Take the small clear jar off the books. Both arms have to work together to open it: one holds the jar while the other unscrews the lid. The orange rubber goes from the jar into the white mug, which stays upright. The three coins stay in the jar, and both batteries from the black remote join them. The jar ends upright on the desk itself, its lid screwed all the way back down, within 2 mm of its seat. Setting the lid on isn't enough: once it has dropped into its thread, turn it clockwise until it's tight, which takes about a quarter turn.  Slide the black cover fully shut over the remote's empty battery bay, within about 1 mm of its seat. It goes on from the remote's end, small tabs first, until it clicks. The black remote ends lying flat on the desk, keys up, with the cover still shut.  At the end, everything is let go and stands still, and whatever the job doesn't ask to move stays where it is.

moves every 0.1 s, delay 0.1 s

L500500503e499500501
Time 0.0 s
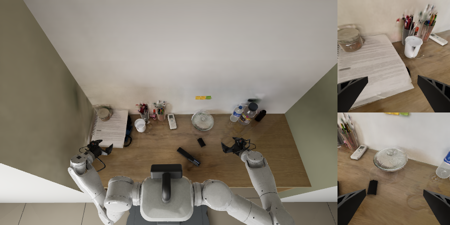C559 R598795371467558574592501540089e614729250 L394796369530560574593498464090e422783263

L501502511502501500500e497500503
L502503522505502500500e494499506
L503504531507502500500e492499510
L503505539508501500500e490498513
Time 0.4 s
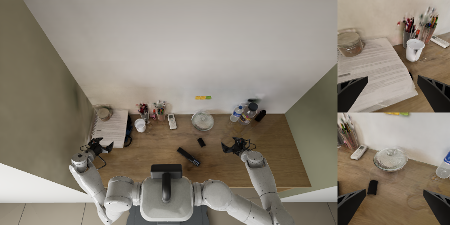C559 R598795371467558574592501540089e614729250 L395797375531556577593500462090e420783265

L504506546509500499500e487497515
L503506549510499498500e485496517
L500508549509497498500e485495518
L496510548508494497500e484494518
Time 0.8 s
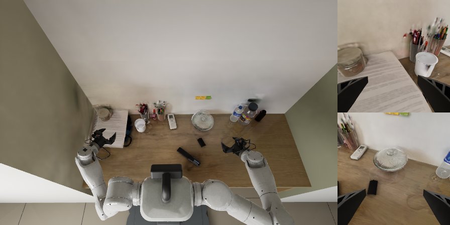C559 R598795371467558574592501540089e614729250 L395799394530544585593504465090e415782271

L491512545508491497500e484493518
L485516539506489497500e485492517
L479518533504488497500e486492517
L473519526503486497500e486492516
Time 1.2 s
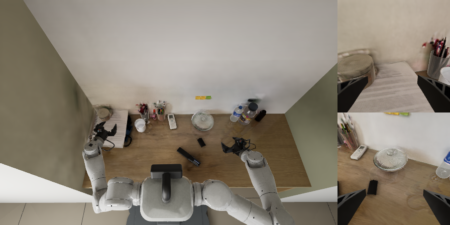C559 R598795371467558574592501540089e614729250 L390805412519532593598503480090e409779278

L469519519502485498500e488492513
L469519512501487499500e489492511
L471516507500489499500e491493509
L476512503499491500500e493495506
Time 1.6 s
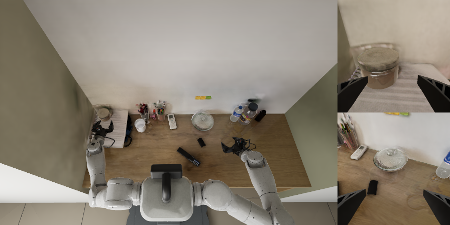C559 R598795371467558574592501540089e614729250 L377812419500529596600500500090e405776283

L486506502500494500500e496497503
L496502501e499499501
hold
hold
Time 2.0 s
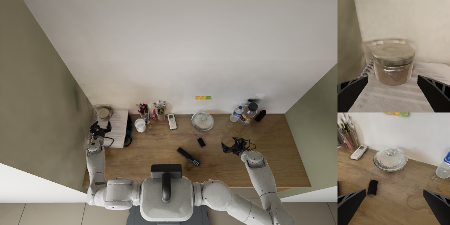C559 R598795371467558574592501540089e614729250 L372815420493529595600500508090e404775285

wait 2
L500501506
L499503512
L500503515
L500502515
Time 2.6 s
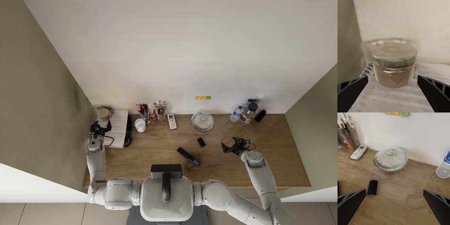C559 R598795371467558574592501540089e614729250 L372816423493529595600500508090e404775288

L500502515
L500502516500501500500
L501502516
L500500511
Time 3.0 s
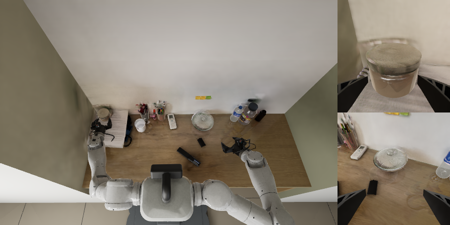C559 R598795371467558574592501540089e614729250 L371817428493529595600500507090e405774294

L501499511
L500500513
L501499516
L500499516
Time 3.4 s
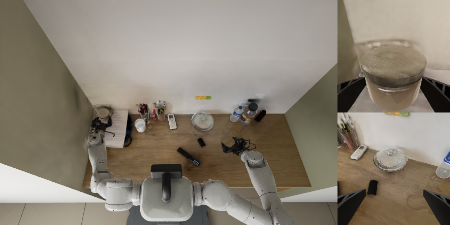C559 R598795371467558574592501540089e614729250 L371818433493530595600500507090e406773300

L501498510
L501498504500500500479
L501500501500501500479
L501501501500501500486
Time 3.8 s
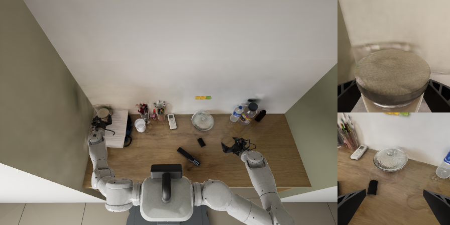C559 R598795371467558574592501540089e614729250 L371817436494529595600500507083e406771304

L500501500500500500486
L500501500500500501486
L501483485
L501465470
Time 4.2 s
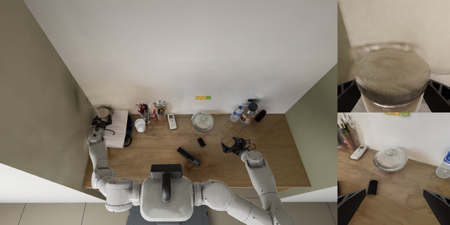C559 R598795371467558574592501540089e614729250 L371816436494529595600500507083e406772303

L497474476
L498495490
L499502498
hold
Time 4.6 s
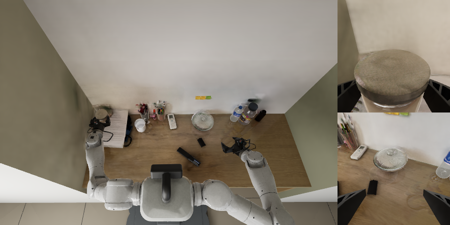C559 R598795371467558574592501540089e614729250 L371809429494529595600501506083e402773292

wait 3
L506494501501502501490e497498498
L527482504503509505490e489493493
L559475502505519509490e480485487
L590480492505527510490e472477482
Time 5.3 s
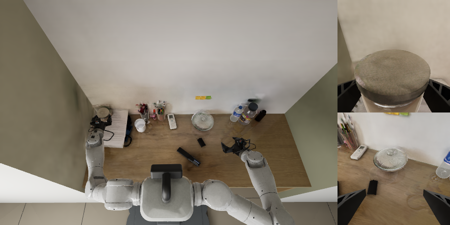C559 R598795371467558574592501540089e614729250 L379803430501525597600505497083e399770290

L613496472501533508490e469471479
L623515447497535504490e469466479
L617528426493532499490e471463481
L598535415490527496490e476465485
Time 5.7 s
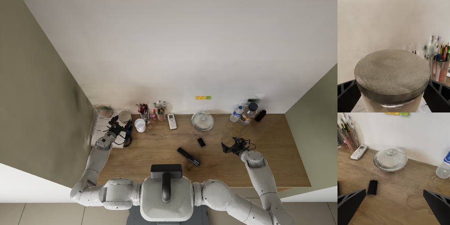C559 R598795371467558574592501540089e614729250 L425800416543523588588511454083e388759283

L571529422490520495490e483471489
L539519448492511497490e490481494
L514508478496504499490e496491498
L503502494
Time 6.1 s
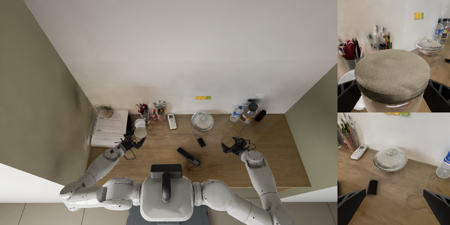C559 R598795371467558574592501540089e614729250 L450809390563529572575501434083e382749280

L501501499
L501502499
L501502499
hold
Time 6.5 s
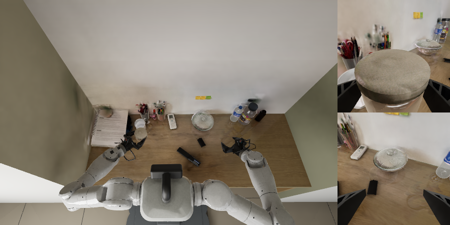C559 R598795371467558574592501540089e614729250 L450810390564529572575500434083e381749280

hold
L502503499e500501501
L507509497499502499490e502504504
L515518494499503498490e505509508
L523525492499504498490e507513513
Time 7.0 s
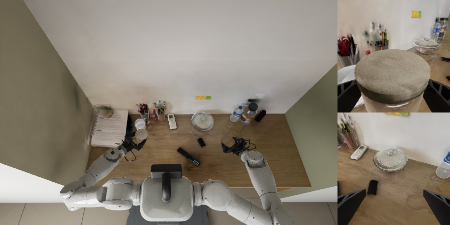C559 R598795371467558574592501540089e614729250 L452813388565529570574499432083e382750281

L530530489499506498490e509514517
L535530487500508498490e511515522
L538531484500510499490e512514525
L538530483501512500490e513512527
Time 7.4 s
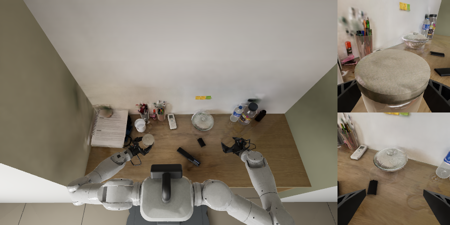C559 R598795371467558574592501540089e614729250 L465826382572528563567495426083e386755288

L535527482502513501490e513509528
L529524483502512503490e511506526
L522519486502511503490e510503523
L515513490502509502490e508501518
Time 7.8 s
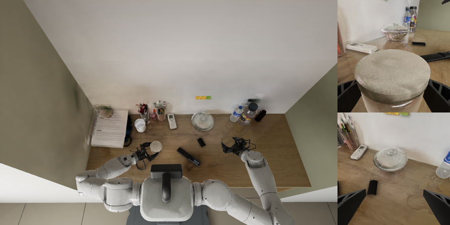C559 R598795371467558574592501540089e614729250 L478837374582528550553498415083e390759297

L509508494501506502490e505500512
L504503499e502500505
hold
hold
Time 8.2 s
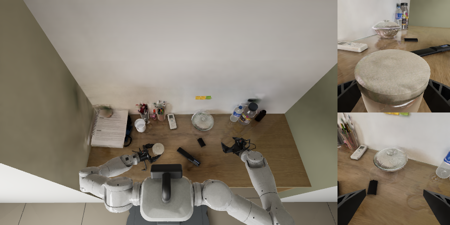C559 R598795371467558574592501540089e614729250 L481840371584529545547500412083e392759302

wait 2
L500501501
L500503500
L500504500
L500505499
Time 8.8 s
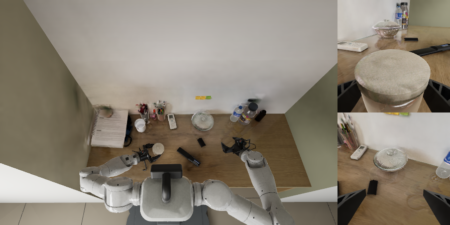C559 R598795371467558574592501540089e614729250 L481840372584529545547500412083e393760302

L500504499
L500505499
L500506498
L500500500500500500490
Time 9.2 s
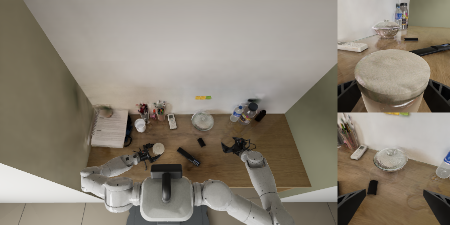C559 R598795371467558574592501540089e614729250 L481841372585528545547501412083e394760302

L500500500
hold
hold
hold
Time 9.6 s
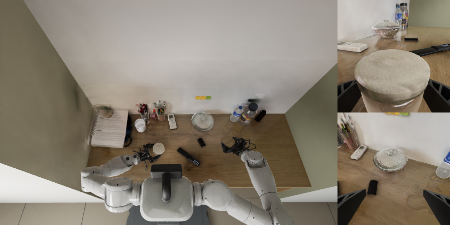C559 R598795371467558574592501540089e614729250 L481841372585528545547500412083e394761302

R500500501e501499502
R498501505499500499500e504497507
R495502511498499497500e507494516
R491504516496498496500e510491525
R486506521495497495500e511489533
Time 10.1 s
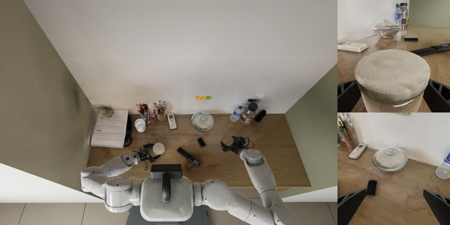C559 R597796374469561573592499540089e616727254 L482841372585529545547500412083e394761302

R480508524495496494500e511488541
R472511526494495493500e510489547
R464515526493494493500e506491554
R454518526493493493500e502494559
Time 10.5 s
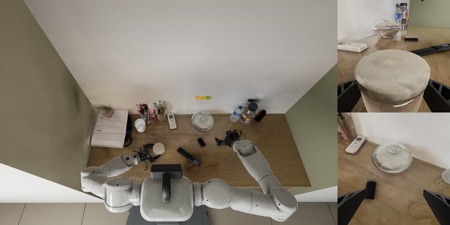C559 R589800384471569566590495544089e620723271 L482841372585529545547500412083e394761302

R445522523493492493500e497499562
R435524518493491494500e491504564
R428527511492491495500e484507564
R422529503492490495500e478512562
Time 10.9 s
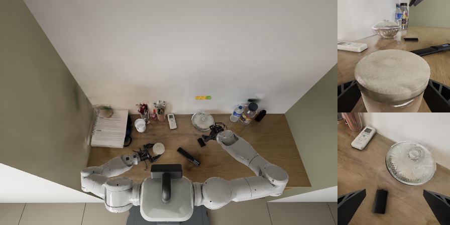C559 R567809393473578556584492553089e618723296 L481841372585529545547500412083e394761302

R417529495493489495500e472518559
R414527486493488496500e467521554
R412524478493488497500e463524548
R415521473493489498500e460526541
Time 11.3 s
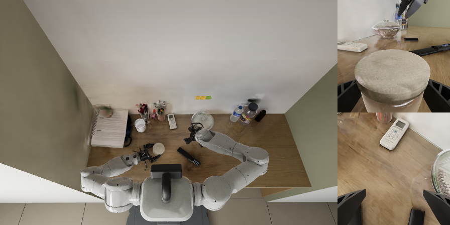C559 R534821390472586543575492566089e607730319 L481841372585529545547500412083e394761302

R419517468494489499500e459526534
R426513466495489499500e461524527
R433509465495490500500e463523521
R443505467496492501500e467520515
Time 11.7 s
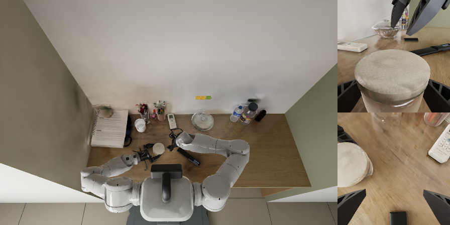C559 R503827378468590531564496576089e591739332 L481841372585529545547500412083e394761302

R455503472497493501500e473516511
R467501478497495500500e479511507
R481500487498497500500e487507504
R492500495e495503501
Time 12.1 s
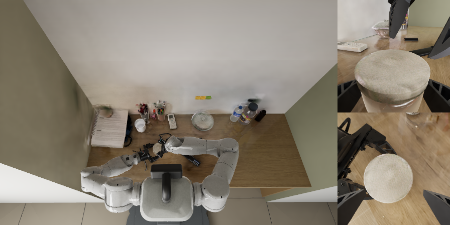C559 R486828368466591524558500582089e582745337 L481841372585529545547500412083e394761302

hold
hold
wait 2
R498504499
R497508499
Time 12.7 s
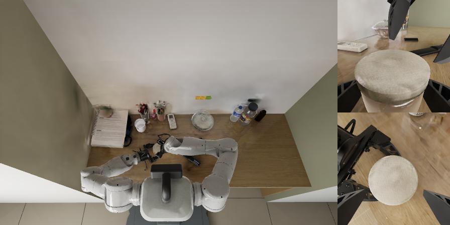C559 R485829367465591524557500582089e580746337 L481841372585529545547500412083e394761302

R497512500
R497515501
R493512505e488497507
R488508507e483495510
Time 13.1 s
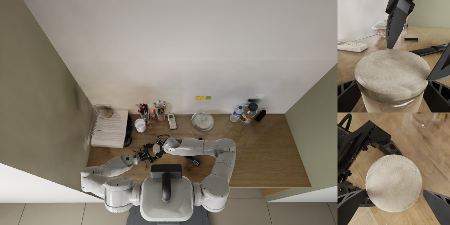C559 R484833368465591524557500582089e578748337 L481841372585529545547500412083e394761302

R490503507
R495502503
R498501502500500500480
R499500501500500500480
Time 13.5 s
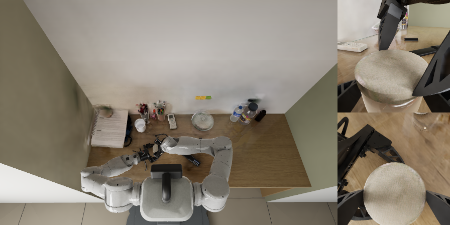C559 R481835370465591524557500582088e574747340 L481841372585529545547500412083e394761302

R500500500500500500483
R500500500500500500483
R500500500500500500483
R501500500500493500490
R501500500500485500490
R502500500500482500490
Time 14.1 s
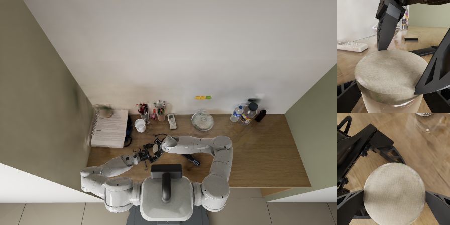C559 R480835370463591521550500586087e574745341 L481841372585529545547501412083e394761302

R502500500500482500490
R501500501500482500490e493478510
R501500501500481499490e490478510
R501500501501481499490
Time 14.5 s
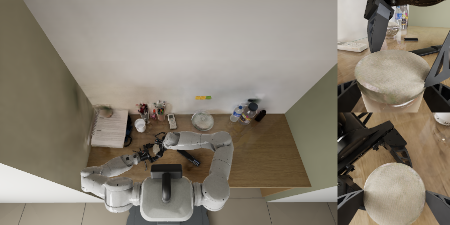C559 R481835370459591510525501597087e572737344 L481841372585529545546500411083e394761302

R500500501501482500490
R500500501500482500490
R500500501500482500490
R500500501500482500490
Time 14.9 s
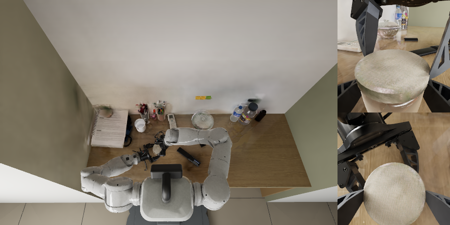C559 R481835371458591499498500600087e568731347 L481841372585529545546500411083e394761302

R500500501500481499490
R500500501500481499490
R499500501500482500490
R499500501500482500490
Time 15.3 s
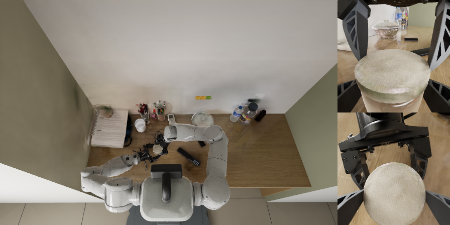C559 R481835371460591487470500595087e561728348 L482841372585529545546500411083e394761302

R499500501500482500490
R499500501500482500490
R499500501500482500490
R499500501500481500490
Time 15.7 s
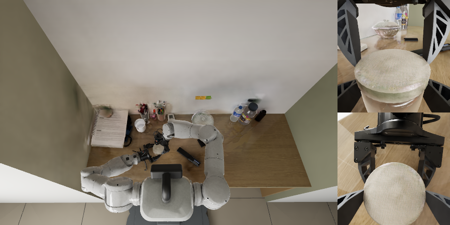C559 R481834372464591477446500584087e554728349 L482841372585529545547500411083e394761302

R499501500500481500490
R499502500500482499490
R499502500500482499490
R499489500500490500490
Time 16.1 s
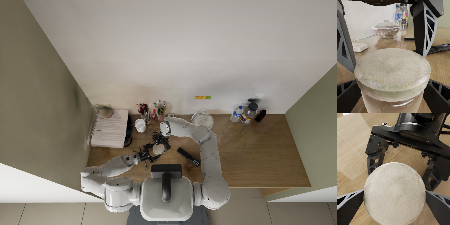C559 R481834372472591468425500566087e548728350 L481841372585529545547500411083e394761302

R500477500
R512469486500508500490
R524467474500516500490
R531466466499518501490
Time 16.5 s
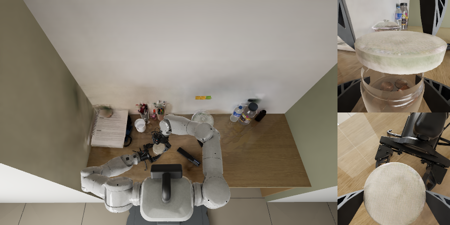C559 R483825369472591470427500568087e553721350 L481841372585529545547500411083e394761302

R530465465499518501490
R518479478499510501490
R505493492
hold
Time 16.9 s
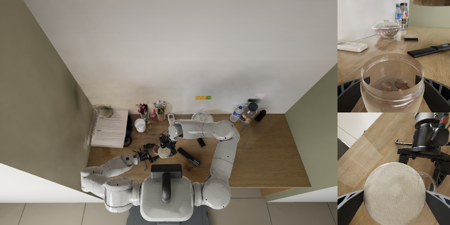C559 R492815359466591475441500581087e572711346 L481841372585529545547500411083e394761302

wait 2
R503509498500503500490e504506499
R511534493500509501490e514524497
R522560482499514501490e525544492
R532573471498517500490e530552486
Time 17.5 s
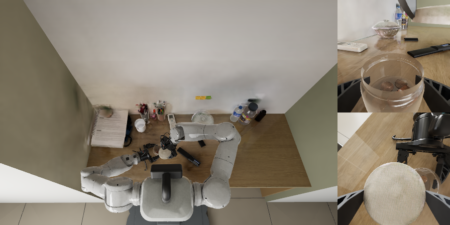C559 R494824358462590480449498586087e575716345 L481841372585529545547500411083e394761302

R533567467498516499490e528546482
R527546473498511498490e519531485
R511518486499504499490e508512493
R508507494
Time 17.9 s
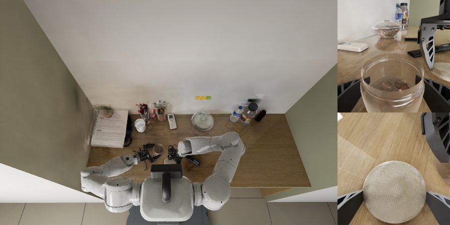C559 R503845348459590486465499594087e584732340 L481841372585529545547500412083e394761302

R504503498
R504503498
R504502498
R503502498
R503502499
R503502499
R503502499
R503502499500500499514 L500500500500500500514
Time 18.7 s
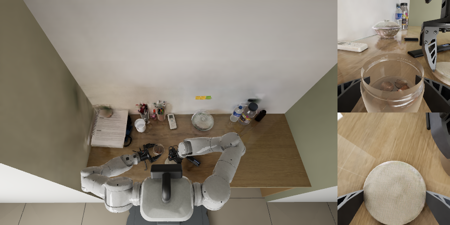C559 R504846347460590486465499594086e584732339 L481841372585529545547500412083e394761302

R503502499 L500500500500500500508
L500500500500500500506
R498499501
R498499501
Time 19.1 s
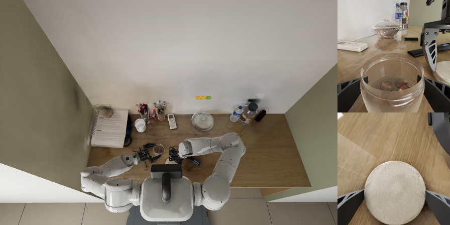C559 R506847347461591485465500594089e585732339 L481841372585529545547500412089e393760302

R498499501
R503491502 L500495500497500505500
R507482504 L500490500494500511500
R514482504500508499500 L501482502495500512500
R519486502499516497500 L501482502495500512500
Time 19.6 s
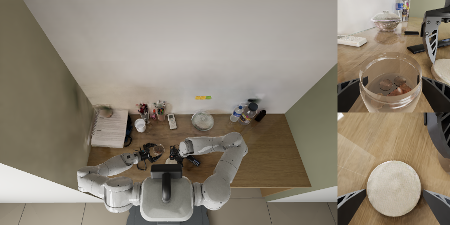C559 R508842348461591487467500595089e588730338 L481840371580541543547500412089e390756302

R520486499499518497500 L501483502494500512500
R519485501500518497500 L501482503494500512500
R519485500500518497500 L501481504494500512500
R519486500500518497500 L502481505494500511500
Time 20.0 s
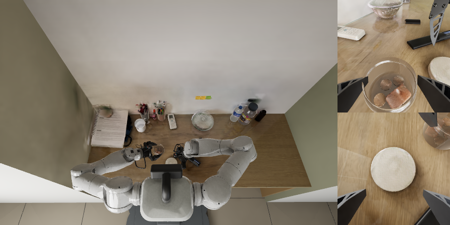C559 R516837348463593496493502600089e597727331 L481836371570561537547499412089e386749303

R519486500499518497469 L502481505495500511500
R519486500499518496469 L502482504495500512500
R518485501500518496482 L503481504494500512500
R518485500500518497500 L505480505494501511500
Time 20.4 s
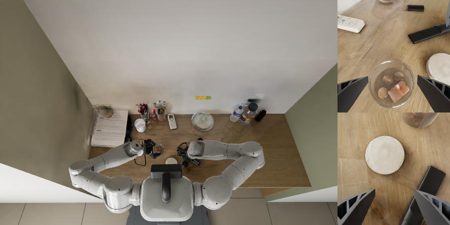C559 R525832349469595504520502598060e605726323 L479831370556577530548499412089e386745307

R519486500500518497500 L506480505495501511460
R519487500500518497500 L505482505495501512460
R519486499499517497500 L506482504495501512473
R519486499499517497500e509491486 L506481504495500511492
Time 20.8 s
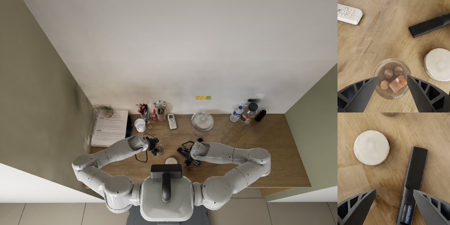C559 R533826349476597511546501589059e610726315 L479826371540589521548500412053e389744314

R510491500500510498500e504492494 L506487503497501505500e509492518
R503497500 L506493504e503491510
L499498503
L501498501
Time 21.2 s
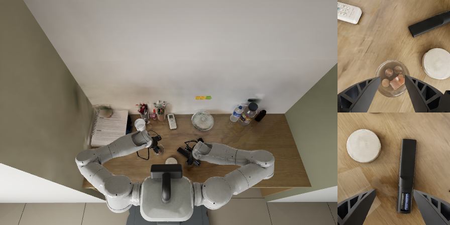C559 R537823349480597514556500583059e612724312 L480822371533593518547500412049e393742319

hold
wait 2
L500500500496495504500
L500500500492490507500
L502498502492490508500
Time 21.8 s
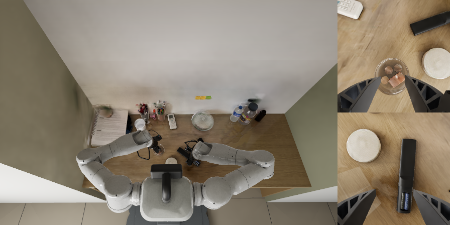C559 R537823349480597513556500583059e612724312 L480822370529595515552497415049e394741322

L499497505492490509500
L499497505492490508500
L499497504492490508500
L500499502491490508500e524478523
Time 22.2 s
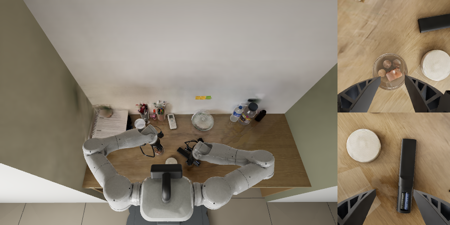C559 R537823349480597513556500583059e612724312 L480822370516599505566493425049e402733333

L500499503491489508500e527476523
L498498505492489509500
L499498504492490509500
L500499503492490509500
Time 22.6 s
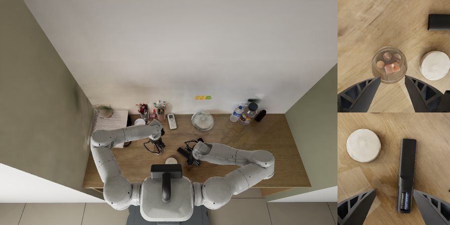C559 R537823349480597513556500583059e612724312 L480822370505600492579491439049e413725341

L500499503492489508500e533477516
L500499503492489508500e535477514
L497497506492490509500
L498498504496495506500
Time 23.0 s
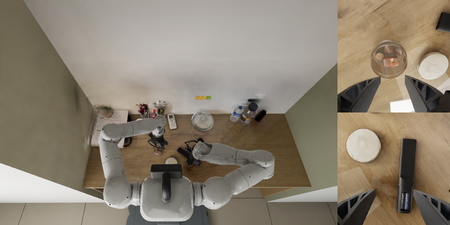C559 R537823349480597513556500583059e612724312 L480822370496597478588493454049e424718347

L499500504
hold
hold
hold
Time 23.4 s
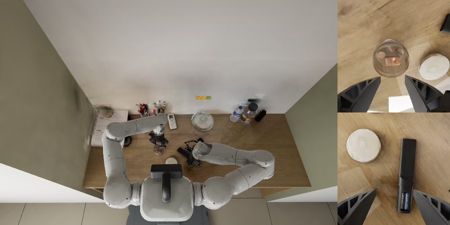C559 R537823349480597513556500583059e612724312 L480822371493597476590496456049e429717348

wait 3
L500506500
L500512500499499499500
L501515499
L501515500
L502515500e508505502
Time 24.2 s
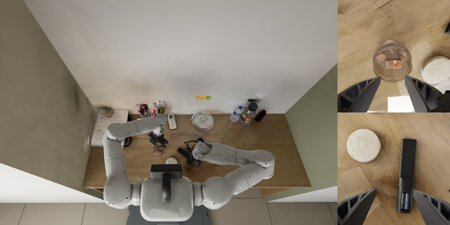C559 R537823349480597513556500583059e612724312 L479826371493597476590495457049e429720348

L501516500e508504502
L499515501501499501500
L500512500
L500512497
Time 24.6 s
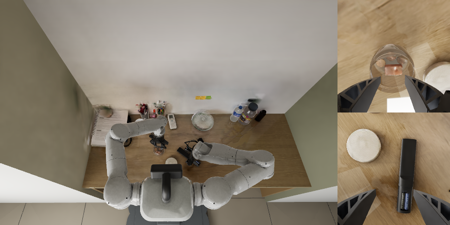C559 R537823349480597513556500583059e612724312 L480832371494597476591495458049e432723348

L499514497
L499515495
L500515495e507503501
L500515495e508501501
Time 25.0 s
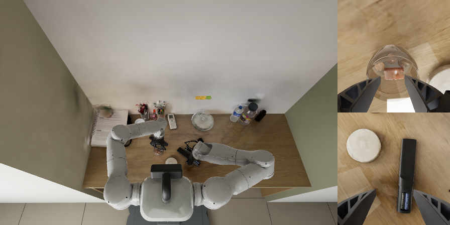C559 R537823349480597513556500583059e612724312 L479837370494597476591495458049e432726348

L497514497
L498514497
L499515495
L500512496499500500495
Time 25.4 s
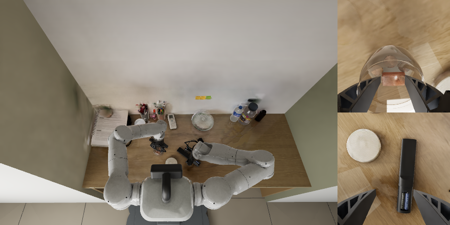C559 R537823349480597513556500583059e612724312 L479843369494597476591495458048e435727348

L500510496e508499501
L499506497500501500481e507496502
L499501500500501500483
L499500501500500500486
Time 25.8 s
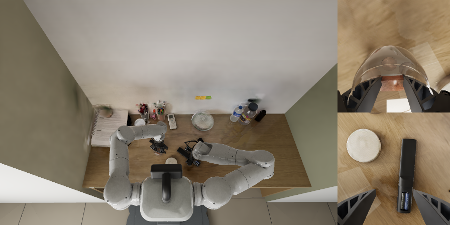C559 R537823349480597513556500583059e612724312 L479846368494597475590495458041e437728349

L500500500500500500486
L500500500500500500486
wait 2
L501488503
L502477506
L502461512
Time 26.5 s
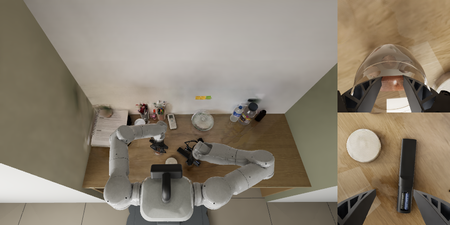C559 R537823349480597513556500583059e612724312 L479843368494597475590495458041e436726349

L503450515
L498444518
L491443517e494454496
L492466512e497469497
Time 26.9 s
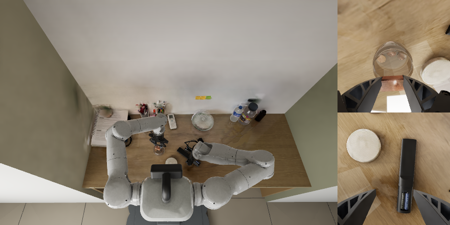C559 R537823349480597513556500583059e612724312 L479824372494596474590494458041e435714349

L496488508
hold
hold
hold
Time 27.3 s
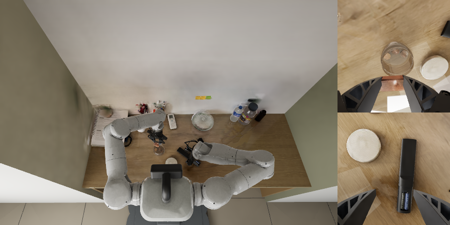C559 R537823349480597513556500583059e612724312 L477818375494597475591495458041e434707348

L500499501e499499500
L499500506502500499490e499500500
L498502514504500498490e497500499
L495502520506501498490e496501499
L494503525508501498490e495501499
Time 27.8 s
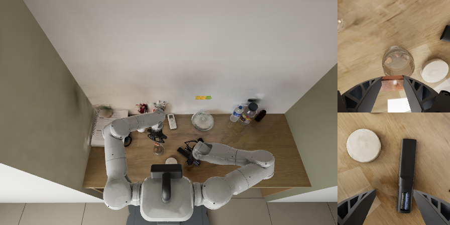C559 R537823349480597513556500583059e612724312 L477818378496598479590494457041e434707348

L493503529509501497490e495502499
L491502532509502497490e494502499
L489502535510503497490e493503499
L488501536510504496490e493503499
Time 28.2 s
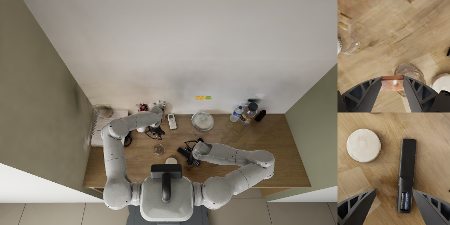C559 R537823349480597513556500583059e612724312 L475819391500600493588496453041e432708348

L485500535510506497490e492502498
L483498535510507498490e492503498
L483497532509508498490e492503498
L481497529508509498490e491503498
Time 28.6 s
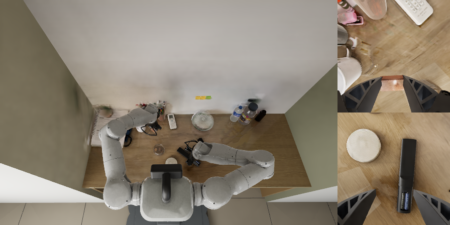C559 R537823349480597513556500583059e612724312 L470818406505600507582500443041e429708347

L478497525506510499490e492503498
L475498521505510501490e492503498
L474498517504511502490e492503498
L473499512502511503490e492503498
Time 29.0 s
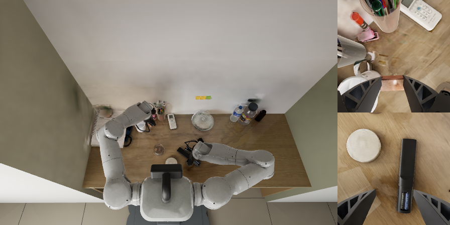C559 R537823349480597513556500583059e612724312 L462817416508599515572505431041e426709347

L472499509501510504490e492503498
L472500505500509504490e493502498
L473500503499508504490e493502498
L473500501499508505490e494502498
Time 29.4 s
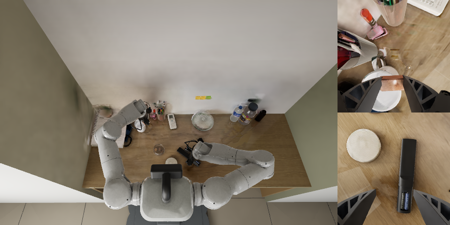C559 R537823349480597513556500583059e612724312 L452816419505599515559509420041e423710346

L476500499499506504490e494501498
L480500498498505503490e496501498
L484499500499503503490e497501499
L489500500499501502490e498501499
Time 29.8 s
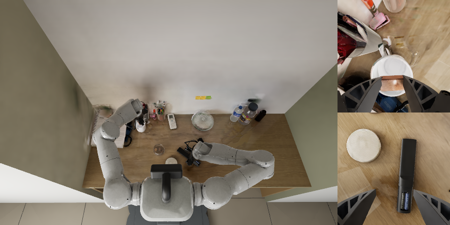C559 R537823349480597513556500583059e612724312 L444816419501599513551511415041e422710345

L495501499e499501500
L498500501
hold
hold
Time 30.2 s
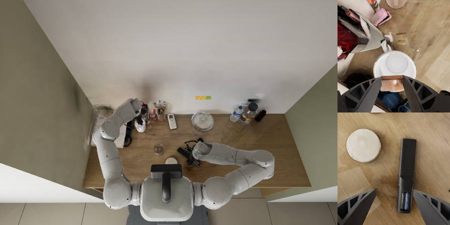C559 R537823349480597513556500583059e612724312 L442815419500599512551510414041e421711345

hold
R499503500e498500503
R497509501497500499500e492500513
R495515503493500497500e483499527
R493520507491500495500e474498538
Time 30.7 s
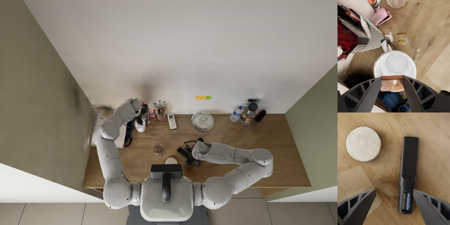C559 R536826348481598510557503582059e610724316 L442816419500599512551510414041e421711345

R492523511491501493500e466496543
R492522516493501491500e458494545
R492519522495501490500e453492543
R492515527497502490500e450490538
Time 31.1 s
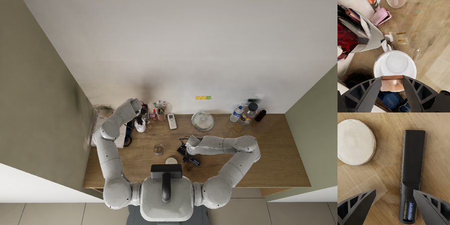C559 R534834352492600497559507580059e596722332 L442816419500599512551510414041e421711345

R491511530499502491500e451490531
R491506528501502492500e456491524
R491503524502502494500e464493516
R494501516502500496500e477495509
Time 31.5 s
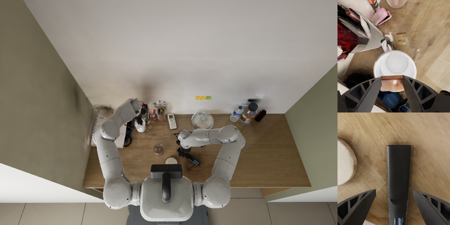C559 R530838363503600495563502578059e579718344 L442816419500599512551510414041e421711345

R497501508e490498504
R499500502
hold
hold
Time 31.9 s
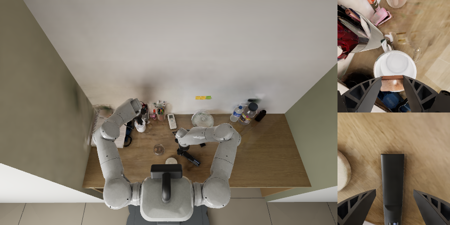C559 R529838366506600496563499578059e574717346 L442816419500599512551510414041e422711345

hold
R499503500 L500506500
R499506500 L500512500
R499508499 L501516500
R498508499500499500500e487496504 L502516501
R498507499e485494505 L502515501
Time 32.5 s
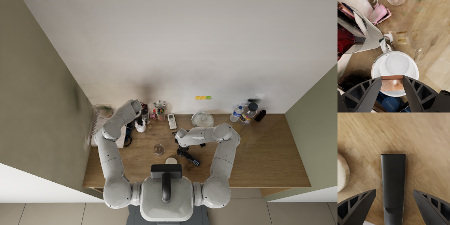C559 R529841365505600496563500578059e573718346 L442820419500599512550510414041e423714346

R500504501 L501511500
R500505501 L500511500
R499506501 L500513501
R500506500 L501515501
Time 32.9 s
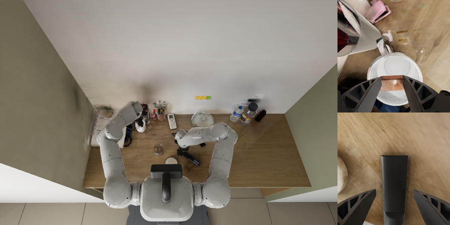C559 R529843365506600496562500578059e569717347 L442825420500599512550510414041e424718347

R500506500e491498502 L501516501
R499506500e490498503 L501516501
R500506501 L501516501
R500504501 L500511500
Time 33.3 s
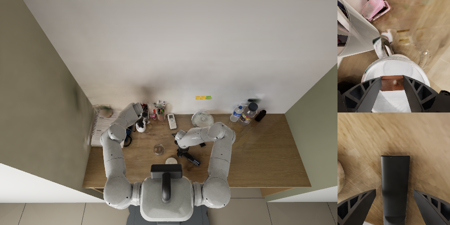C559 R529845365506600496562500578059e567718348 L442831421500599512550511414041e427723347

R500504500 L500508499
R499505501 L499505500
R499504500500499500466 L500503500500500500514
R499502500500499500466 L500501500500500500506
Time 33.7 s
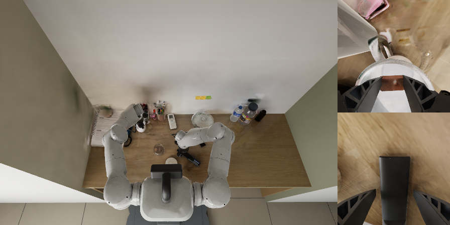C559 R529847365506600496562500578052e567719348 L442834421500599512551510414042e428726347

R499501501500500501480
R499500501500500501485
R500500500500500500485e497498501
R500501500500500500485
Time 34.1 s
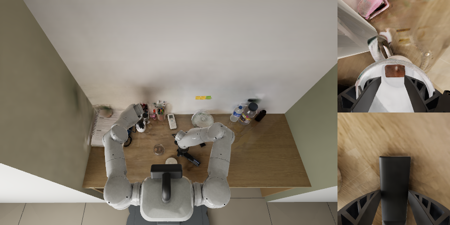C559 R529847365506600496562500579040e566719348 L442834421500599512551510414047e428726347

hold
R500484500 L500492499
R500468500 L500483498
R484464506506501506490 L498472499
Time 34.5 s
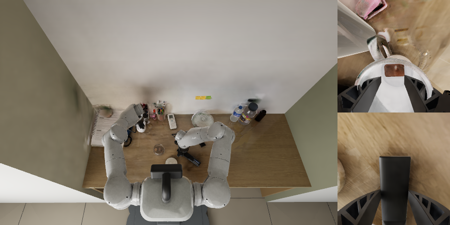C559 R529843365506600495562500579040e567716348 L442833420500599511550510414047e427724347

R469469508511502513490 L498467499
R463471506511502515490 L499464499
R465470507512502515490 L500464499
R464470507512501515490 L501467496505500493540
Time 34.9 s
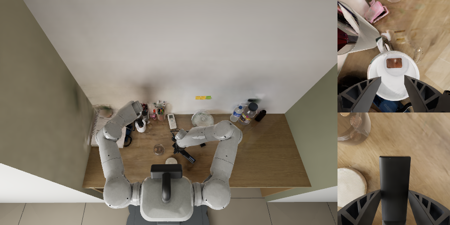C559 R517830369489599511564498577040e573708345 L442821418499599511550510414047e421714345

R465470506512501515490 L501471492508501485540
R464470507512502515490 L498472488508501482529
R464470507512502515490 L498472488508500483510
R464470507512501515490 L499472488508500483500
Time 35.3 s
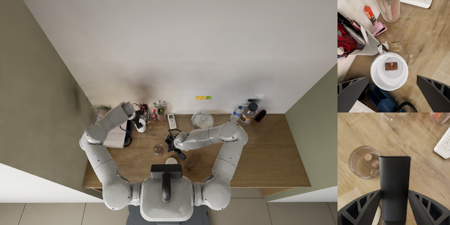C559 R502818373469590530566498575040e578706343 L443810415519596521550509414088e406707337

R465471506512501514490 L499472488508500482500
R465471506512501514490 L498472488508500482500
R464471506511501515490 L498473488508500483500
R464471507511501515490 L498473488509500483500
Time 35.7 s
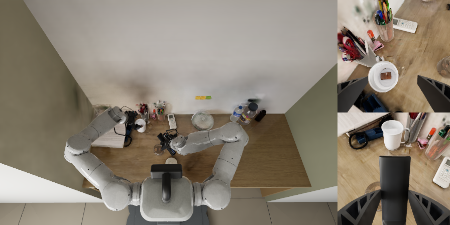C559 R488806377453575546568498573040e579708342 L444799409543585530550505414089e391706323

R464471506512501514490 L499473487509501483500
R463471505512501514490 L498474487508501483500
R463471504512501515490 L498474488508500483500
R478484502507500509490 L498484493504499490500
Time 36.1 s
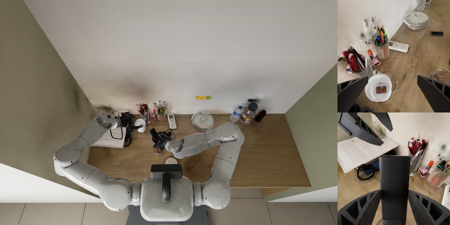C559 R473793381441553560571499571040e576711344 L444788404563567538549504413089e383709311

R492497499 L498496497500499497500
hold
hold
hold
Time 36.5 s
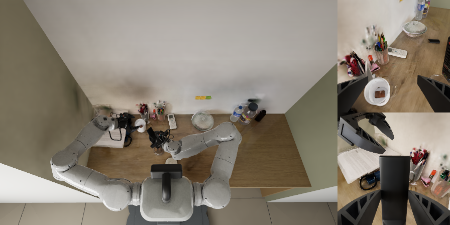C559 R470791381438548562571500571040e574713345 L444786403567563540550503413089e380711307

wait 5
L500503500e500501500
L502512499502501500500e500505502
L505524497503502500500e501510505
L508537492503503499500e502515507
L512546486503503498500e503521508
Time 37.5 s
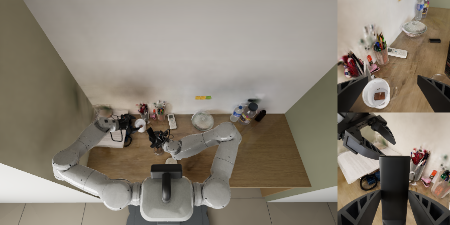C559 R470791381438548562570500571040e574713345 L445791403568560541548506412089e381713308

L515554479503503497500e503525507
L518557472503503495500e504529505
L520557464502503493500e504532503
L522555457501502491500e504534499
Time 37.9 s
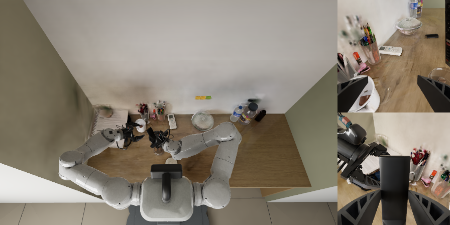C559 R470791381438548562570500571040e574713345 L452810395574552543545510411089e382723310

L522550453501501490500e504534496
L521544450500501490500e504533493
L518537449499500490500e504530490
L515529453499499490500e504526489
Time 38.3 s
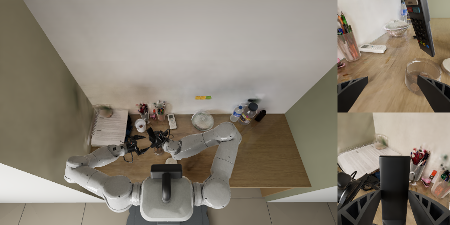C559 R470791381438548562570500571040e574713345 L460826378581539544545506411089e384736308

L512523458499498492500e503522489
L509516468499498494500e502516491
L506509480498500496500e502510494
L503504492e501504498
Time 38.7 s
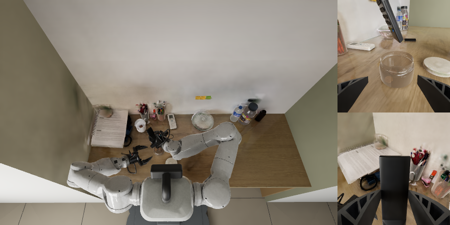C559 R470791381438548562570500571040e574713345 L464834364584530545547501412089e385744305

hold
hold
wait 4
L511505505e507506509
L535515518500499499500e523516530
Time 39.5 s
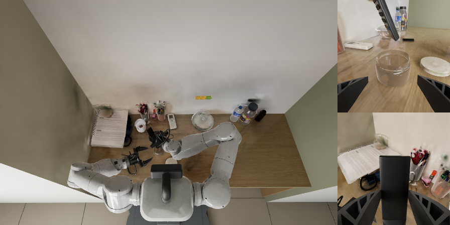C559 R470791381438548562570500571040e574713345 L465835363584530545547500412089e386745306

L556519527e538520546
L552513522501503500500e535514540
L527503510501503501500e517505519
L506501503
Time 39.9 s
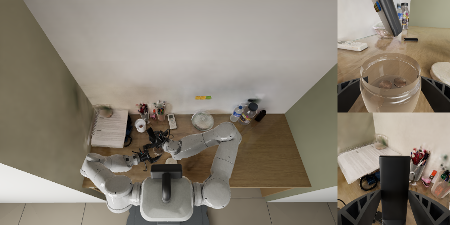C559 R470791381438548562570500571040e574713345 L482841371584529545547500412089e396751318

L500500500
hold
hold
L499500500500500500479
L499500500500500500479
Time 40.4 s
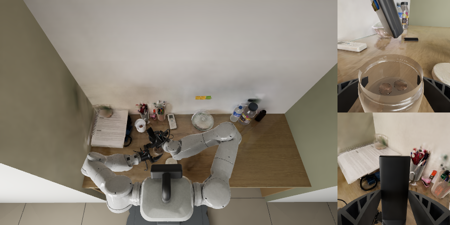C559 R470791381438548562570500571040e574713345 L483841372584530545547500412086e397751319

L500500500500500500486
L500500500500500500486
L499500500500500500486
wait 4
R505508495505500505490
R510516490510500511490
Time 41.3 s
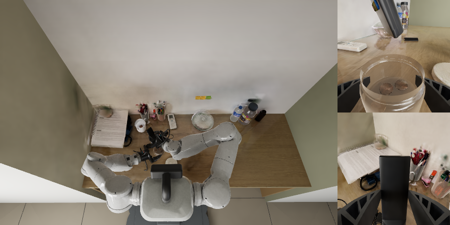C559 R469790381437545563570500571040e574715345 L482841372584530545547500412083e397751319

R517529485509501511490
R517529487510501511490
R516528487511501511490
R515528486511500511490
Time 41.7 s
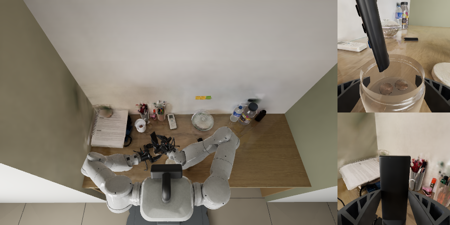C559 R474797376430520569570500571040e575728344 L482841372584530545547500412083e397751319

R514526486510500510490
R514524489509501509490
R510518492506501507490e508537481
R510513493506501506490e511532480
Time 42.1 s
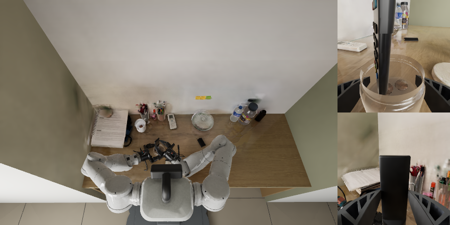C559 R478805371428498570570500572040e575745340 L482841372584530545547500412083e397751319

R512507495507501507490
R511507495505501506490
R508505497503501504490
R507504497503501503490e509517483
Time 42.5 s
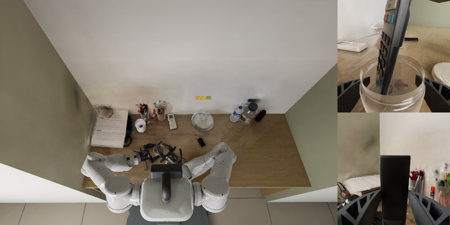C559 R481808368429485569570500572040e577755333 L482841372584530545547500412083e397751319

R506503497504501503490e510518481
R508505499503502503490
R507504499503501503490
R506504497503501503490
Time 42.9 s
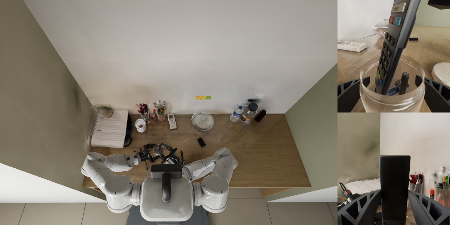C559 R483808367430478568570500572040e579761328 L482841372584530545547500412083e397751319

R505503497502501502490e505512486
R502503499e505508489
R504502502
R502501501
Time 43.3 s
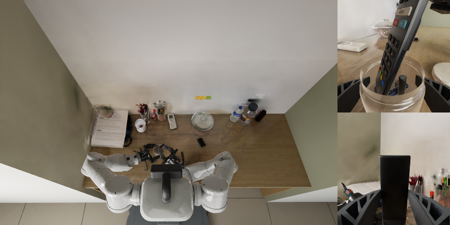C559 R484809366431474568570500571040e580764324 L482841372584530545547500412083e397751319

R502502500
R502502500
hold
hold
hold
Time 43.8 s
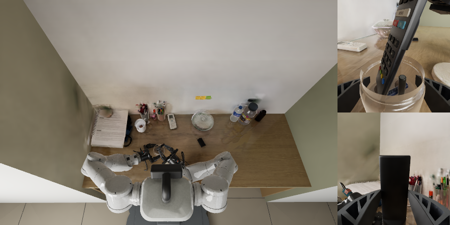C559 R484809366431474568570500571040e581763324 L482841372584530545547500412083e397751319

hold
R496491503496500496490
R493481506492500492490
R491472507492499493490
R492474506492499492490
R490475508490499490490e514468511
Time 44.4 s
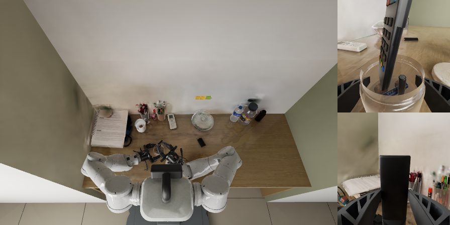C559 R482803369430490571571500571040e585754329 L482841372584530545547500412083e397751319

R487474510488499488490e511465511
R486472513488500488490
R485471512488500489490
R491478510489499488490
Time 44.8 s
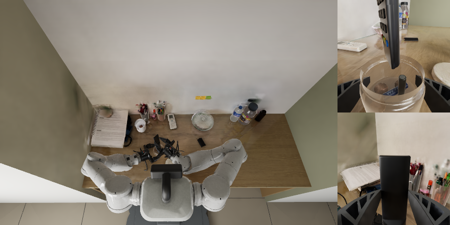C559 R477795373431518570571500570040e589740334 L482841372584530545547500412083e397751319

R496484508489498488490
R508500505490497487490
R517510502491496486490
R524520501491497485490
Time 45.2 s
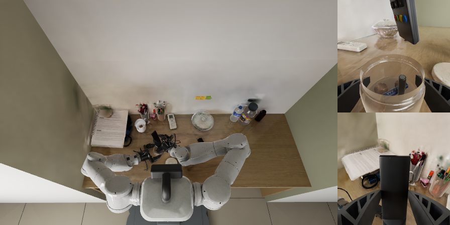C559 R478794375434543562568499573040e590728336 L482841372584530545547500412083e397751319

R525521501491496485490
R526523501490496485490
R526521503491497485490
R525522502491497485490
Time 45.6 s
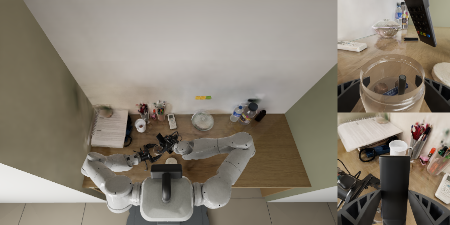C559 R489804374443566549563496578040e593721335 L482841372584530545547500412083e397751319

R525522502491496485490
R524523501490496485490
R524523502490496485490
R524523502491496485490
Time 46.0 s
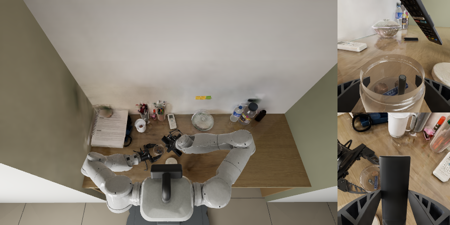C559 R499814373457584534557495582040e591717336 L482841372584530545547500412083e397751319

R525523502491496484490
R525523500490496484490
R524523501491496485490
R524523502491496485490
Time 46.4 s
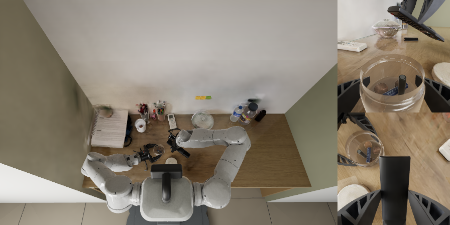C559 R510823373476595518551496586040e584715341 L482841372584530545547500412083e397751319

R525524501490495484490
R525524501490495484490
R525524501491496484490e460497514
R516529502494497489490e462502512
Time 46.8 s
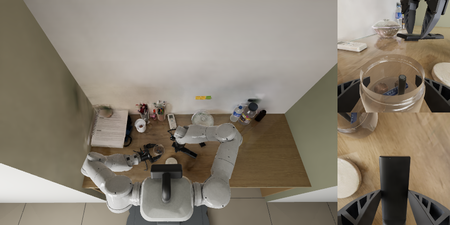C559 R521833371498600501545500590040e574716345 L482841372584530545547500412083e397751319

R509533504498497494490
R506531501499499496490
R503519500
R500510502e486500502
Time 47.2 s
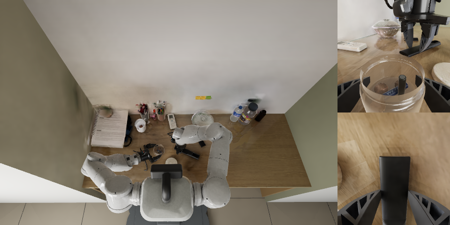C559 R525845372506600497543500591040e564720349 L482841372584530545547500412083e397751319

R500505502500499500540e489496502
R501501502501499500540
R500500501501500500540
R500500500500500500520
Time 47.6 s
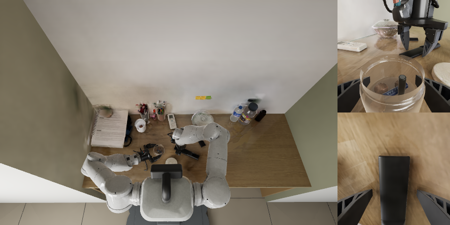C559 R525847372506600497542500591076e561720349 L482841372584530545547500412083e397751319

R500500501500500500507
hold
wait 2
R500483501
R500467501
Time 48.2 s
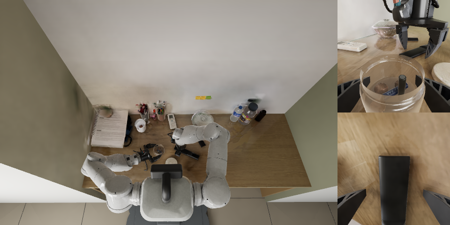C559 R525846372507600497542500591089e562719349 L482841372584530545547500412083e397751319

R494471496500493505500
R490484489500486510500e508476496
R491489485500485511500e509480496
R494489486500485510500
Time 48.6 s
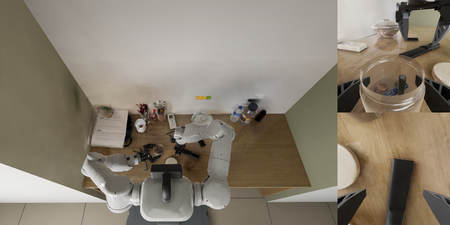C559 R521836370497600498529503596089e565710348 L482841372584530545547500412083e397751319

R492489485500485510500
R492489486500485510500
R496494491499491506500
R501498497
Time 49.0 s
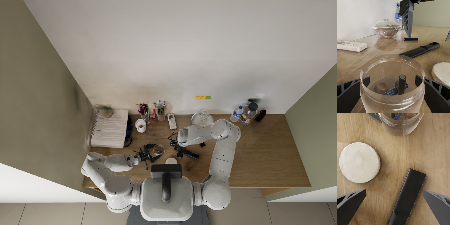C559 R518832365484599497508505600089e569705346 L482841372584530545547500412083e397751319

hold
hold
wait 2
R498503499501498502500e501502500
R493510494502491506500e503507501
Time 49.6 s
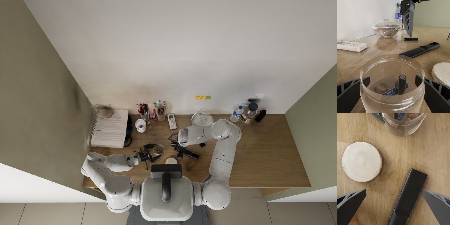C559 R517832365483598496506505600089e570705346 L482841372584530545547500412083e397751319

R489517484502484511500e505513501
R487520472500480514500e506516501
R489518464499478514500e505517501
R491514463498481512500e505514500
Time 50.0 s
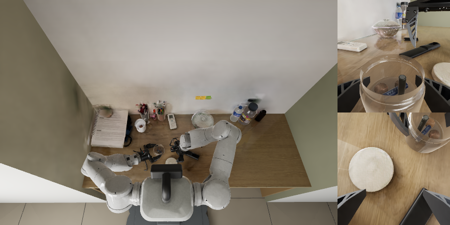C559 R512838357467594493480500598089e571709346 L482841372584530545547500412083e397751319

R496508473497488507500e503510500
R499503489498496503500e501504500
hold
hold
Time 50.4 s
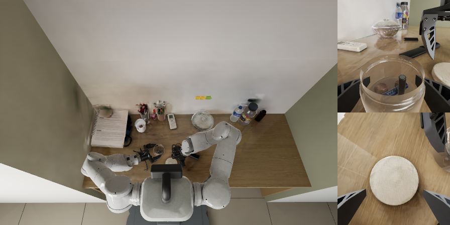C559 R510841349460590485466500594089e572713346 L482841372584530545547500412083e397751319

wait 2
R499504499
R498508498500502500500
R497512497
R496514498
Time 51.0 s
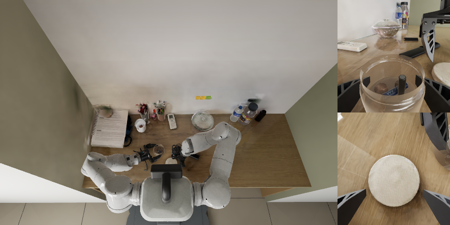C559 R510843348460590486468500595089e572714346 L482841372584530545547500412083e397751319

R490510497
R484506495
R487503496
R493501497
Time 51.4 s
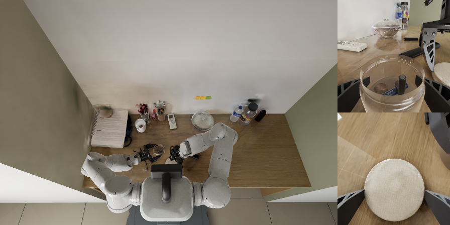C559 R506847347460590486468500595089e569718347 L482841372584530545547500412083e397751319

R497500500501500499481
R498500499500499500481
R498500499500499500484
R498500499500500500484
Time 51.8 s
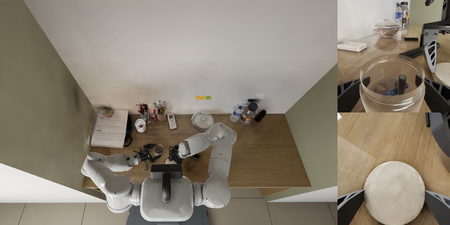C559 R505847347460591486468500595086e568718348 L482841372584530545547500412083e397751319

R499500499500500500484
R499477499
R500455500
R487453515501492500490
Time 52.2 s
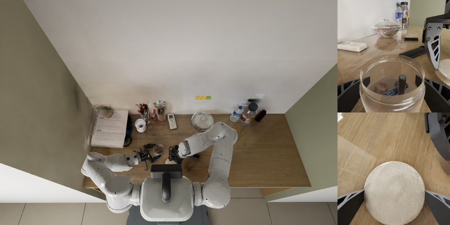C559 R505841346460591486467501594086e568715347 L482841372584530545547500412083e397751319

R474462526501484500490
R466465534502481501490
R468466534501481501490
R480480522501489500490
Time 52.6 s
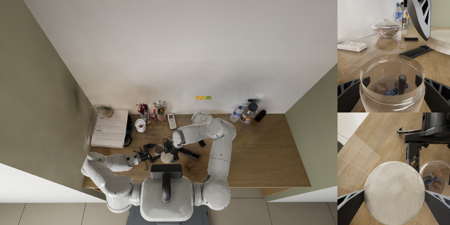C559 R496825355464590476447501585086e563704347 L482841372584530545547500412083e397751319

R492494511502498500490
hold
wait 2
R498501501500498500490e499503501
R490504506500494501490e494512503
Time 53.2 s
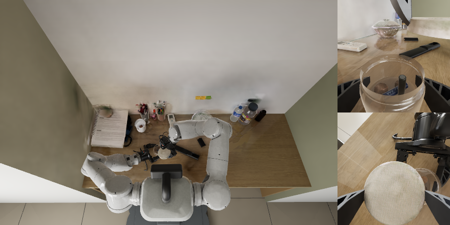C559 R492822359466591475442500582086e558704348 L482841372584530545547500412083e397751319

R479506513501490502490e489523505
R473508517501487502490e485532506
R473510519500486502490e482537504
R478512520500488501490e481539502
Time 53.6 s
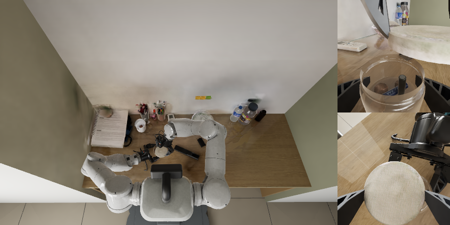C559 R485825364469590470429499571086e554713350 L482841372584530545547500412083e397751319

R485513519501491500490e484536500
R491512514500494499490e487528498
R495508508e491518498
R497503504e497507499
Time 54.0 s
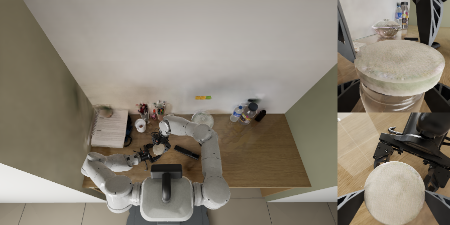C559 R481830371474591467421500562086e548726350 L482841372584530545547500412083e397751319

hold
hold
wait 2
R500501501
R500504502
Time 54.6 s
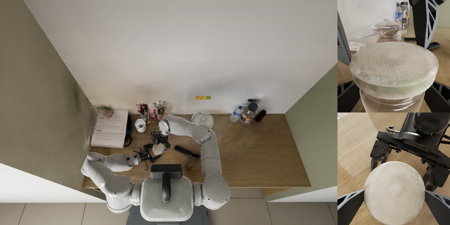C559 R481830371474591467421500562086e547728350 L482841372584530545547500412083e397751319

R500504502
R500504500
R501505500
R501506500
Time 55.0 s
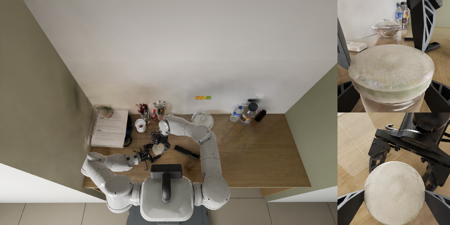C559 R481832372474591467421500562086e547729349 L482841372584530545547500412083e397751319

R500506499
R499504499
R500504499
R500504499
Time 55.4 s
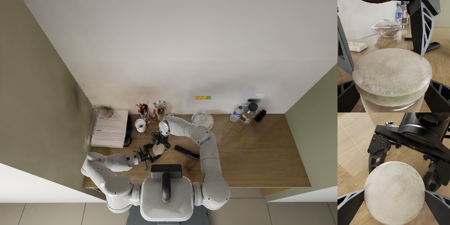C559 R481834372474591467421500562086e546730349 L482841372584530545547500412083e397751319

R499504499
R499502499
hold
hold
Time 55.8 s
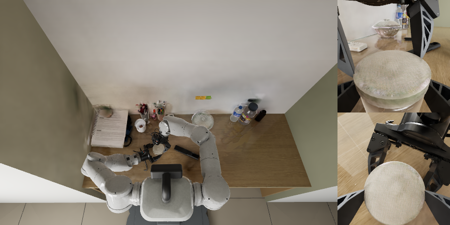C559 R481834372474591467421500562086e546731349 L482841372584530545547500412083e397751319

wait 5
R500501499500507500490
R501500499500514500490
R501500499500518501490
R501500498500519500490
R502500498500519500490
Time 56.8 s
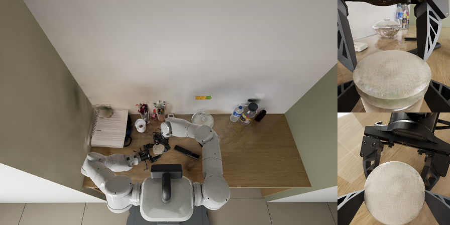C559 R481834372468591473435500576086e552729349 L482841372584530545548500412083e397751319

R501500498500519501490
R501500498500519501490
R501500498500519500490
R501500498499520500490
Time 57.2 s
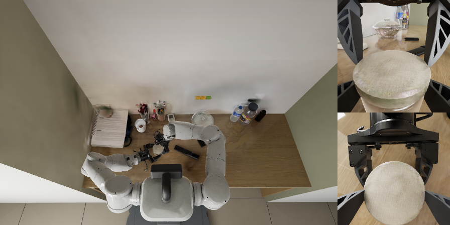C559 R481834372462591483460500591086e560729349 L482841372584530545548500412083e397751319

R501500497500519501490
R501500498500519501490
R500500497500519500490
R500500497500519500490
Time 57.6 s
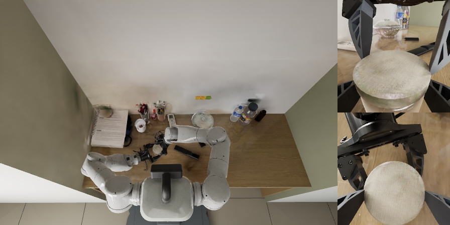C559 R481834371459591495488500599086e567731347 L482841372584530545548500412083e397751319

R500500498500519501490
R500500498499519501490
R500500498500519501490
R500500498500518501490
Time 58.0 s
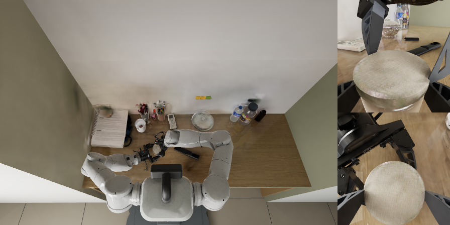C559 R481834370459591507516500599086e572737344 L482841372584530545548500412083e397751319

R500500498500516500490
R500500498500514500490
R500500498500513501490
R500500498499511501490e500504498
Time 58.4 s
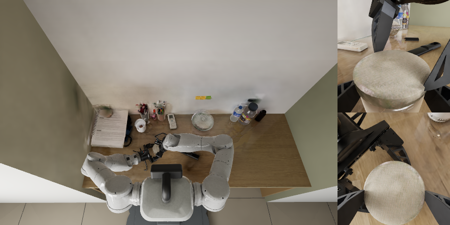C559 R481834370461591517538499592086e575743341 L482841372584530545548500412083e397751319

R500500499499510500490e498500501
R500500499500508499490
R499500499500507500490
R499500500500507501490
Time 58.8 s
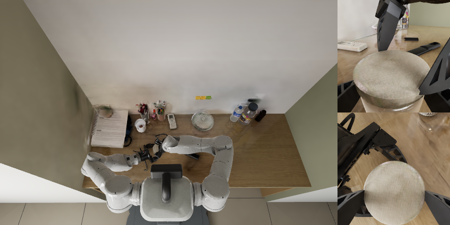C559 R481834369464591521551500586086e575745340 L482841372584530545547500412083e397751319

R499500500500507501490
R499500500500507500490
R499500500500508500490e497500501
R500500500500500500490
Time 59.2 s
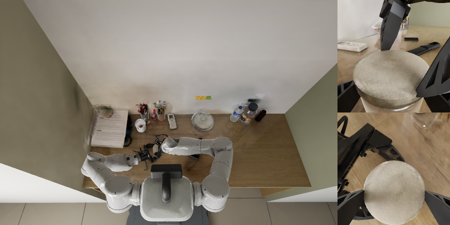C559 R481835369467591525559500580086e574747339 L482841372584530545547500412083e397751319

R500500500500500500490
R502500500
R501500500
hold
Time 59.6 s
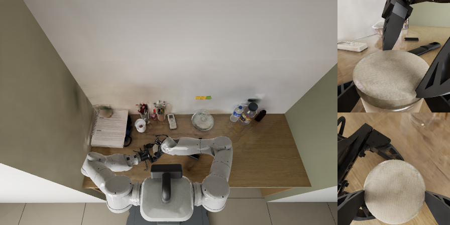C559 R481835369467591525561500580085e574747340 L482841372584530545547500412083e397751319

hold
R501500500500500500514 L500500500500500500514
R501500500500500500505 L500500500500500500508
L500500500500500500506
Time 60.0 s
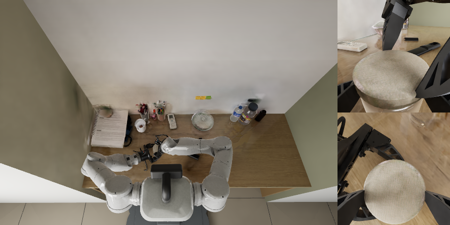C559 R482835369467591525561500579087e574747340 L482841372584529545547500412086e397751319

L498501502
L498501502
L498501501
R505489495 L486491494
R510478491 L473482486
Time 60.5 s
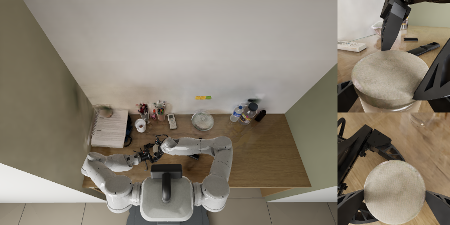C559 R482834368467591525561500579088e575746339 L482840371585529545547500412089e396750318

R519471497 L473470490
R526470504 L482461495
R529470507500501500466 L500455505500505504469
R528470505500501500466e526470493 L512456511498511508469
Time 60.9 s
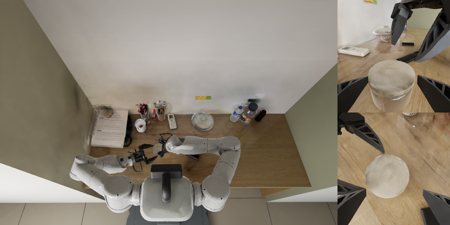C559 R490823367467591524561500579082e584740337 L475829366585532543545499411083e387740313

R528470505501500500479e525467492 L519449518499513508482
R529470505 L519449520499513508500
R518483502 L512466515500508504500
R506494502 L504483510
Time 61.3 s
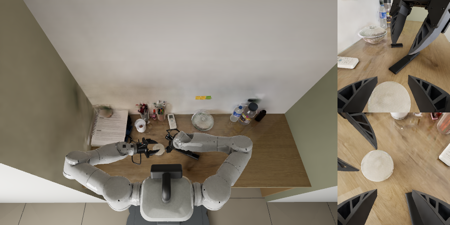C559 R501812369467591525561500579055e593730334 L481813370586544525529499404059e384728313

L500498502e499503497
Le499503496
hold
hold
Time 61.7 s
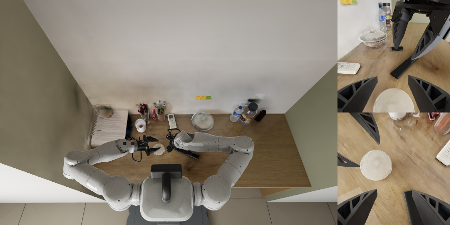C559 R502811369467591525561500579055e595729333 L482811371586544525527500404059e384728313

hold
hold
hold
hold
R510509506498503500500e502499499
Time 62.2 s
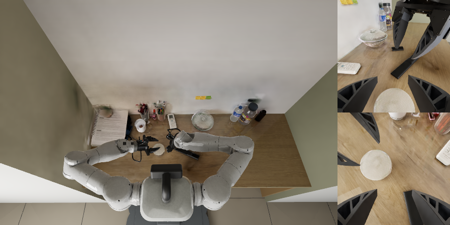C559 R502811369467591525561500579055e595729333 L482811371586544525528500404059e384728312

R539529521495512498500e507495494
R579551539493522495500e514492489
R613560546493527494500e518490485
R630555542496527493500e518489483
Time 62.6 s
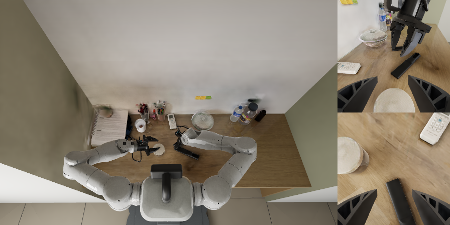C559 R522825379474594523576505565055e598726330 L482811371586544525528500404059e384728312

R624541531499523493500e516491485
R585523516500515495500e510495490
R538509506500506497500e504498496
R507502502
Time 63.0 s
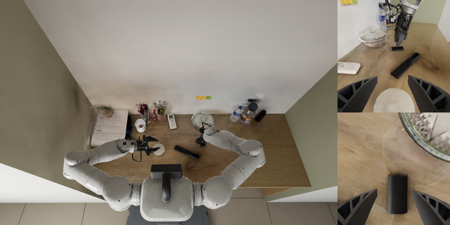C559 R562839389487596526591500542055e604723325 L482811371586544525528500404059e384728312

hold
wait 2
R501515498
R502530496500501500500
R502525494
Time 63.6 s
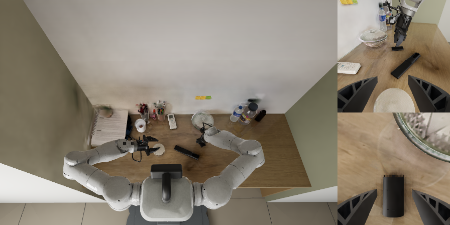C559 R563842389488595527591500542055e603725325 L482811371586544525528500404059e384728312

R500511497
R499503501500500500470
R499501500500500500470
R499500500500500500483
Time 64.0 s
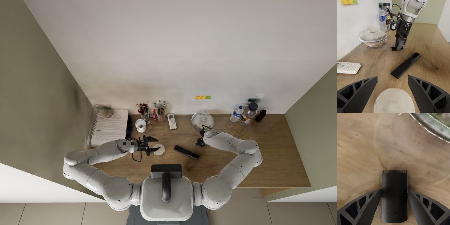C559 R564847388488596526591500542041e601727327 L482811371586544525528500404059e384728312

R499500499500500501485
R499500499500500501485
R500500500500500500485
R500485500
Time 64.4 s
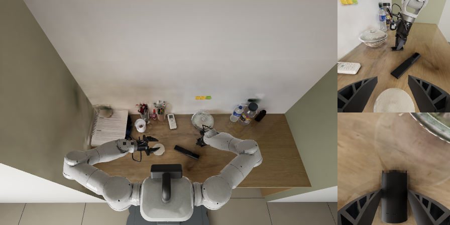C559 R564847388488596526591500542040e602727326 L482811371586544525528500404059e384728312

R500470499
R495465489498493503490
R490468477495486506490
R490470472493484507490
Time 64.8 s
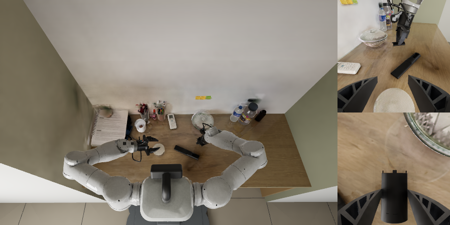C559 R562836385483596523587503549040e605722322 L482811371586544525528500404059e384728312

R490470472493484507490
R495483484500478502490
R500495496507472497490
R500500498508471496490
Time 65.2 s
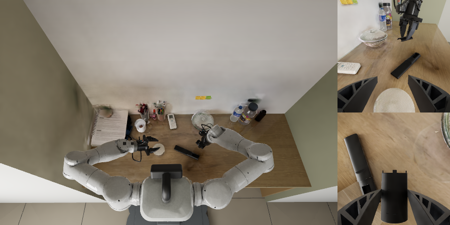C559 R559827377473596513568509573040e609716317 L482811371586544525528500404059e384728312

R499500499508470496490
R500501498504483498490
R500500498500496499490
hold
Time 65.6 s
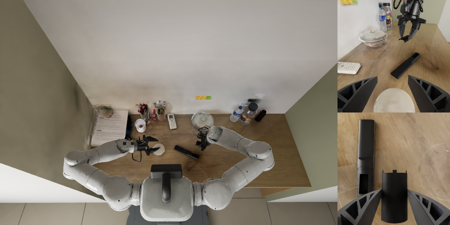C559 R559827376473596513542500591040e608714319 L482811371586544525528500404059e384728312

hold
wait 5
L502502499501502501500e501501502
L509508498502507504500e506504510
L519516498503514508500e514510521
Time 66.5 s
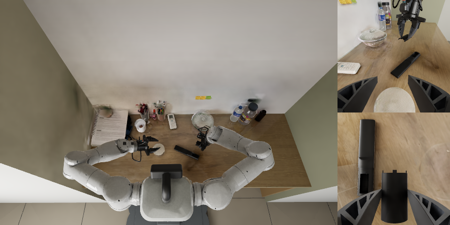C559 R559827376474596512542500591040e608713319 L482812371586545523525501403059e385729314

L528523499504520511500e522515529
L533527501504523513500e531520535
L538529503505524514500e538524536
L543529506505523514500e546527535
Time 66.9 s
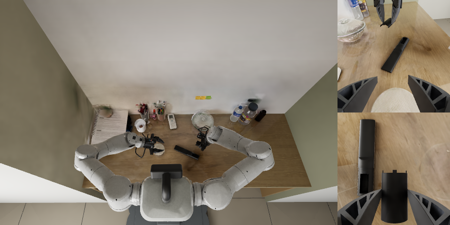C559 R559827376474596512542500591040e608713319 L492822371580560501495509401059e394735324

L547527507503520514500e552529532
L549523507502516513500e555530526
L550518505501512512500e556529519
L548514500499509510500e555526513
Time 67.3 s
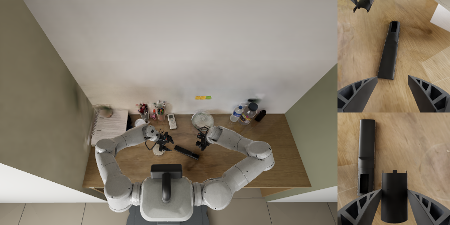C559 R559827376474596512542500591040e608713319 L508834374562577486467509406059e414746336

L546509496498507508500e550522507
L538507493497504506500e543517503
L531503491497502504500e532512501
L518502494498501502500e520507499
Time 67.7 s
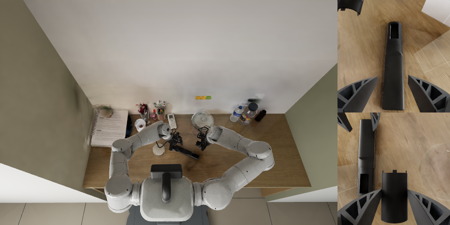C559 R559827376474596512542500591040e608713319 L523838373550584479459502409059e433754339

L510499497e509503499
L503500499
hold
hold
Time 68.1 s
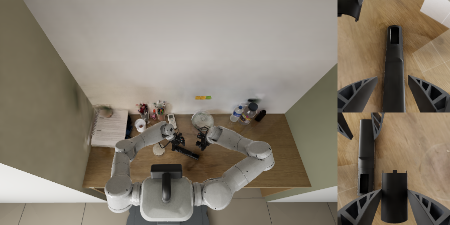C559 R559827376474596512542500591040e608713319 L526838372550584477458500409059e437755338

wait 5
L500508499e504501500
L499524498e510504499
L497529497e512506498
L497517497e508504499
L500504499
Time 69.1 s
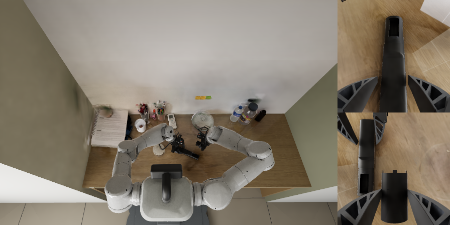C559 R559827376474596512542500591040e608713319 L526846372550584478458501409059e440757338

hold
hold
hold
hold
L500500500500500500466
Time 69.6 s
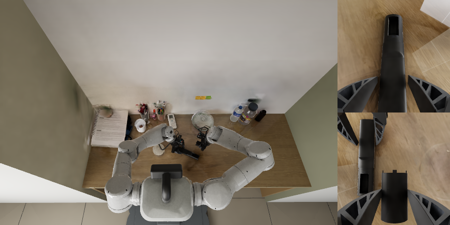C559 R559827376474596512542500591040e608713319 L526846371550584477458500409059e440757338

L500500500500500500466
L500499500500500500480
L500499500500500500487
L500500500500500500487
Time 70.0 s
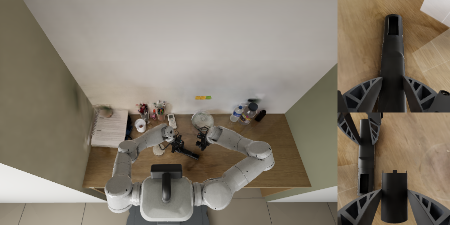C559 R559827376474596512542500591040e608714319 L526846371550584477458500409040e440757338

L500500500500500500487
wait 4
R495511490e501506499
R485532467e503519496
R477545446e505529493
R480535450e505524492
R490514476e503511495
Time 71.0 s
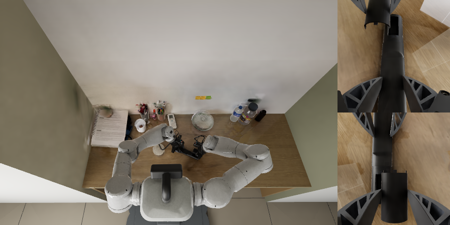C559 R552839363474596513542499591040e609720318 L526846371550584477458500409040e440757338

R498502496
R501499502
hold
hold
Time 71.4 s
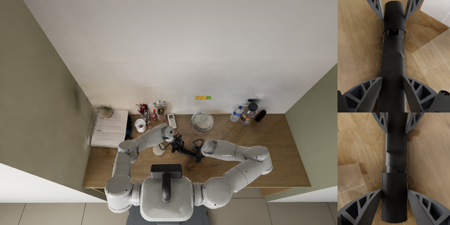C559 R551841359474596512542500591040e609723317 L526846371550584477458500409040e440757338

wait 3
R500506501500501500490
R501511501
R499511501
R498510501
R494506502
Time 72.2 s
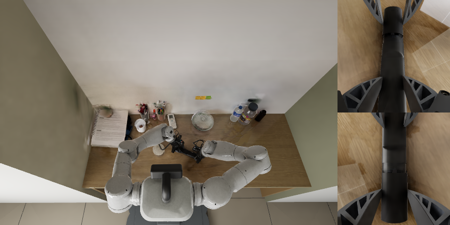C559 R551845359474596512543500590040e608724318 L526846371550584477458500409040e440757338

R492502503
R490500504
R492500503
R494500503
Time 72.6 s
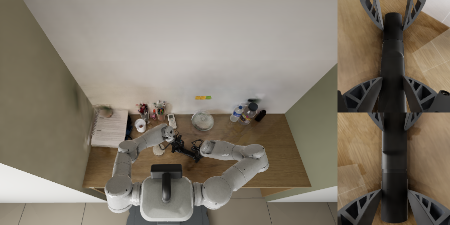C559 R549846360474596512543500590040e607725320 L526846371550584477458500409040e440757338

R494500503
R494500503
R493500503
R495500501
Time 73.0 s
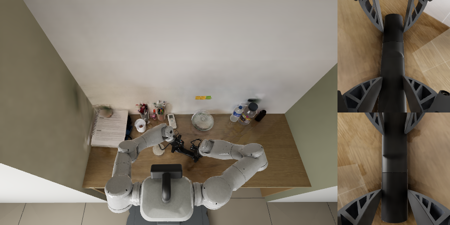C559 R548846361474596512543500590040e606726321 L525846372549584478458500409040e440757338

R497499500 L502500498
R498499500500500501524 L502500498
R498500500500500501524 L502500498
R498500500500500501516
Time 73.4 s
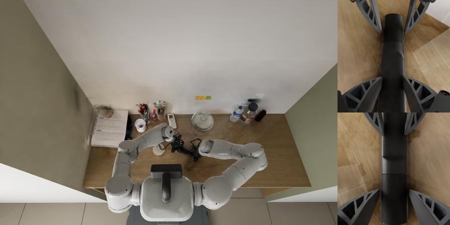C559 R547846362474596512543500590054e606726322 L526846372550584477458501409040e440757338

hold
hold
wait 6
R506489496502499507500 L499491500
R512479493504498515500 L500482500
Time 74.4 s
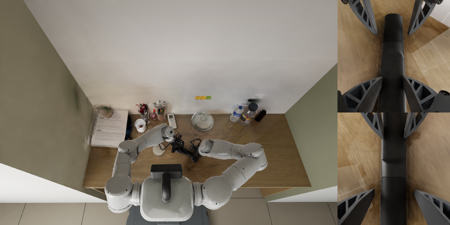C559 R546845361471595513542501591062e607725320 L526846371549584477458500409040e440756338

R519475492505499517500 L501475502
R518475493505498516500 L501475503
R516475494505498516500 L500475501498499492490
R515475495505499517500 L500475500496497484490
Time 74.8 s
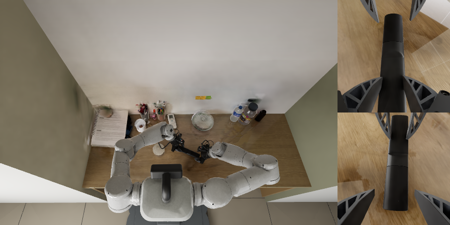C559 R551835358448584517537504593062e616722304 L526837371551583477458500409040e435754339

R513475496505499517500 L495478499495495483490
R511476498505498516500 L496479497494495483490
R507475500505498516500 L497478497494496482490
R505475501505499516500 L497479498495496482490
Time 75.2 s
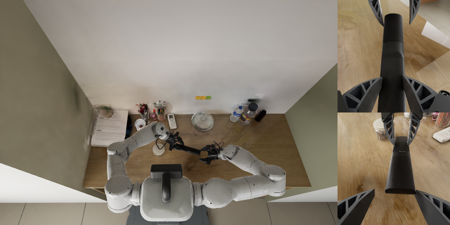C559 R554824356427566520532506595062e619722293 L526827370572565474463504407040e426757335

R501476501505498516500 L497479498495495482490
R498477502505498516500 L497479497494496482490
R494476503505497516500 L496480496494496482490
R491476504505497516500 L497480498494495482490
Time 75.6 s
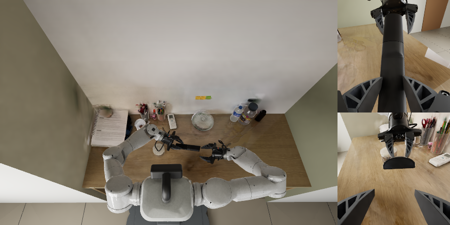C559 R554812357412543522527506596063e619723292 L525818369588541474470505405040e420761329

R487477506505497517500 L497480497494496483490
R483477506504496517500 L497479498495496483490
R480477507504496516500 L497479498495496482490
R478476509505497516500 L497479497494496482490
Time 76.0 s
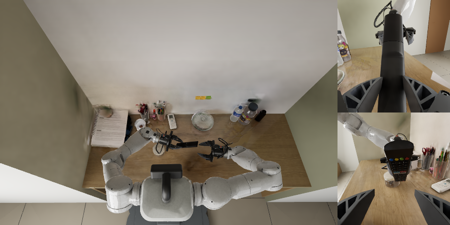C559 R548801359404517520521505598063e617725300 L524808368596515478477505403040e419765324

R476476509505497516500 L498479497494496482490
R474476510505496517500 L499478497494496482490
R473476510505496517500 L499479497494496482490
R472476510505496517500e489525512 L499479497495496482490
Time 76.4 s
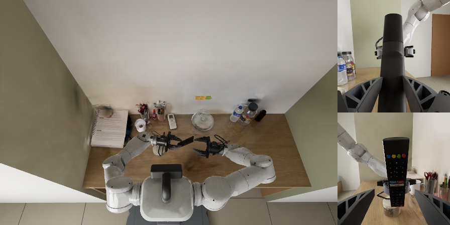C559 R538790363402491517516502599063e613730308 L522799367598487483483502401040e420770319

R483486506503498510500e494518503 L500488498497497489490
R494495504 L501497499498499497490
hold
L501498501
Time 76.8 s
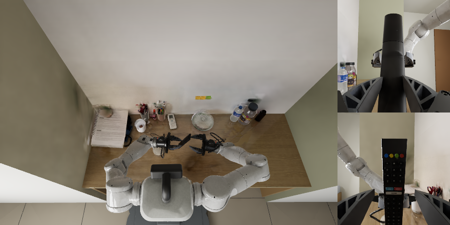C559 R533786365403479514514500599063e611735311 L522795367596475487486500401040e422773317

L500498501
L500498501
hold
R493498501
R487497501
R486497500
R489498500
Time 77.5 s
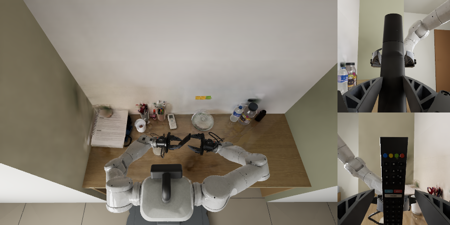C559 R529785366403479514514500599063e610735311 L522795367596474487487500401040e422773317

R491498500e501507494
R493499500e502509492
R496497502
R496498501
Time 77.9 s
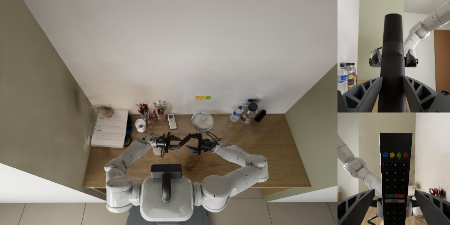C559 R526784366403479513514500599063e610737310 L522795367596474487487500401040e422773317

R495499500
R495499501
R496500500e501507494
R498500499499499500462e501507493
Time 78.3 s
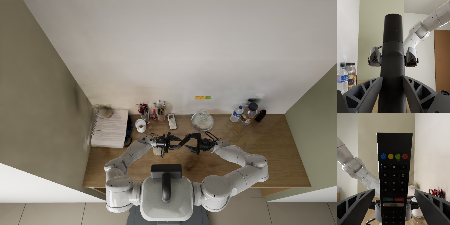C559 R524784367403479513514500599063e610737310 L522795367596474487487500401040e422773317

R501499501500500500462
R501500501500500500476
R501500500500500500485
R501501500500500499485
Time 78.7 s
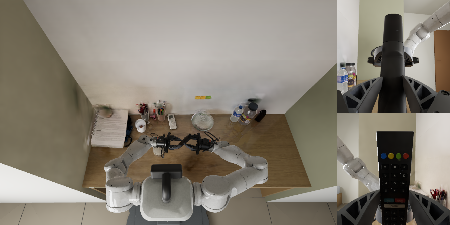C559 R524784367403479513513500599040e611739309 L522795367596474487486500401040e422773317

R501501500500500499485
hold
hold
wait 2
L500500500500500500528
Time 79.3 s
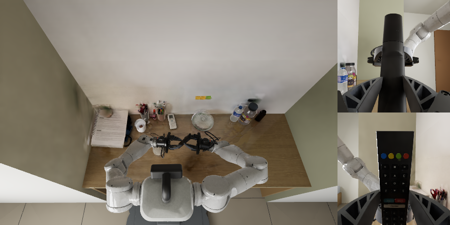C559 R524784367403479513513500599040e611739309 L522795367596474487486500401040e422773317

L500500500500500500528
L500500500500500500519
hold
hold
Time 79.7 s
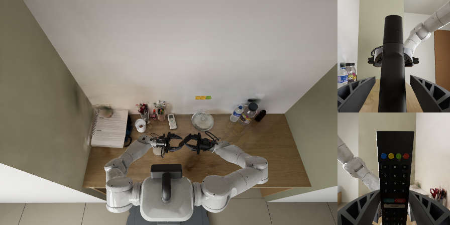C559 R524784366403480513513500599040e611738309 L522795367596474487486500401066e421773317

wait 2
L483488501
L465476503
L454473506
L455473505
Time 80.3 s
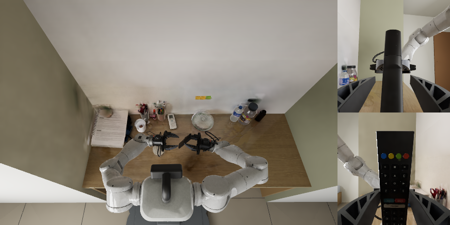C559 R524784366403480513513500599040e611738309 L513788368596474487486499401066e415771315

L474484503
L491496501
hold
hold
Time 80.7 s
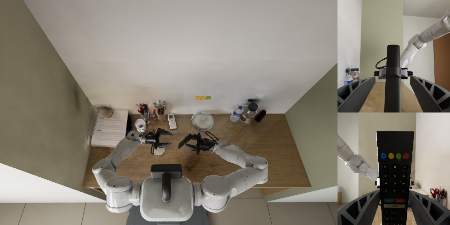C559 R524784366403480513513500599040e611738309 L505782369596474487487500401066e408767313

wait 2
R507507499499500493490
R515516498499500485490
R521519498499500481490
R520519497499500482490
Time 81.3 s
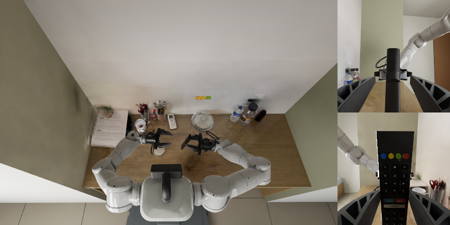C559 R527788366401494513513500599040e613735307 L504782369596474487487500401066e408767313

R515518498499500482490
R511519497499500482490
R508516498499500482490
R507518498498499482490
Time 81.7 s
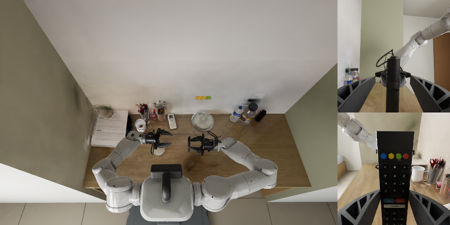C559 R532797365403522512512498599040e616730302 L504782369596474487487500401066e408767313

R506517498499499483490
R506518498499500482490
R506518497499500482490
R505517497499499483490
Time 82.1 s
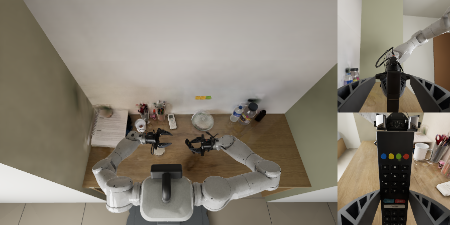C559 R535805365413548510511498599040e617727300 L504782369596474487487500401066e408767313

R506517497499499482490
R505517498499499482490
R504517498499499483490
R504518497498499483490
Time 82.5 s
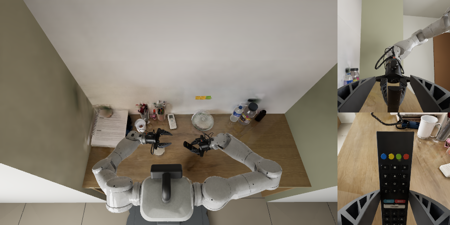C559 R538813364429570508509498600040e617725301 L504782369596474487487500401066e408767313

R504519496498498482490
R503518497499498482490
R503518497499498483490
R503518497498499482490
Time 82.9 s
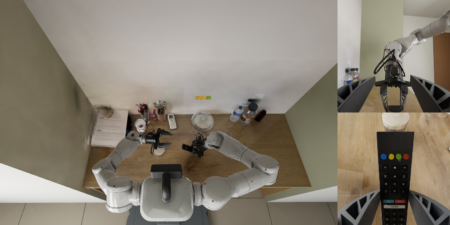C559 R540821363450586506508498600040e615725306 L504782369596474487487500401066e408767313

R504519497498499482490
R503518497499498483490
R504519497498498482490
R503519497498498482490
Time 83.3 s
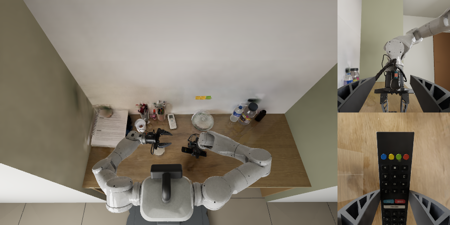C559 R542828362475597503507499600040e609727316 L504782369596474487487500401066e408767313

R503522498499498482490
R503525498499498482490
R502531498498498482490
R501534499499498482490
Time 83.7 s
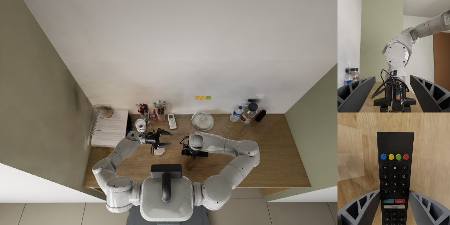C559 R544837362501600500505499600040e600730328 L504782369596474487487500401066e408767313

R500522498499498489490
R499512498499499497490e487501510
R502509501e493497506
R503506500500499499518
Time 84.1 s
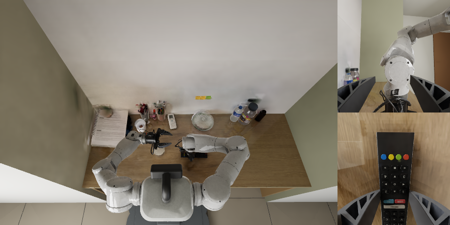C559 R544845362513599499504500600040e590734335 L504782369596474487487500401066e408767313

R502502500500500499518
R502501500500500500513
hold
hold
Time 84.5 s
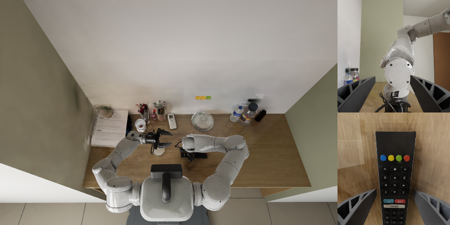C559 R544846362514599499503500600057e590733336 L504782369596474487487500401066e408767313

R502501500
hold
R506478500
R511455500
R507467503
R502490500
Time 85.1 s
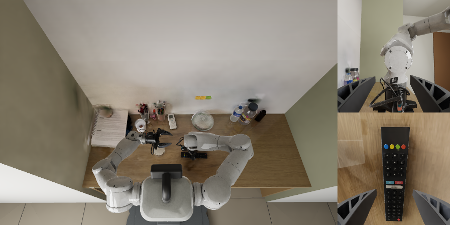C559 R546836362514599499503500600057e593727334 L504782369596474487487500401066e408767313

R501500497
hold
hold
hold
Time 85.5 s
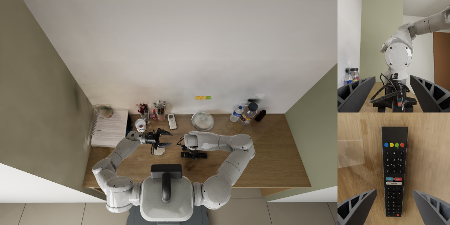C559 R547835362514599500503500600057e594726334 L504782369596474487487500401066e408767313

hold
hold
hold
hold
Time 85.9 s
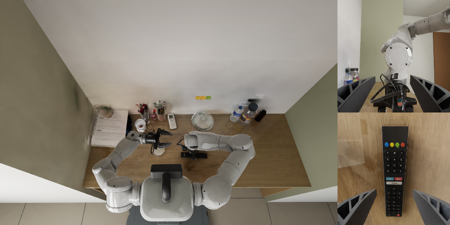C559 R547835362514599499503500600057e594726334 L504782369596474487487500401066e408767313

hold
hold
hold
hold
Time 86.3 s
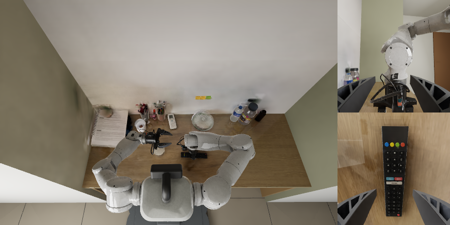C559 R547835362514599499503500600057e594726334 L504782369596474487487500401066e408767313

hold
hold
hold
hold
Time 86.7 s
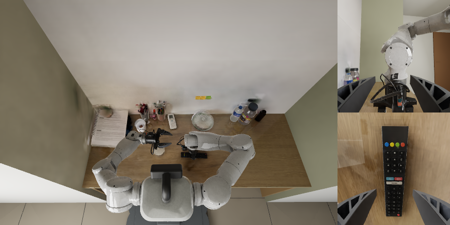C559 R547835362514599499503500600057e594726334 L504782369596474487487500401066e408767313

done
